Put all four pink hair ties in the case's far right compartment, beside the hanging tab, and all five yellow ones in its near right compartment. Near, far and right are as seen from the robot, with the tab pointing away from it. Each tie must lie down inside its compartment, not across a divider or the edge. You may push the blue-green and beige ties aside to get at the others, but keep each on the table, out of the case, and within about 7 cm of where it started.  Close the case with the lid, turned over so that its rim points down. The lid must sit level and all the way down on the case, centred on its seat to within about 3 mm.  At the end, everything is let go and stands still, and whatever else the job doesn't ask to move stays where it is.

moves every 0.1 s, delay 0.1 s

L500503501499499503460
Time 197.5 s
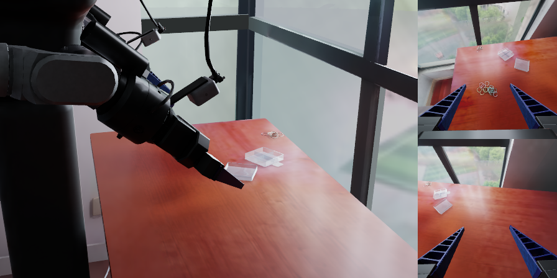C521 R505587454573560532540500409104e397521407 L477586561580559509510501401103e360522544

L500506501498498506460
L502510503497496511460
L502516504496495517460
L504519506495493522470e542541524
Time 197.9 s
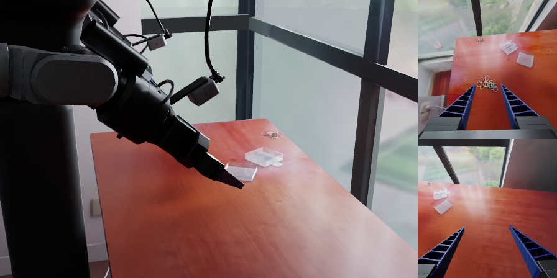C521 R505587454573560532540500409104e397521407 L475593562567574510515499401043e368530546

L505522507493492525486e556544538
L506524506493493526500
L505526507494493527500
L506522505494493523500e565518531
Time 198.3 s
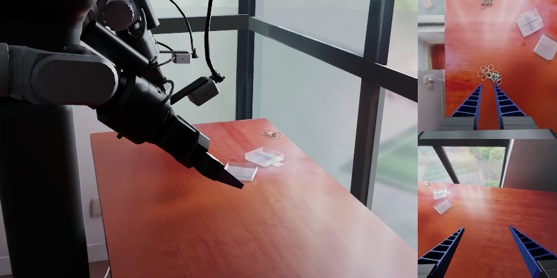C521 R505587454573560532540500409104e397521407 L475602564536593508526498404029e388544555

L505519505495494520500e554507533
L502514506498497514500
L502508502498498509500
L500504500499499504500e510498511
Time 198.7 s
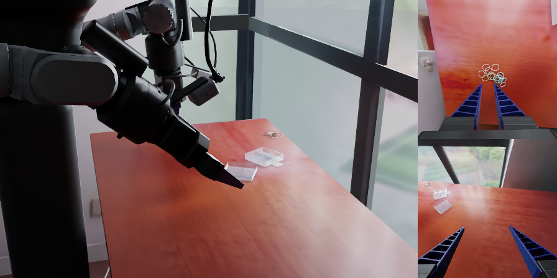C521 R505587454573560532540500409104e397521407 L476609566510599504533500406029e408548564

Le502497510
hold
hold
hold
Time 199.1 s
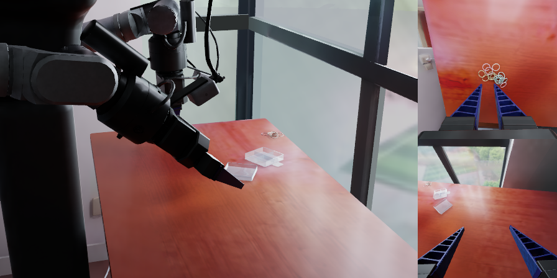C521 R505587454573560532540500409104e397521407 L476610566508600503534500406029e410548566

hold
L503500501500496500500
L505501503500492500500
L510503506499484500500e511499506
L515505509499477500500e516499507
L516505511501478501500
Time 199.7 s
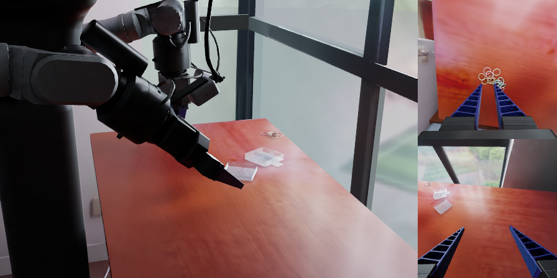C521 R505587454573560532540500409104e397521407 L479611567508600504551499414029e413548566

L514505508500480501500
L508510504500487500500
L504515503500494500500e502496510
L500516500e500495515
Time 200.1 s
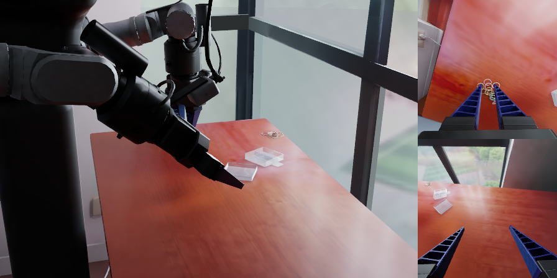C521 R505587454573560532540500409104e397521407 L485614570507600506570500428029e418548565

L499513502
L497507497
L496502497
L496501497e497497507
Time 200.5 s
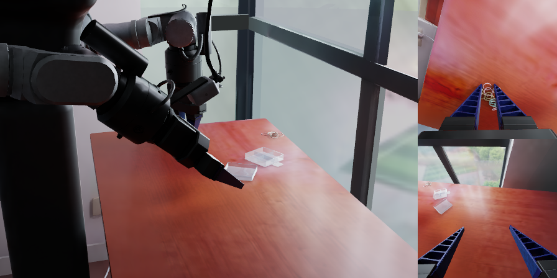C521 R505587454573560532540500409104e397521407 L484618570507600506570500429029e418547569

L497502498e499496509
L498502500500501501488
L499502500500500501488
L499502499500500500492
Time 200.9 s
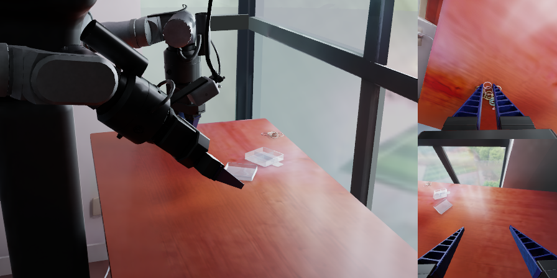C521 R505587454573560532540500409104e397521407 L484618570506600506570500429022e417546571

L498502499
L500498503
L503493506
L504483504500500501507e507494513
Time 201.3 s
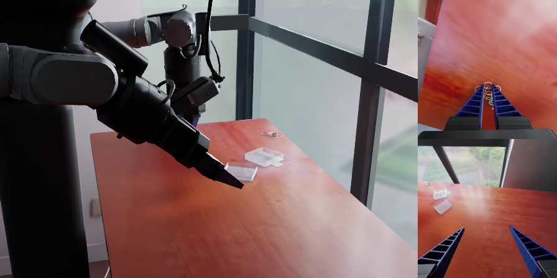C521 R505587454573560532540500409104e397521407 L484617570506600506570500429020e418546571

L506475500e508493515
L519481488
L531490478501502498500
L543496466500503498500
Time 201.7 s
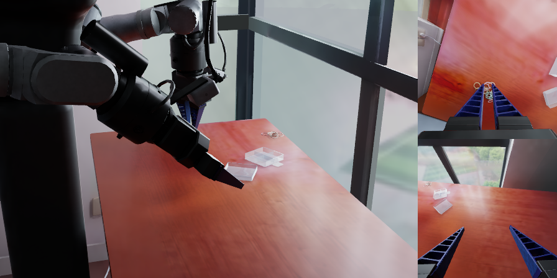C521 R505587454573560532540500409104e397521407 L489610568506600507570500429020e425544574

L549499462501503499500e552493486
L553499459e557488484
L553500460501503500500
L551500460501503500500
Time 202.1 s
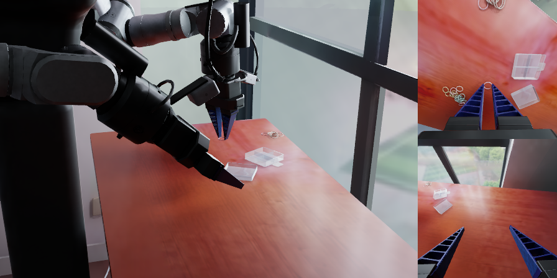C521 R505587454573560532540500409104e397521407 L509609552508599507568500426020e444542566

L549499462501502500500
L539501471501502500500e541475480
L529504480e532476486
L514509494
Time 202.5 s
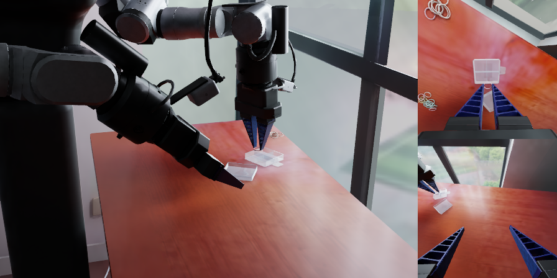C521 R505587454573560532540500409104e397521407 L528610537509599507565499424020e462534555

L504512497
L499509501
L500502500e501498503
hold
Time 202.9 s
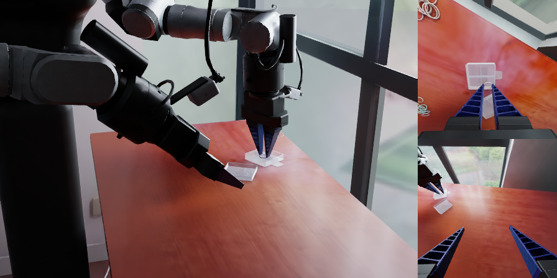C521 R505587454573560532540500409104e397521407 L530614535509599507565500424020e466531552

L501499502
hold
hold
L500500501500500499514
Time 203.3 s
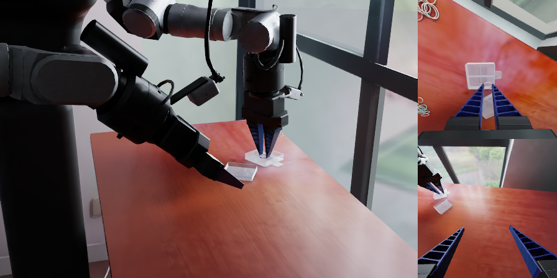C521 R505587454573560532540500409104e397521407 L530613535509599508565500424020e466530553

L500500501500500499506
L499494500
L500487500
L500486510501503499500e500496519
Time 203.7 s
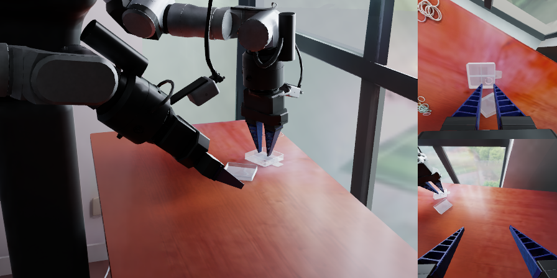C521 R505587454573560532540500409104e397521407 L530612535509599508565500424027e466530555

L500489520501505498500e496496527
L500495541503510495500
L497500551503514494500
L494504562504515494500
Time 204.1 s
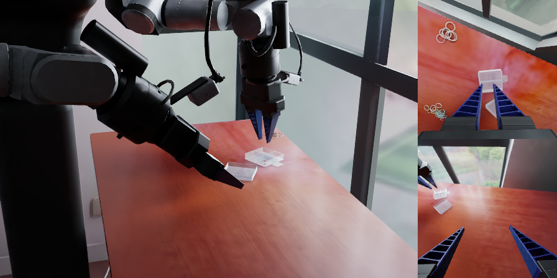C521 R505587454573560532540500409104e397521407 L530608548515598509556499417027e463530566

L496503563504516493500
L496503558504513494500
L496502551503512494500
L497501533501509496500
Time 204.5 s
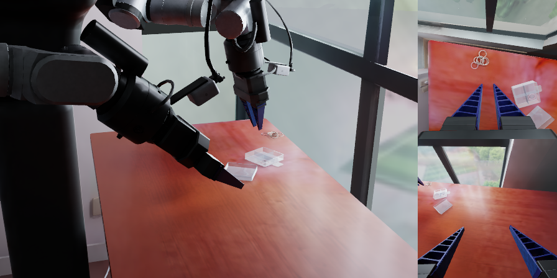C521 R505587454573560532540500409104e397521407 L530609573526596510537500407027e452529581

L496501523501504498500
L499501508
L498501503
L499501498
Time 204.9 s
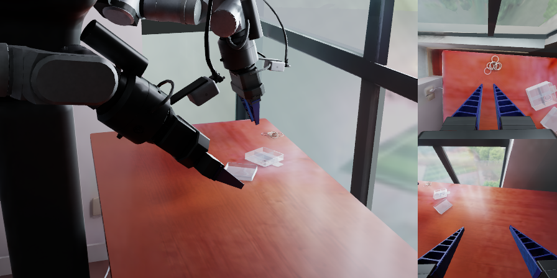C521 R505587454573560532540500409104e397521407 L529609581530595510532500405027e448528586

L499501499
L499501499
L499501499
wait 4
L502501500500503500500
L504502501500506500500
L511503505501511499500
L516504507501515499500
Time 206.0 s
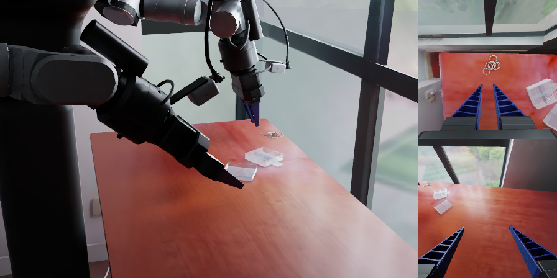C521 R505587454573560532540500409104e397521407 L530610581530595507524500403027e449527586

L514505507500513499500
L511505506500511499500
L507511505501506500500
L504516503
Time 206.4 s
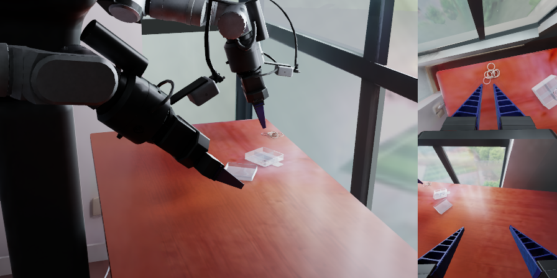C521 R505587454573560532540500409104e397521407 L536613583533594501505500400027e453526585

L501514501
L501509502
L502504502
hold
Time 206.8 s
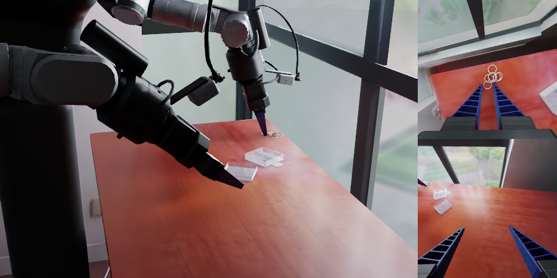C521 R505587454573560532540500409104e397521407 L536618583533595502505500400027e454527582

L499501501500500500490
L498502501500500500490
L498502501500500501494
L498501501
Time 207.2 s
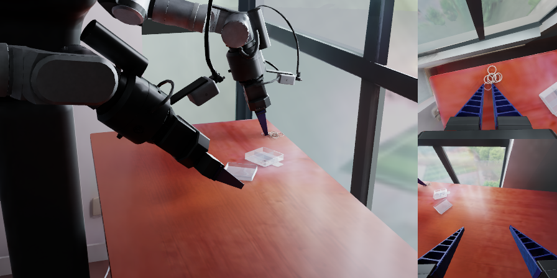C521 R505587454573560532540500409104e397521407 L537618583533594501504500400019e454527582

L495498503
L491495504
L494484502
L499475498
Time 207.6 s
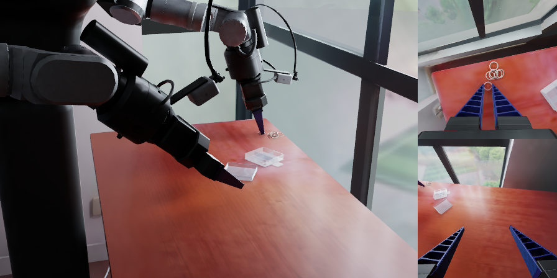C521 R505587454573560532540500409104e397521407 L534616584531595502505500400019e453526584

L502479484
L500488472
L498495455500502499500
L497498444
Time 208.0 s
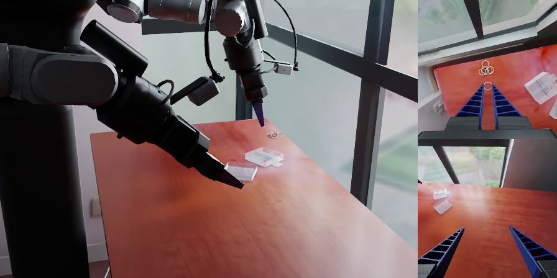C521 R505587454573560532540500409104e397521407 L533610576532595502505501400019e451526585

L496499437499503500500
L496499438499503500500
L497498441e505515473
L498497443e506514470
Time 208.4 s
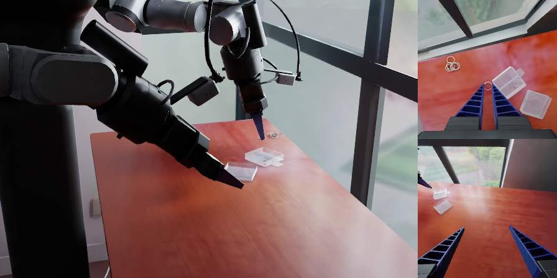C521 R505587454573560532540500409104e397521407 L531610552532595502503501400019e453531578

L498501456499501499500
L499504470
L500508486
L501511495
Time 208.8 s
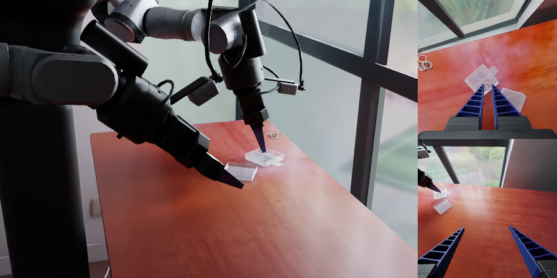C521 R505587454573560532540500409104e397521407 L530611536533594500501500400019e454535569

L501506501
hold
hold
hold
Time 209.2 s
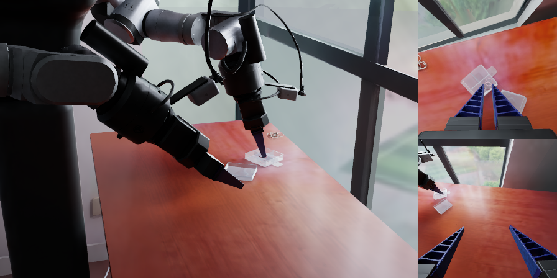C521 R505587454573560532540500409104e397521407 L530613535533594501501500400019e454536568

L501500500500501500506
L501500500500501500506
L501494500
L501488500
L495485504500500501500
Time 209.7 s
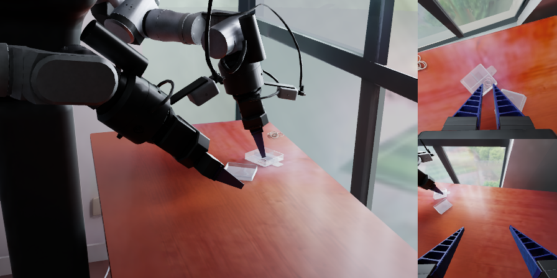C521 R505587454573560532540500409104e397521407 L529612535532595500501500400024e454536569

L488485508
L474493516500501503500
L462500521500502505500
L453502527500502506500
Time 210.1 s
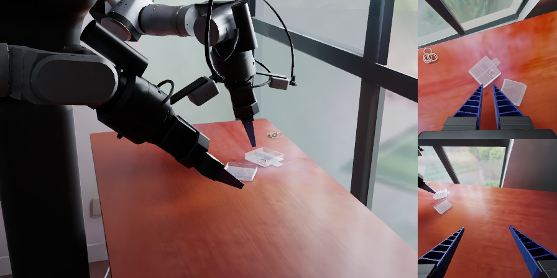C521 R505587454573560532540500409104e397521407 L522608540529596500500501400024e450535575

L449501528500502506500
L446501530500503507500
L446501529500503507500
L448501531500502506500
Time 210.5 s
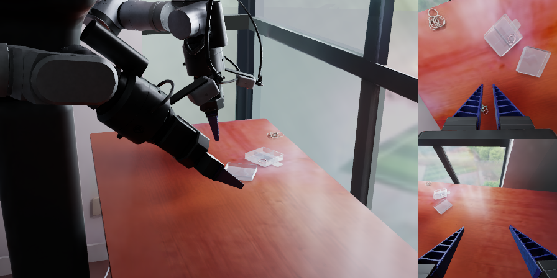C521 R505587454573560532540500409104e397521407 L501609553520598500497501400024e436533587

L447502530500502506500
L454501526500502506500e464489517
L461501521500502505500e470489512
L474500514500501503500
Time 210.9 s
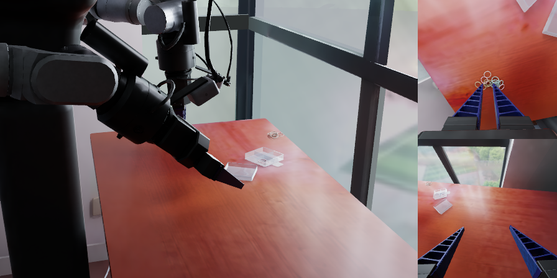C521 R505587454573560532540500409104e397521407 L481609564511599500494500400024e421528596

L483500509
L494500503
L498500502
hold
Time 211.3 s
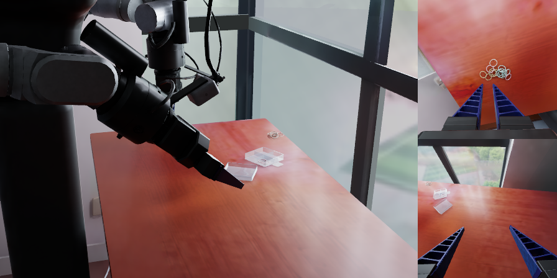C521 R505587454573560532540500409104e397521407 L475610568509600500493501400024e416526598

hold
hold
L501501500500504500485
L502501500500507501485
L505501500500513501492
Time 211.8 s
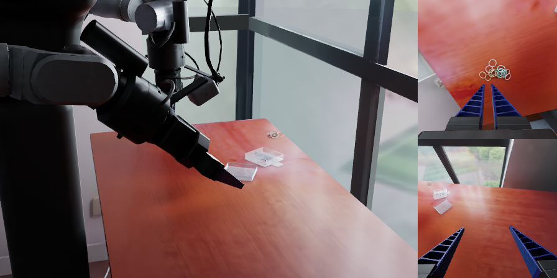C521 R505587454573560532540500409104e397521407 L475610568509600499489500401014e417525599

L508502501500519500500
L511503501500524499500
L512504502500528500500
L512504502501529500500
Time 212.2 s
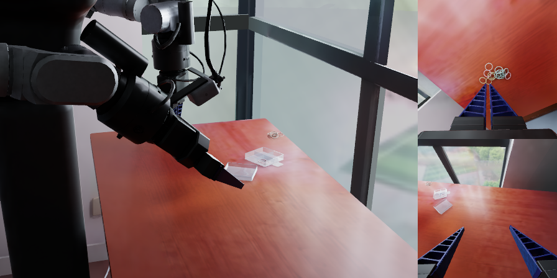C521 R505587454573560532540500409104e397521407 L479611567508600495453499412009e421524600

L512503502501528500500
L508503501500522500500
L507503502500516500500
L504510501500509500500
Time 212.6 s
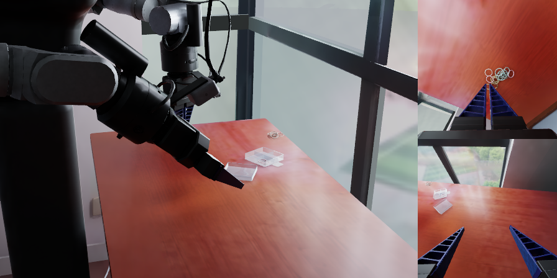C521 R505587454573560532540500409104e397521407 L482612567506600494428500430009e426522600

L504515501500503500500
L501514500
L501511500
L501506500
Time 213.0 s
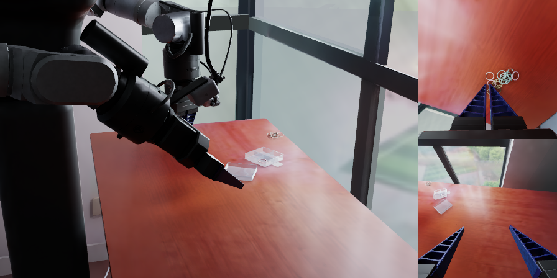C521 R505587454573560532540500409104e397521407 L483617568505600493425500434009e427523599

L500502500
L500502500500500500492
L500503500500500500492
L500501500e497503498
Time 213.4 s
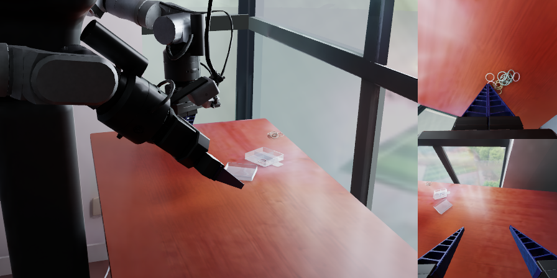C521 R505587454573560532540500409104e397521407 L483618568506600493424500435002e427524599

hold
L500497503
L503493507
L505483505
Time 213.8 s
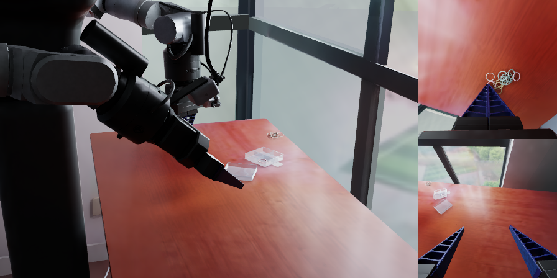C521 R505587454573560532540500409104e397521407 L483617568505600493425499434002e427524599

L506474500
L520480488
L533490479
L546497469499501498499
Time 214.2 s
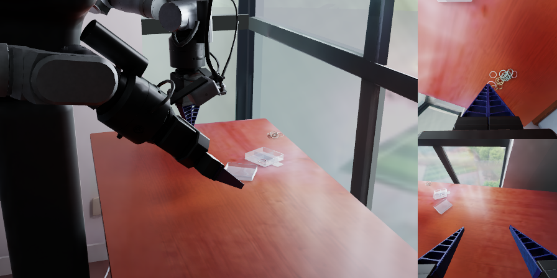C521 R505587454573560532540500409104e397521407 L491609564505600493424499435002e434523597

L552499467
L555499465
L556499465500500499499
L554500467
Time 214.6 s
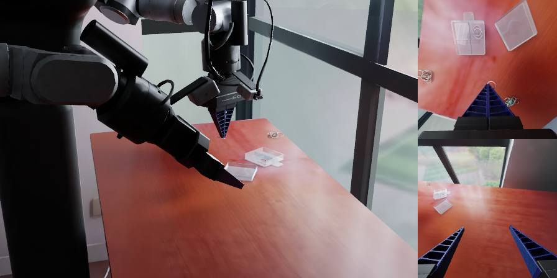C521 R505587454573560532540500409104e397521407 L510609551507599492424500435002e450527585

L553500468499500499499
L542501475
L531503483
L515509492
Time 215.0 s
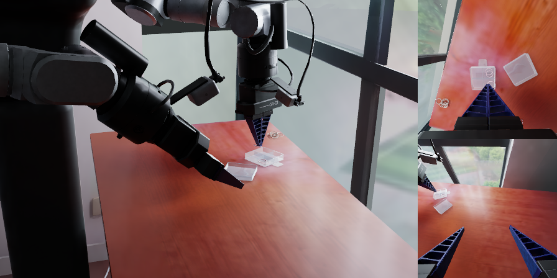C521 R505587454573560532540500409104e397521407 L529610538508599490424500435002e466525569

L505512498
L500509502
L500503500
hold
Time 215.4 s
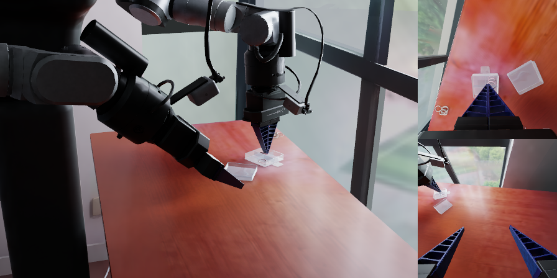C521 R505587454573560532540500409104e397521407 L531613537508599491424500435002e469524563

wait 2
L501500499
L502501499
L501501500500500500514
L500501500500500500507
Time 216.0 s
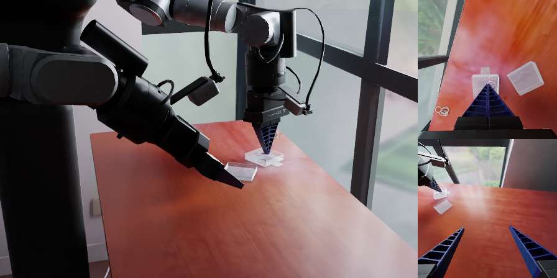C521 R505587454573560532540500409104e397521407 L531613537508599491424500435004e469524563

L500495500
L500488500
L495486501500496500521
L491486502500493500522
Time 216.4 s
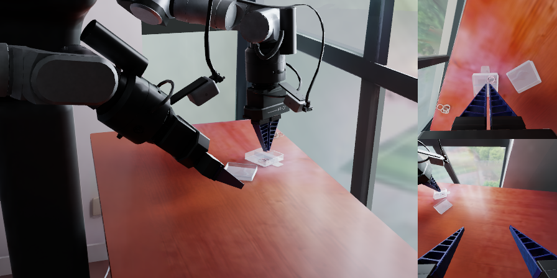C521 R505587454573560532540500409104e397521407 L531610537508599491425500434011e468524564

L475494505500486500512
L464499507500478500500
L453503507499474501500
L450501507499471501500
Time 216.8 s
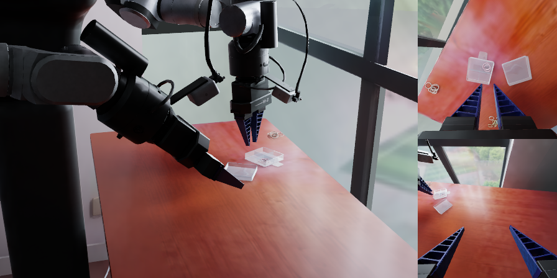C521 R505587454573560532540500409104e397521407 L518608540510599494449500414028e458529574

L448501508499470501500
L448501507499470501500
L448501508500470501500
L448501508500470501500
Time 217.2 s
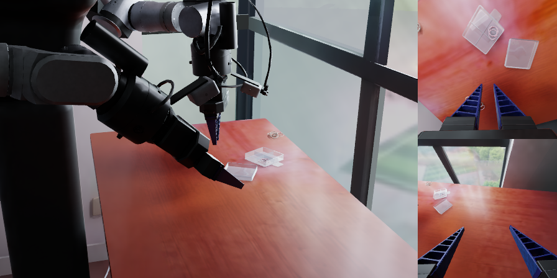C521 R505587454573560532540500409104e397521407 L500609544510599499488500401028e442535581

L447501509499470501500
L447501509499469501500e455501512
L454501508500473501500e462497511
L461501506500479501500
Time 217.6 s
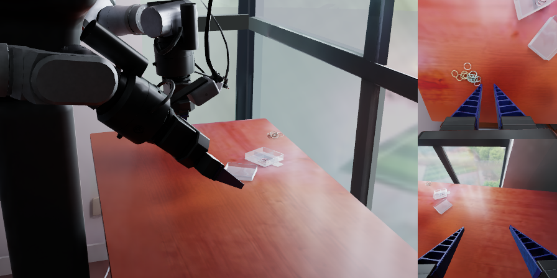C521 R505587454573560532540500409104e397521407 L479609548509600503533500406028e424538585

L472501504499485501500
L482500503500491501500
L493500502500496500500
L497500500e501496505
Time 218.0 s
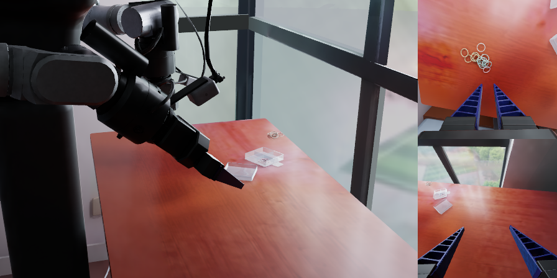C521 R505587454573560532540500409104e397521407 L470609550508600505550500414028e415537587

Le503496505
hold
hold
hold
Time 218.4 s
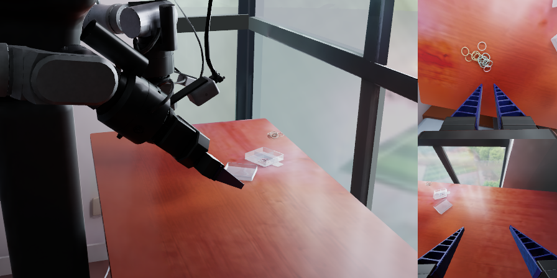C521 R505587454573560532540500409104e397521407 L469609550508600504551500414028e415537587

L503502502500496500500
L506503504500493500500
L510506506500489500500
L514509507500486500500
L510514505500491500500e509500500
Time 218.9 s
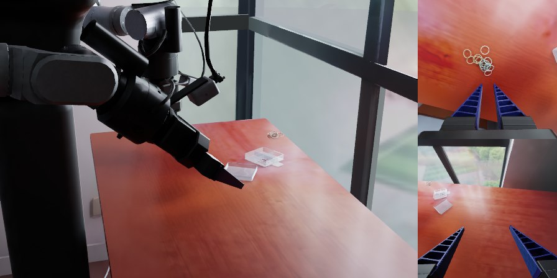C521 R505587454573560532540500409104e397521407 L472611552507600505561500421028e416537586

L505517503500497500500e507498502
L500515503
L500512502
L501506501
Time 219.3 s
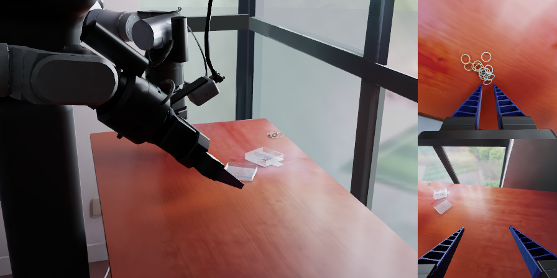C521 R505587454573560532540500409104e397521407 L474617553507600505565499424028e418538586

L502502502
L502501502
L501501502
L500502501501500500488
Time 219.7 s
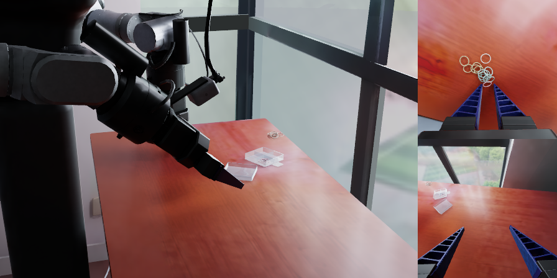C521 R505587454573560532540500409104e397521407 L475618553507600505565500424028e418538586

L500502501501500500488
L500501500500500500493
Le503497504
L497497498e502497504
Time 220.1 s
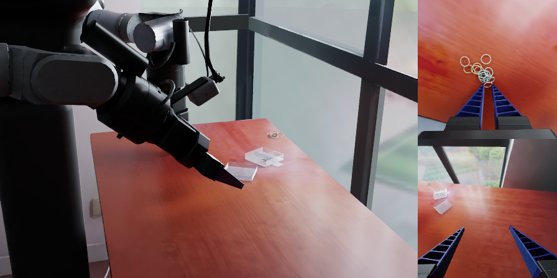C521 R505587454573560532540500409104e397521407 L475618553507600506565500424020e418538586

L494492495
L497482496
L502476497
L523482494
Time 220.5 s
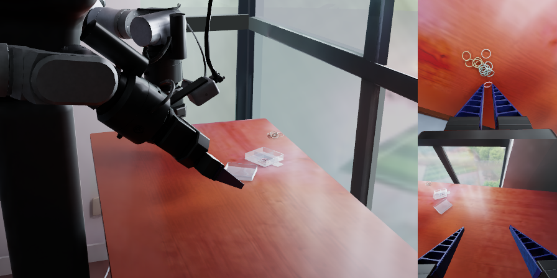C521 R505587454573560532540500409104e397521407 L473613552506600506565500424020e420537586

L538490489500502499500
L553496485501503499500e552499487
L561499483501503499500e559495481
L566499482501503498500
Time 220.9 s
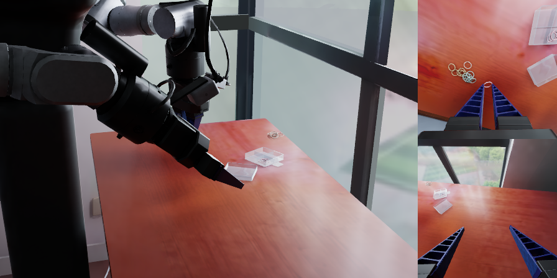C521 R505587454573560532540500409104e397521407 L490609546507600506563500422020e435537582

L564500482502502499500
L563500483502502499500
L561499484501502499500
L548501488501502500500
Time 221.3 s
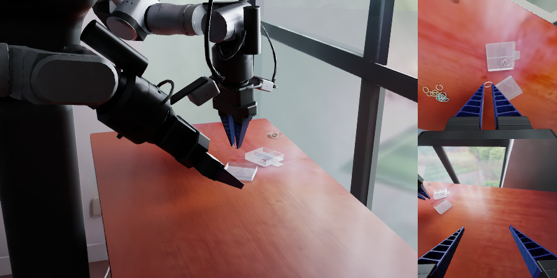C521 R505587454573560532540500409104e397521407 L517609537510599506559499419020e456533569

L536503492
L518509498
L506512501
L500509503
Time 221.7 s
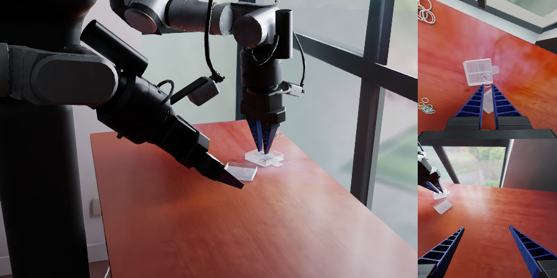C521 R505587454573560532540500409104e397521407 L529612534510599507558500418020e467528558

L500502501
Le502497504
hold
L502499503
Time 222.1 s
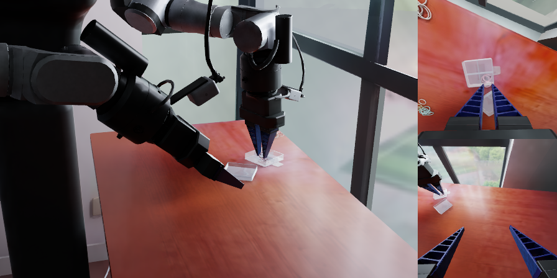C521 R505587454573560532540500409104e397521407 L528613534509599507558500418020e467528558

L502499502
hold
hold
hold
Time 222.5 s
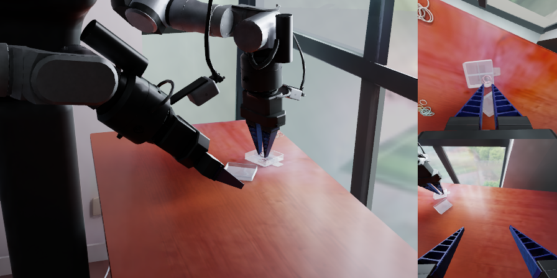C521 R505587454573560532540500409104e397521407 L529613534510599507558500418020e468528558

hold
L500502502
L501503503
L500502502500500500506
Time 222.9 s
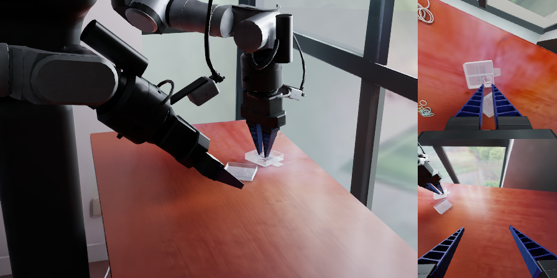C521 R505587454573560532540500409104e397521407 L529613535510599507558500419020e468527558

L500501500500500500506
L500494500
L500487500
L495486501500497500500
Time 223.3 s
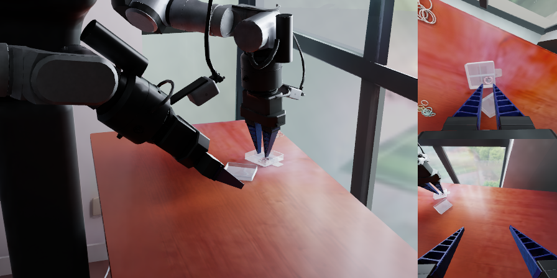C521 R505587454573560532540500409104e397521407 L529612535509599507558500419024e467527559

L490487503500493499500e495499518
L476495510499484500500e484506525
L466500515499477500500
L456503517499472501500
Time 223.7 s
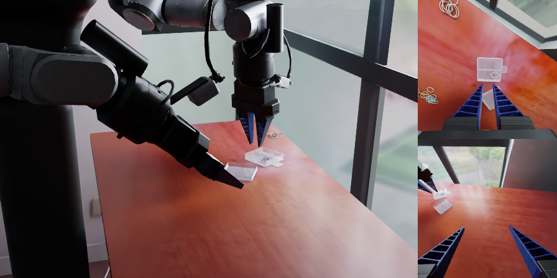C521 R505587454573560532540500409104e397521407 L523608539509599509573500431024e463529567

L453502518498470501500
L453502518498469500500
L453502519499468500500
L452502518499468501500
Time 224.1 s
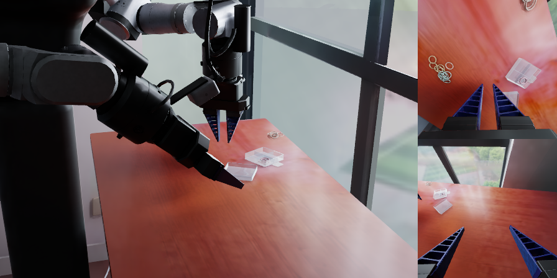C521 R505587454573560532540500409104e397521407 L504609547504599510596499472024e448535576

L452502519498468501500e457504521
L458501517498472500500e461499520
L464501515499477500500
L475501509499484500500
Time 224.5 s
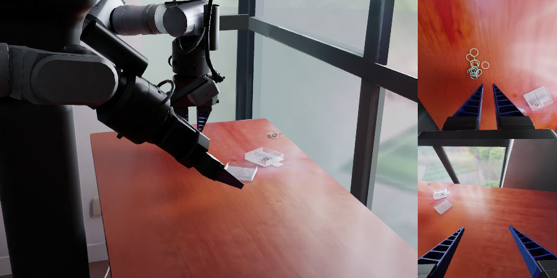C521 R505587454573560532540500409104e397521407 L485609556499600509598500520024e431537584

L483501507500490500500
L493500503500495500500e496495508
L496500500e501494507
hold
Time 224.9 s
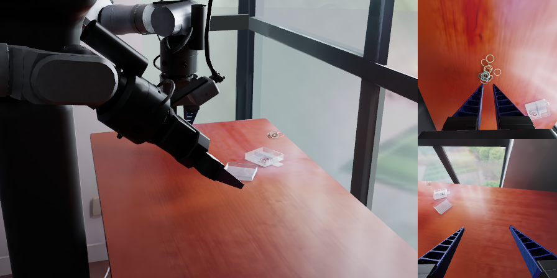C521 R505587454573560532540500409104e397521407 L480610558497600508596500530024e425537586

hold
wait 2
L499501504500498500506
L497503509500496500506
L494507516500491500500
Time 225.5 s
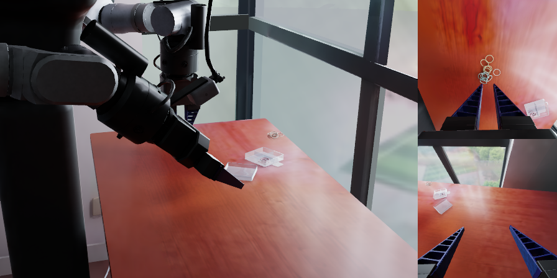C521 R505587454573560532540500409104e397521407 L481610558498600508595500531028e425536587

L491510521500488501500e489492510
L493515515500492501500e494494508
L496519507
L496516501
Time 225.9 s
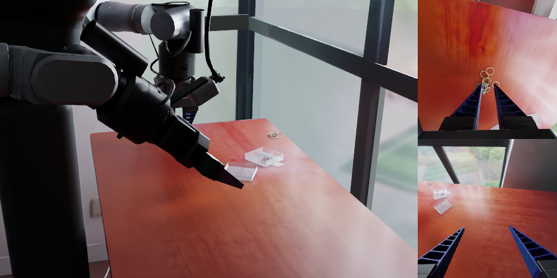C521 R505587454573560532540500409104e397521407 L479615565497600508591499542030e422535589

L497511500
L499506498
L500503495
L500502495
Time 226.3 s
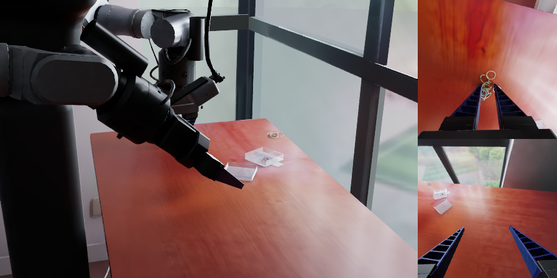C521 R505587454573560532540500409104e397521407 L479618565497600509591500542030e422535589

L500502496
L499502497500500500486
L499503497500500500486
L500502498499500500491e502497503
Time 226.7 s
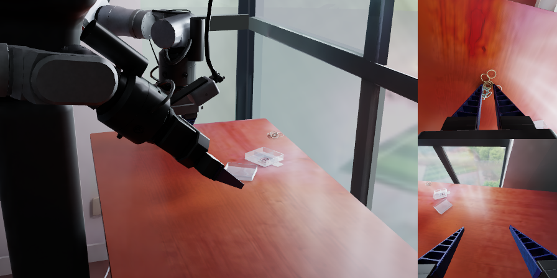C521 R505587454573560532540500409104e397521407 L479618564496600509591500542023e423536588

L500502499e502497503
L503499502
L505497505
L506489506500500500507
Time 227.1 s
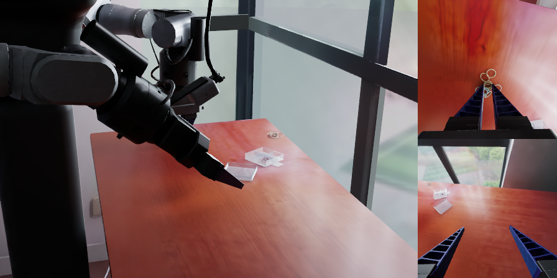C521 R505587454573560532540500409104e397521407 L479617564496600507591500542020e423535589

L505482505
L504481502
L502483501
L501490500
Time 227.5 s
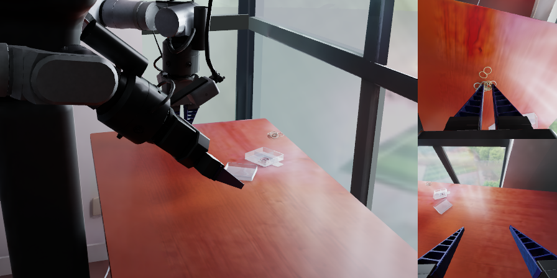C521 R505587454573560532540500409104e397521407 L481611566496600508591501542020e425533591

L501496500e503495505
Le503496504
hold
hold
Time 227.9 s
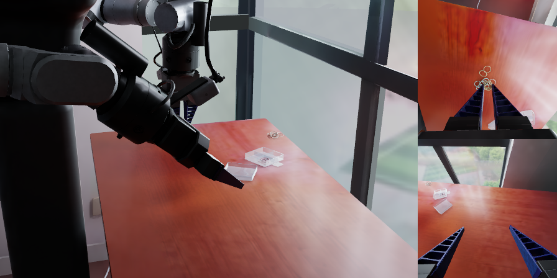C521 R505587454573560532540500409104e397521407 L481609566496600508591500542020e426531593

hold
L507500496500502500500
L513500493500504500500
L528500485500509500500
L540501479501514500500
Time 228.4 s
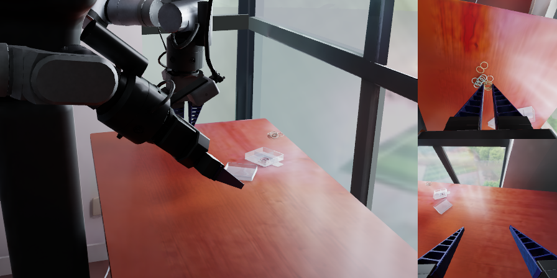C521 R505587454573560532540500409104e397521407 L485609563497600508593500537020e431532590

L553500472501517500500
L557500470501518500500e559492472
L559500470500518500500e557487468
L557500473501518500500
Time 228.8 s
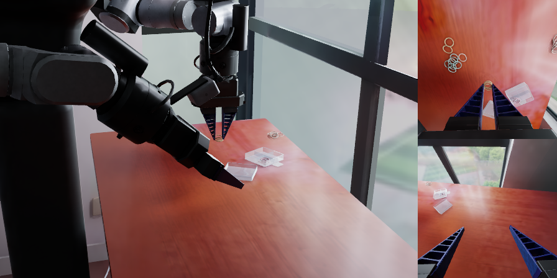C521 R505587454573560532540500409104e397521407 L506609550499600508599500512020e451531580

L546502478501514500500
L534504484501510500500
L517510494501505501500
L506513499
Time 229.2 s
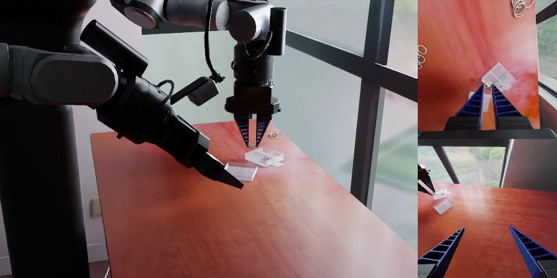C521 R505587454573560532540500409104e397521407 L524611541501600509600499493020e466526566

L499509503
L499503501
hold
hold
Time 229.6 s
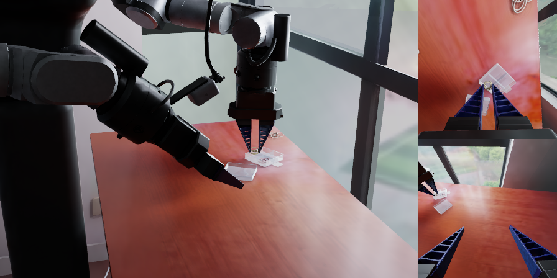C521 R505587454573560532540500409104e397521407 L524613541501600509600500492020e467526564

L500501502
L500502503
L500502502500500500514
L500501501500500500506
L499495501
L499489501
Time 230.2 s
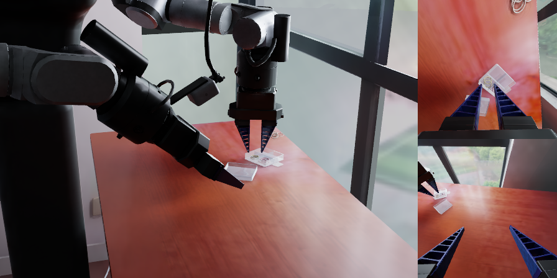C521 R505587454573560532540500409104e397521407 L524613542501600509600500492028e467526564

L492487504
L485487507500502500500
L468494514500505500500
L456499519499507500500
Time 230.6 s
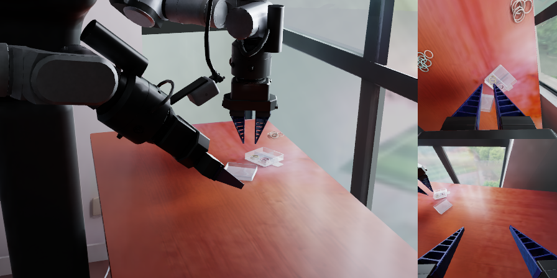C521 R505587454573560532540500409104e397521407 L520608544501600509599500490027e463526571

L445503523499508501500
L442502523499509500500
L440502524500509500500
L441502524500509500500
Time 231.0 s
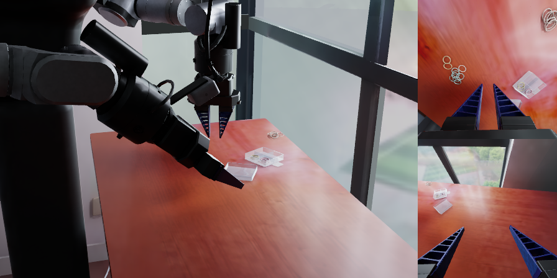C521 R505587454573560532540500409104e397521407 L498609555502600509598500479027e445528588

L448502520500508501500
L454501518500507501500
L470501511499505500500
L480501507
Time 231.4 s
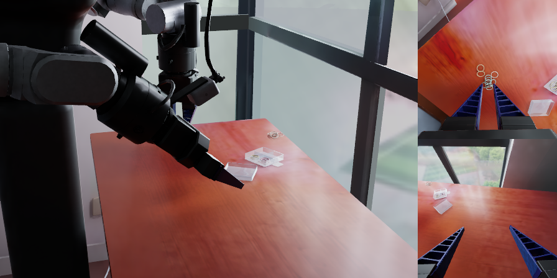C521 R505587454573560532540500409104e397521407 L479609564503600509595500469027e429523599

L492500503
L497500502
hold
hold
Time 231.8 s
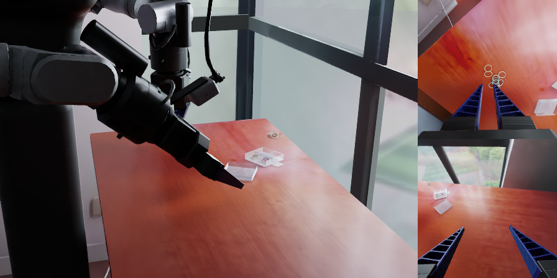C521 R505587454573560532540500409104e397521407 L475609565503600508595500468027e425521601

hold
L502503507500503500500
L505506514500506500500
L505513518501505500500
L506519517501505500500
L502518510
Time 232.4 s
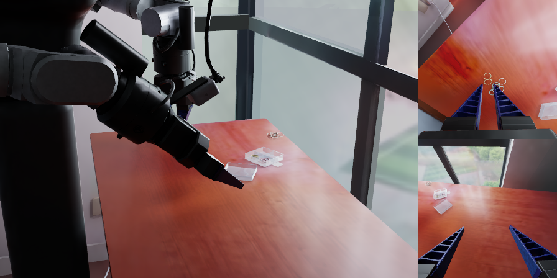C521 R505587454573560532540500409104e397521407 L477613570504600508592500460027e425521601

L501514503
L500508499
L499503500
L499502500500500500490
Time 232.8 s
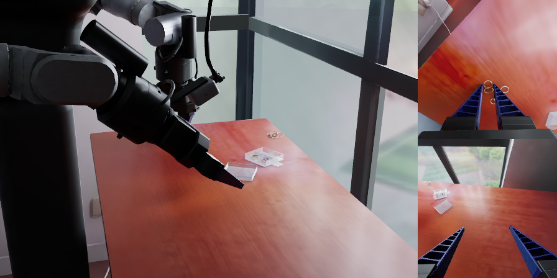C521 R505587454573560532540500409104e397521407 L478618571504600508591500459027e426522600

L499502500500500500490
L499501500500500500494
hold
L500497504
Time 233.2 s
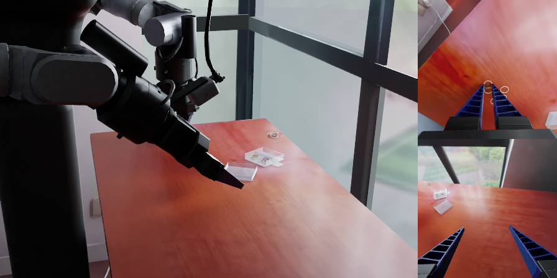C521 R505587454573560532540500409104e397521407 L478618571504600508591500459020e426521601

L501493507
L504483505
L505475500
L520480489500501499500
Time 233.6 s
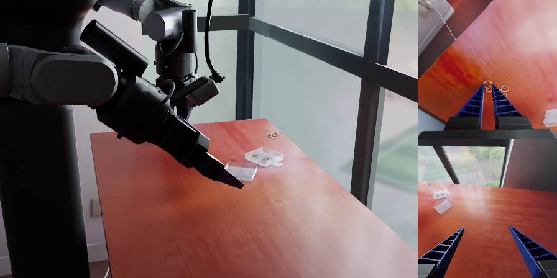C521 R505587454573560532540500409104e397521407 L478612573503600508591500459020e428521601

L532489480500503500500
L545496470499503500500e538520475
L551499467500504500500e544521467
L555499464500504499500
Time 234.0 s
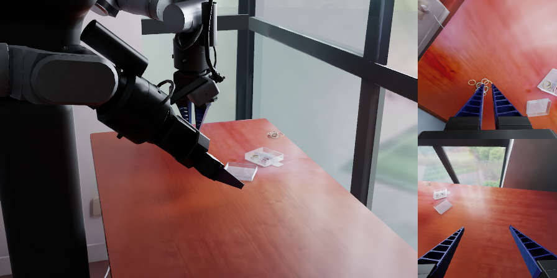C521 R505587454573560532540500409104e397521407 L492609563503600508589501455020e438524595

L556498465501504499500
L554499466501504500500
L552499468500503500500
L540501476500502500500
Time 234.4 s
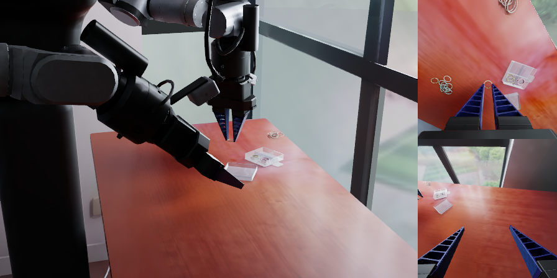C521 R505587454573560532540500409104e397521407 L514609548505600507586500449020e457527579

L530503483
L515509492
L506512497
L500508501
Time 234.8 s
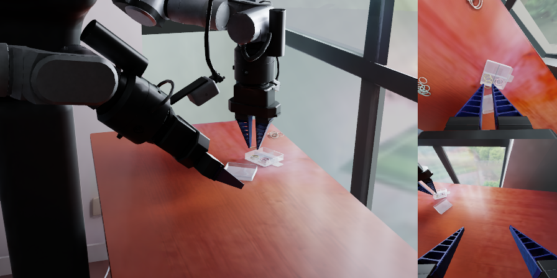C521 R505587454573560532540500409104e397521407 L524612541505600507586499448020e466525567

L499502500
hold
hold
L500500500500501500506
L500500500500501500506
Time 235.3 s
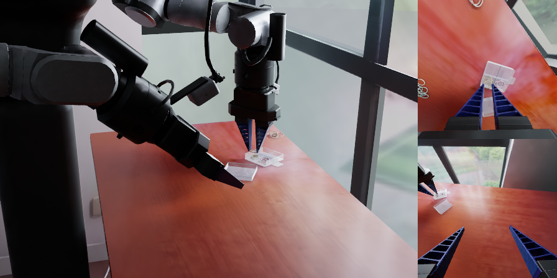C521 R505587454573560532540500409104e397521407 L524613541505600507585500448021e466526567

L500494500
L500488500
L493486503
L486487506500499500500
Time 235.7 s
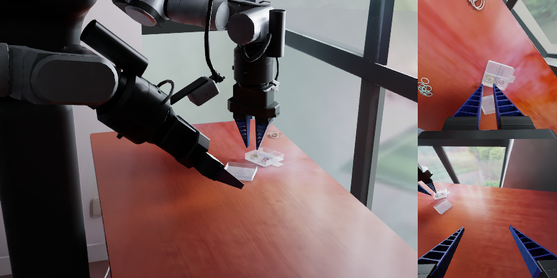C521 R505587454573560532540500409104e397521407 L523610542505600508585500448025e465525569

L468495514500498500500
L456499518
L445503523500498501500
L443502523499497500500
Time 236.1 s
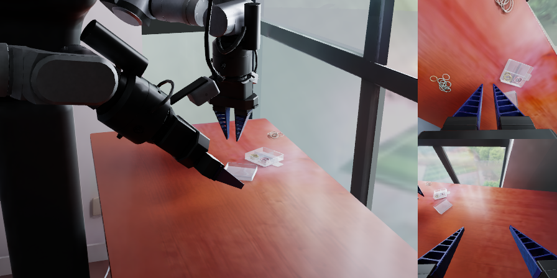C521 R505587454573560532540500409104e397521407 L506608550504600508587500451025e452527583

L441502524
L441502523499498500500
L448502520
L456501518500498500500e457493517
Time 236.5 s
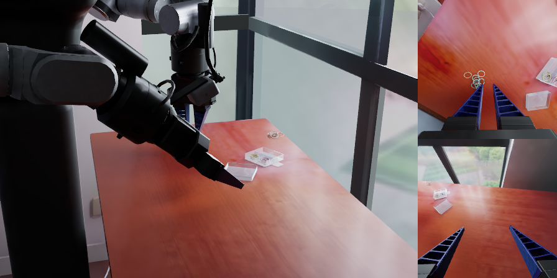C521 R505587454573560532540500409104e397521407 L483610561504600508589500454025e433525596

L471500512e470496509
L481501506
L493500503
L498500501
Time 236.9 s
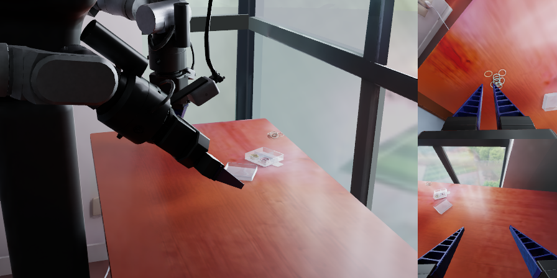C521 R505587454573560532540500409104e397521407 L474610565504600508589500455025e423523600

hold
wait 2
L501500500500496500507
L502501501500493500507
L503504503500486500500
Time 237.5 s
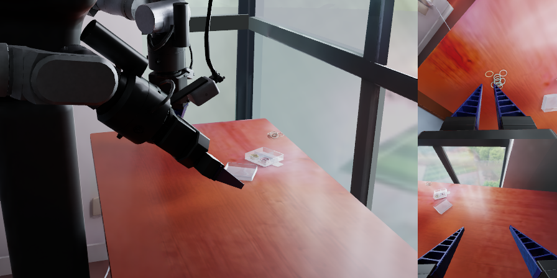C521 R505587454573560532540500409104e397521407 L475610565504600508591500459029e423523600

L503507505500480500500
L502507505500481501500
L502506504500484501500
L502511502500490500500
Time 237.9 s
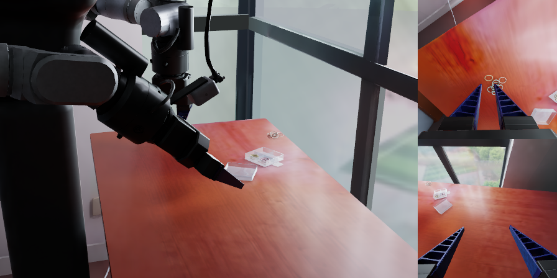C521 R505587454573560532540500409104e397521407 L476612567502600509599500483031e422526598

L500516502500496500500
L499515501
L499512500
L499507500
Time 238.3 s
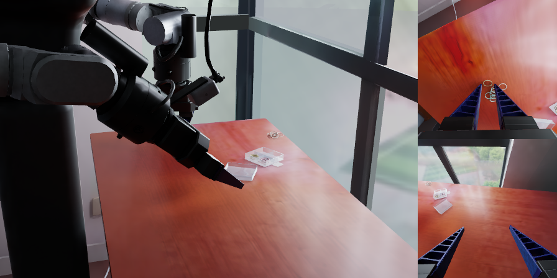C521 R505587454573560532540500409104e397521407 L477617567501600509599499490031e422528596

L498503500
L498503500500500501484
L498503500500500501484
L500502500500500500489
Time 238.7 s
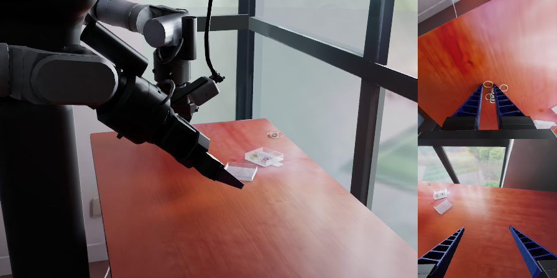C521 R505587454573560532540500409104e397521407 L476618567501600509599500489022e422529595

L499500500500500500493e497503498
L499494500500500500494
L499489500500500500494
L504481498500501500504
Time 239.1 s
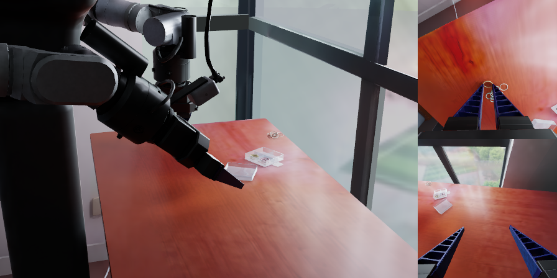C521 R505587454573560532540500409104e397521407 L476616567501600509599500489022e422529595

L508476496
L525483488500506499500
L536493482500510499500
L547498475500513500500
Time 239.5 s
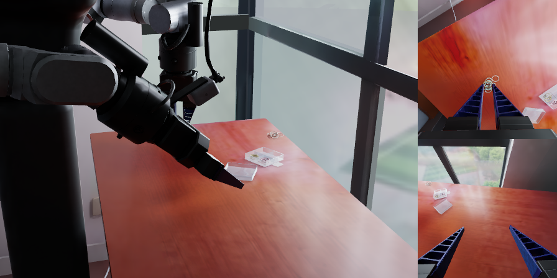C521 R505587454573560532540500409104e397521407 L482609564501600509599500484022e428528594

L553499473500514500500
L556499472500514500500
L555500473501513500500
L553500474501512500500
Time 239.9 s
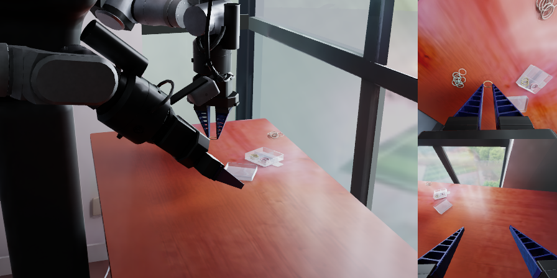C521 R505587454573560532540500409104e397521407 L503609552503600508593500464022e448530583

L550500476500512500500
L538502483500509500500
L527504488501506500500
L513509495501503500500
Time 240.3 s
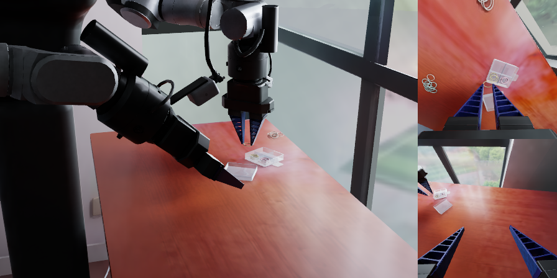C521 R505587454573560532540500409104e397521407 L521610542505600507586500449022e463527570

L505511498
L500508502
L499504500
L499501500
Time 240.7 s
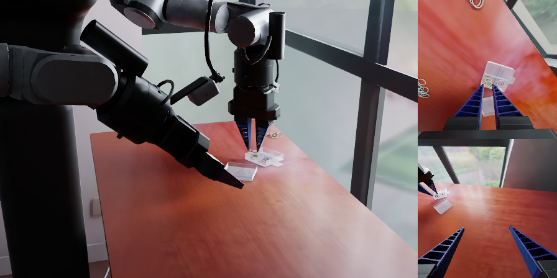C521 R505587454573560532540500409104e397521407 L524613542505600507586500448022e466527567

hold
hold
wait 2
R500502504499498501485 L499501499500500501514
R501503509499496501485 L500501499500500500506
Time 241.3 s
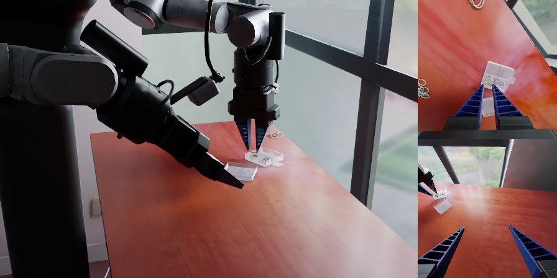C521 R505587454573561532541500409101e398522407 L524613541505600508585500448024e465527567

R503506520497492502491 L501492500
R503510529496489504500 L501485501
R505512540495484504500 L500485502500504499500
R506516547493480505500 L499487502501509498500
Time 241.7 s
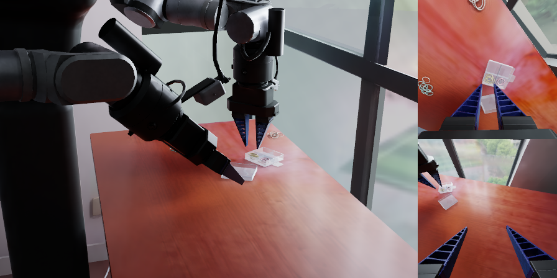C521 R506591463565566538552498415089e406528406 L523610542505600508585500447029e465526568

R507517552493479506500 L497490504502518496500
R507516553493479506500 L495493505503526494500
R507516552493479506500 L494494506504530493500
R508517553493478506500 L493494506504533493500
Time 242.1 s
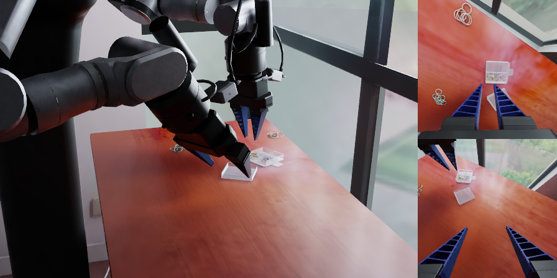C521 R508598483545576547575496435089e429541408 L522605544514599508565497424029e462525576

R508517551493479506500 L492493507504533493500
R507517549493480505500 L492493507504533492500
R506514541493483504500 L493494505504530493500e480496522
R505512534494486504500 L493495505503526494500e481496518
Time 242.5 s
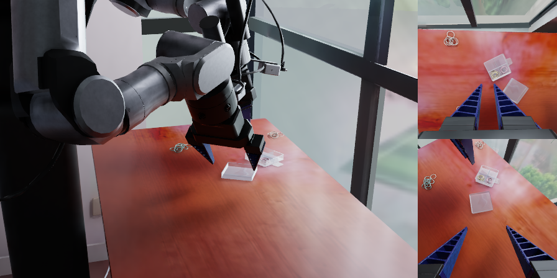C521 R511605504524584550592498460089e454547420 L520602547529596504521498402029e455522587

R504508522496491503500e534495516 L496497502501517496500
R502506513498494502500e525494507 L497498503502510498500
R502503505499497500500 L498499500501505499500
hold
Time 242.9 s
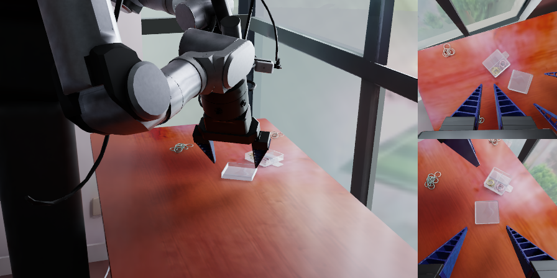C521 R512608512514587548596500471089e466546427 L518601548534594500498500400029e450521591

hold
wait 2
R502504505
R504508509
R504513511500499500500
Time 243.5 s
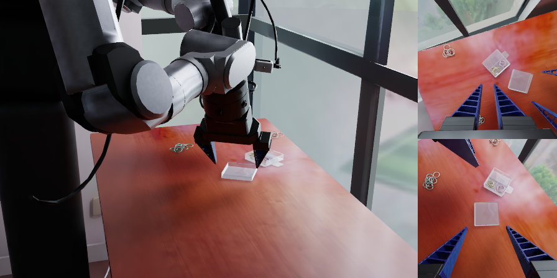C521 R513610514514586548596500471089e468546429 L518601548534594499497500400029e450521592

R504517511e512497508
R502517506e511496503
R500515500
R499509499499499501473
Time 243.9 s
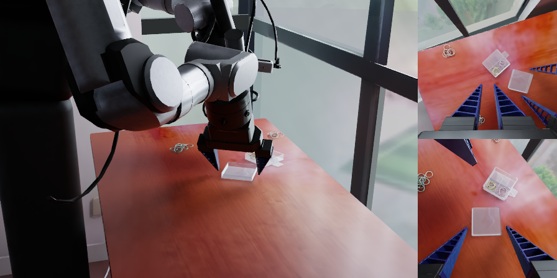C521 R514615517514586548596500472089e470545431 L518601548534594499497500400029e450521592

R499503499499499501473
R500500500500500500485
R500500500500500500493e504498497
R499500500500500500493e504498497
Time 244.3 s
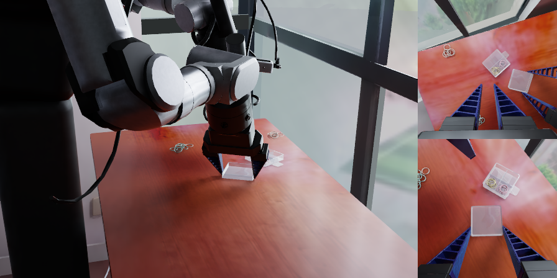C521 R514617517513587548596500473070e471545431 L518601548534594499497500400029e450521592

R500500500500500500492
R500493500 L499499499497499499540
R500487500 L498498498495499498540
R498480500502501502490 L493496494489496496540
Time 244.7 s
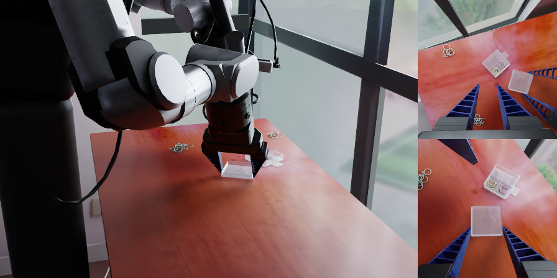C521 R513615517513587548596500473070e472545430 L518601548535593497498497400061e446520594

R496477501504502504490 L490494489484494495527
R495480501509505510490 L486493487479492493515
R492486500513508517490e501497484 L485491485475491491505
R492487498515511521490e498498483 L481492486474490492500
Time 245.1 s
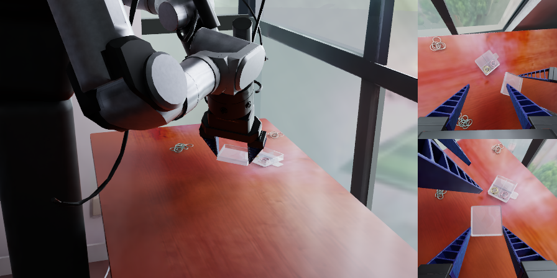C521 R511607518505583556594515469070e471544427 L514598544545586477506472404088e435520599

R489486499517512523490 L482491486474490492500
R488486499518513525490 L482491486474490491500
R489487498517513525490 L481491487474490491500e458501499
R489487498517513525490 L481492487474490492500
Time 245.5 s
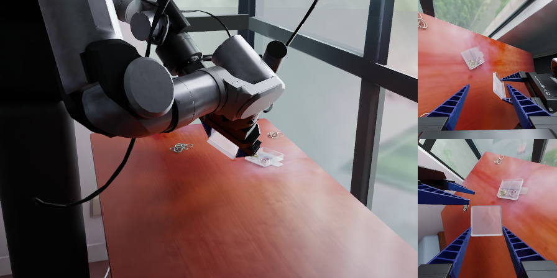C521 R505600519491564576576554464070e467545422 L507594537560565454511436424088e417519603

R488486499518513525490 L483493489474489492500
R488487499518513525490 L481495489475490492500
R487487499518512526490 L481494488475491492500
R487487499517512526490 L481494486475492492500
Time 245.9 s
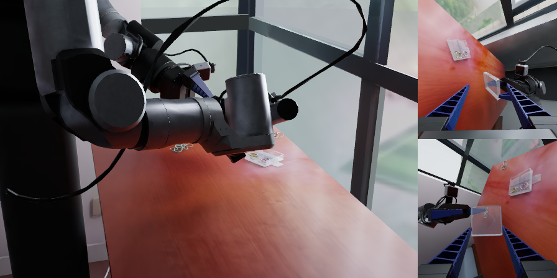C521 R500593519488535593545585474070e459547421 L501589532575536445510410457088e414517604

R488487499517512525490 L483493486475491492500
R488488499516510522490e484502501 L484496489479492494500
R490490499514509520490e487501499 L487497491482493495500
R492496499508506514490 L492498494488495496500
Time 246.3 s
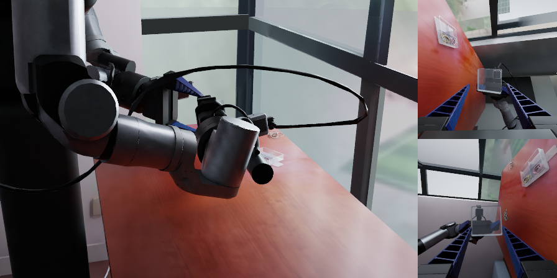C521 R496586520497507600511599494070e451549424 L494585527584507447503401490088e413526598

R493499500505503509490 L494500496493497498500
R497499500502501505490 L498500499496499499500
hold
hold
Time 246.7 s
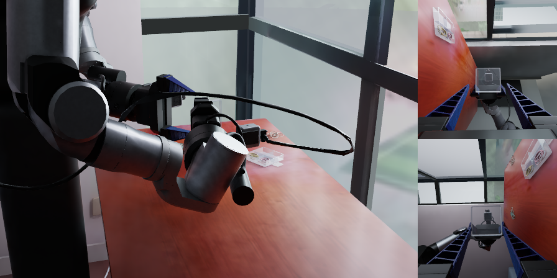C521 R494585520501500600500600500070e448549425 L492585526586500450500400500088e411530594

L502498498
L502498498
hold
hold
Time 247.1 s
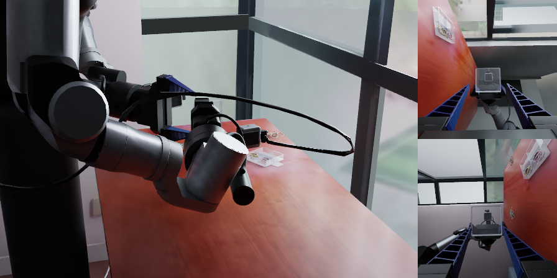C521 R494585519501500600500600500070e448549424 L492585526586500449500400500088e412531594

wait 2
L505500499
L509501497
L513501495
L514501494
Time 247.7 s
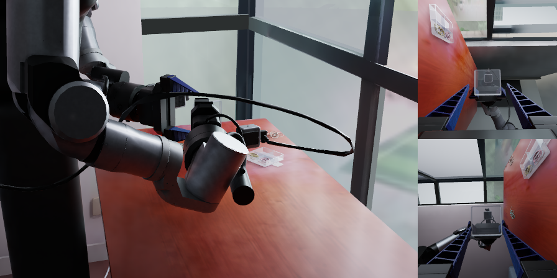C521 R494585519500500600500600500070e449549424 L495585524586500449500400501088e413531593

Re506498492 L513500495
Re507497490 L510500496
R498501500 L505501498500500501474
L502501500500500501474
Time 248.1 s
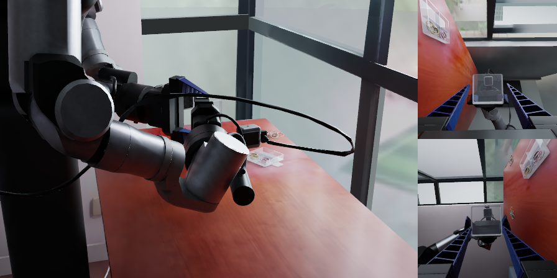C521 R493585520500501600500600499070e450549422 L499585522586500449501400501077e415533592

L500500500500500500486
L500500501500500500493
L500500501500500500493
L500500501500500500493
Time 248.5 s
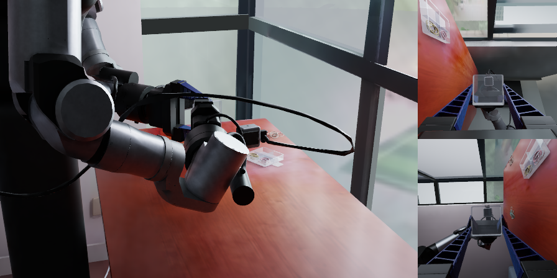C521 R494585519500501600500600499070e450548422 L499585522586500449501400501071e415533592

R500499500501500500521
R500499500500500500521
R500502500499500500514
Re504499496
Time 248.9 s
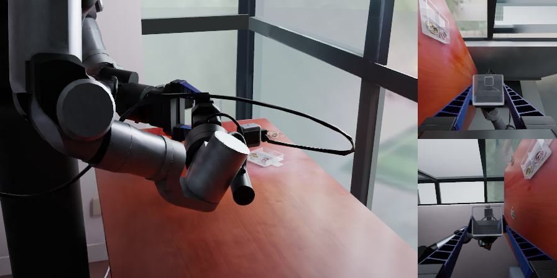C521 R494584520501500600500600500089e450548421 L499585522586500449501400501071e415533592

R499501494e503498492
R499501489
R499500487
R500500486
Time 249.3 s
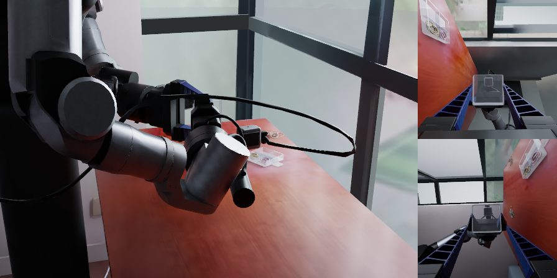C521 R494585517500501600500600499089e451548419 L499585522586500449501400501071e415532592

R501500490 L501502501504501500490
R501500494 L503503501507503501490
R500500492 L508504503513507501490
R500500488 L511507504520510502490
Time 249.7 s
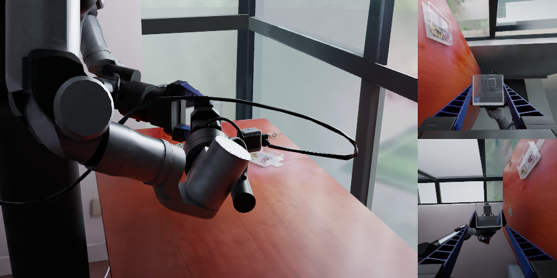C521 R493585513500500600500600500089e450547417 L500587523584506446502400492071e416530594

R500500488 L515509505526512502490
R500500489500500499500 L516509504528513503490
R499500490498500497500 L517508506528514503490
R499500492496500495500 L517507505528514503490
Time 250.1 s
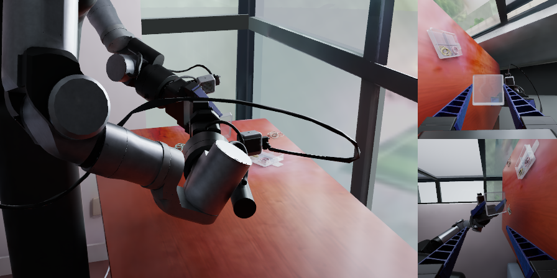C521 R493585509500501600501600499089e449546414 L505593526573533440502411454071e421522601

R498500492495500493500 L517508505529513503490
R498500490494499492500 L516507504528513504490
R497500487492499491500e494490478 L513507501521500507490e493529479
R499499492495500494500 L512501503512491504490
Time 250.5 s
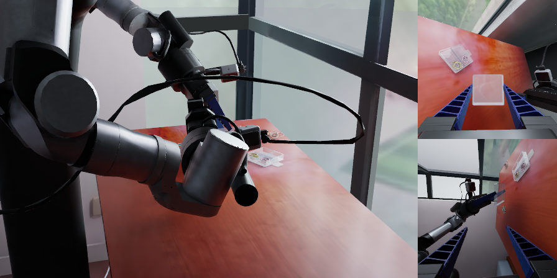C521 R493586504500512599514598489089e447544408 L513599529559565452498442419071e424525598

R495499492495499494500 L509504504511483507490
R495500488493499491500 L511509508517479511490
R495499486492499490500 L513505501518477511490
R496499488493499492500 L514506504519477511490
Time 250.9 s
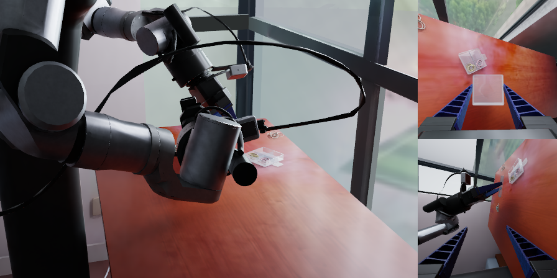C521 R491586500500520598523595481089e445541402 L516602532559579482526460412071e425537585

R497498490494499493500 L513507502518478512490
R498499492495500494500 L511508503517480511490
R498499493497500495500 L511507503516483509490
R498499495498500497500 L507506503511488507490
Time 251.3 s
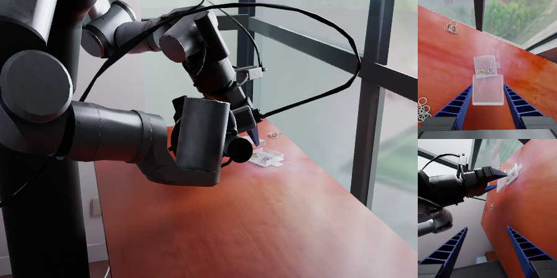C521 R490586496501528596533590473089e442537397 L521605534545587521558490419071e441544564

R499499497 L504504501507493504490
L501502502503497502490
Le506497502
Le504497503
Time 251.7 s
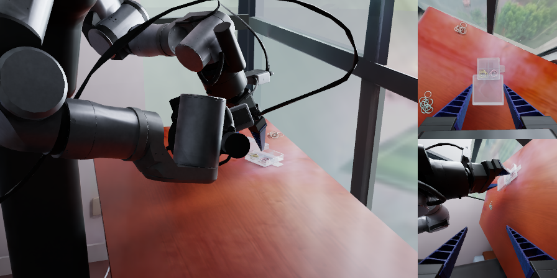C521 R490586495501530596535589472089e441536396 L522607535538587532565500424071e448543556

hold
hold
hold
hold
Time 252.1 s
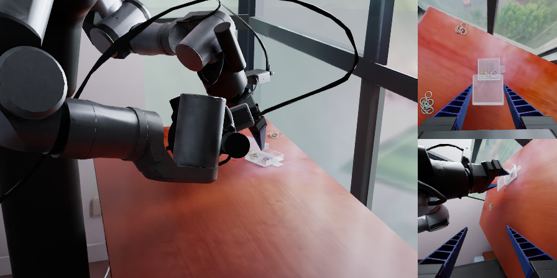C521 R490586495502530596535589472089e441536396 L522606535538587533565500424071e449543557

hold
L505501504500500497490
L510503509500500493490
L515506518500499489490
L519507522499499486490
L512511516499499491490e495498514
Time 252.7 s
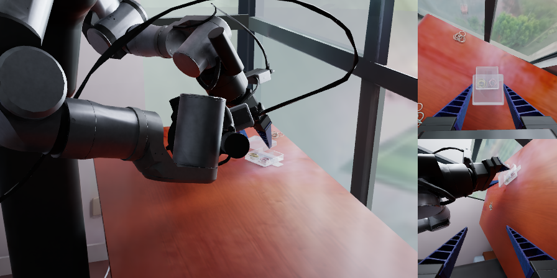C521 R490586495502530596535589472089e441536396 L528607540549581532565491424071e447543560

L504515507e502497506
L503512502
L502511501
L504507500
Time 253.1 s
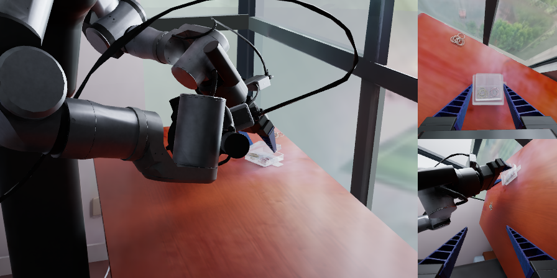C521 R490586495502530596535589472089e441536396 L530612542553579532565487425071e446543562

L506502500
L506500500501500502490
L505502500501500504490
L504504501501500508490e521489497
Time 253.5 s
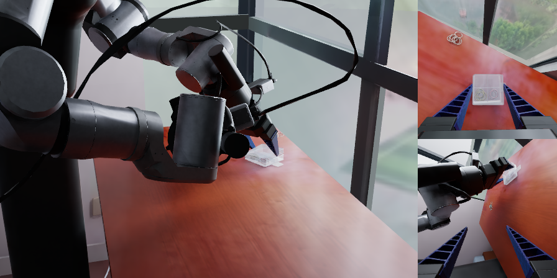C521 R490586495502530596535589472089e441536396 L532614542550580532565490424071e450541560

L502506502501499513490e527485494
L503505502501500510490
L502504502501500506490
L501503502500500503490
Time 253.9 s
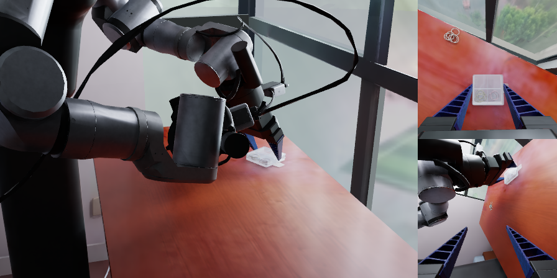C521 R490586495502530596535589472089e441536396 L533616542539586533565500424071e456538558

L500502502
L499502502
L499502501
L499501501
L499501502
L499501501
L499501501
L499501501
L499501501
L499501501
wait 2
L499501501500500500514
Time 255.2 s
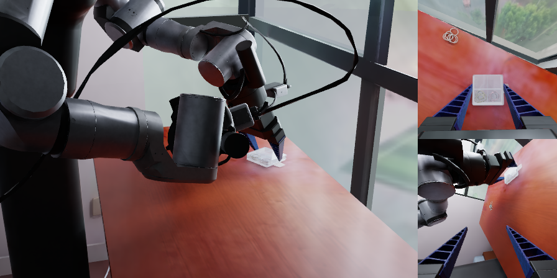C521 R490586495502530596535589472089e441536396 L533616542538586533565500424071e457537557

L499500501500500500512
L500500501500500500508
L501498499
L500491497
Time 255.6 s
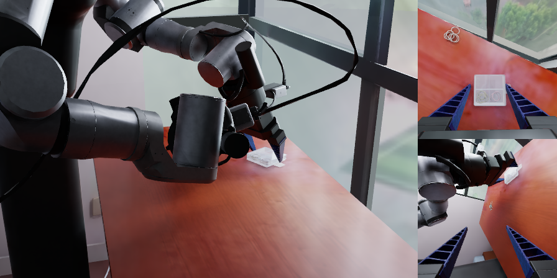C521 R490586495502530596535589472089e441536396 L533616543538587533566500424081e457537558

L498484497
L491475490
L484467484e500496511
L487473484e503495509
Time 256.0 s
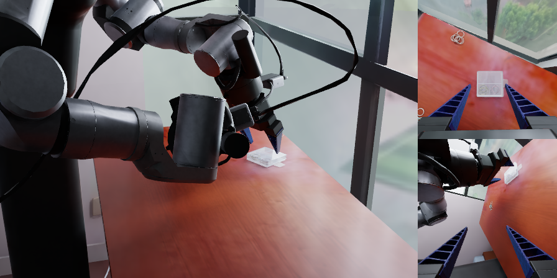C521 R490586495502530596535589472089e441536396 L529609540537587533566501425081e457537560

L493480490
L497491495
L500497498
hold
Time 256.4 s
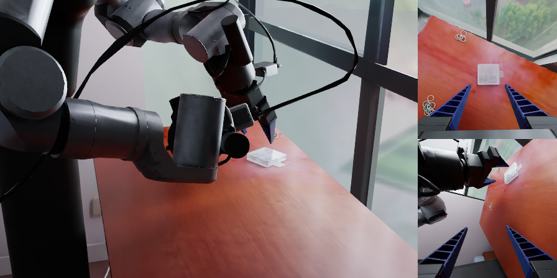C521 R490586495502530596535589472089e441536396 L526603537538587533565500424081e457536562

hold
hold
hold
hold
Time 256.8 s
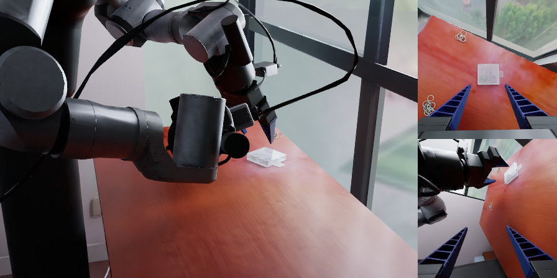C521 R490586495502530596535589472089e441536396 L526603537538587533565500424081e457536562

hold
hold
hold
hold
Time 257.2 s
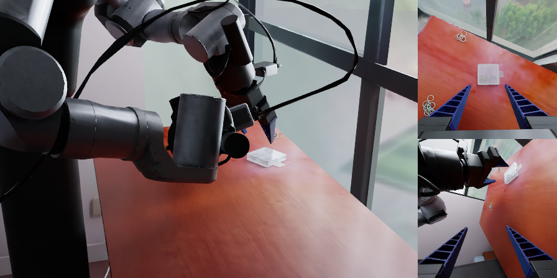C521 R490586495502530596535589472089e441536396 L526603537538587533565500424081e457536562

hold
hold
hold
hold
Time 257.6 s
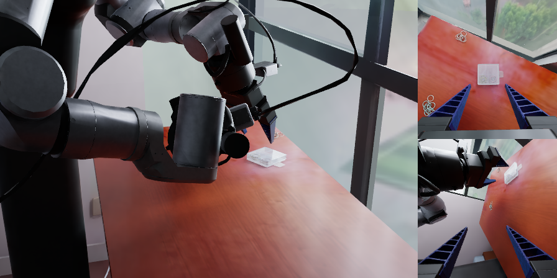C521 R490586495502530596535589472089e441536396 L526603537538587533565500424081e457536562

done
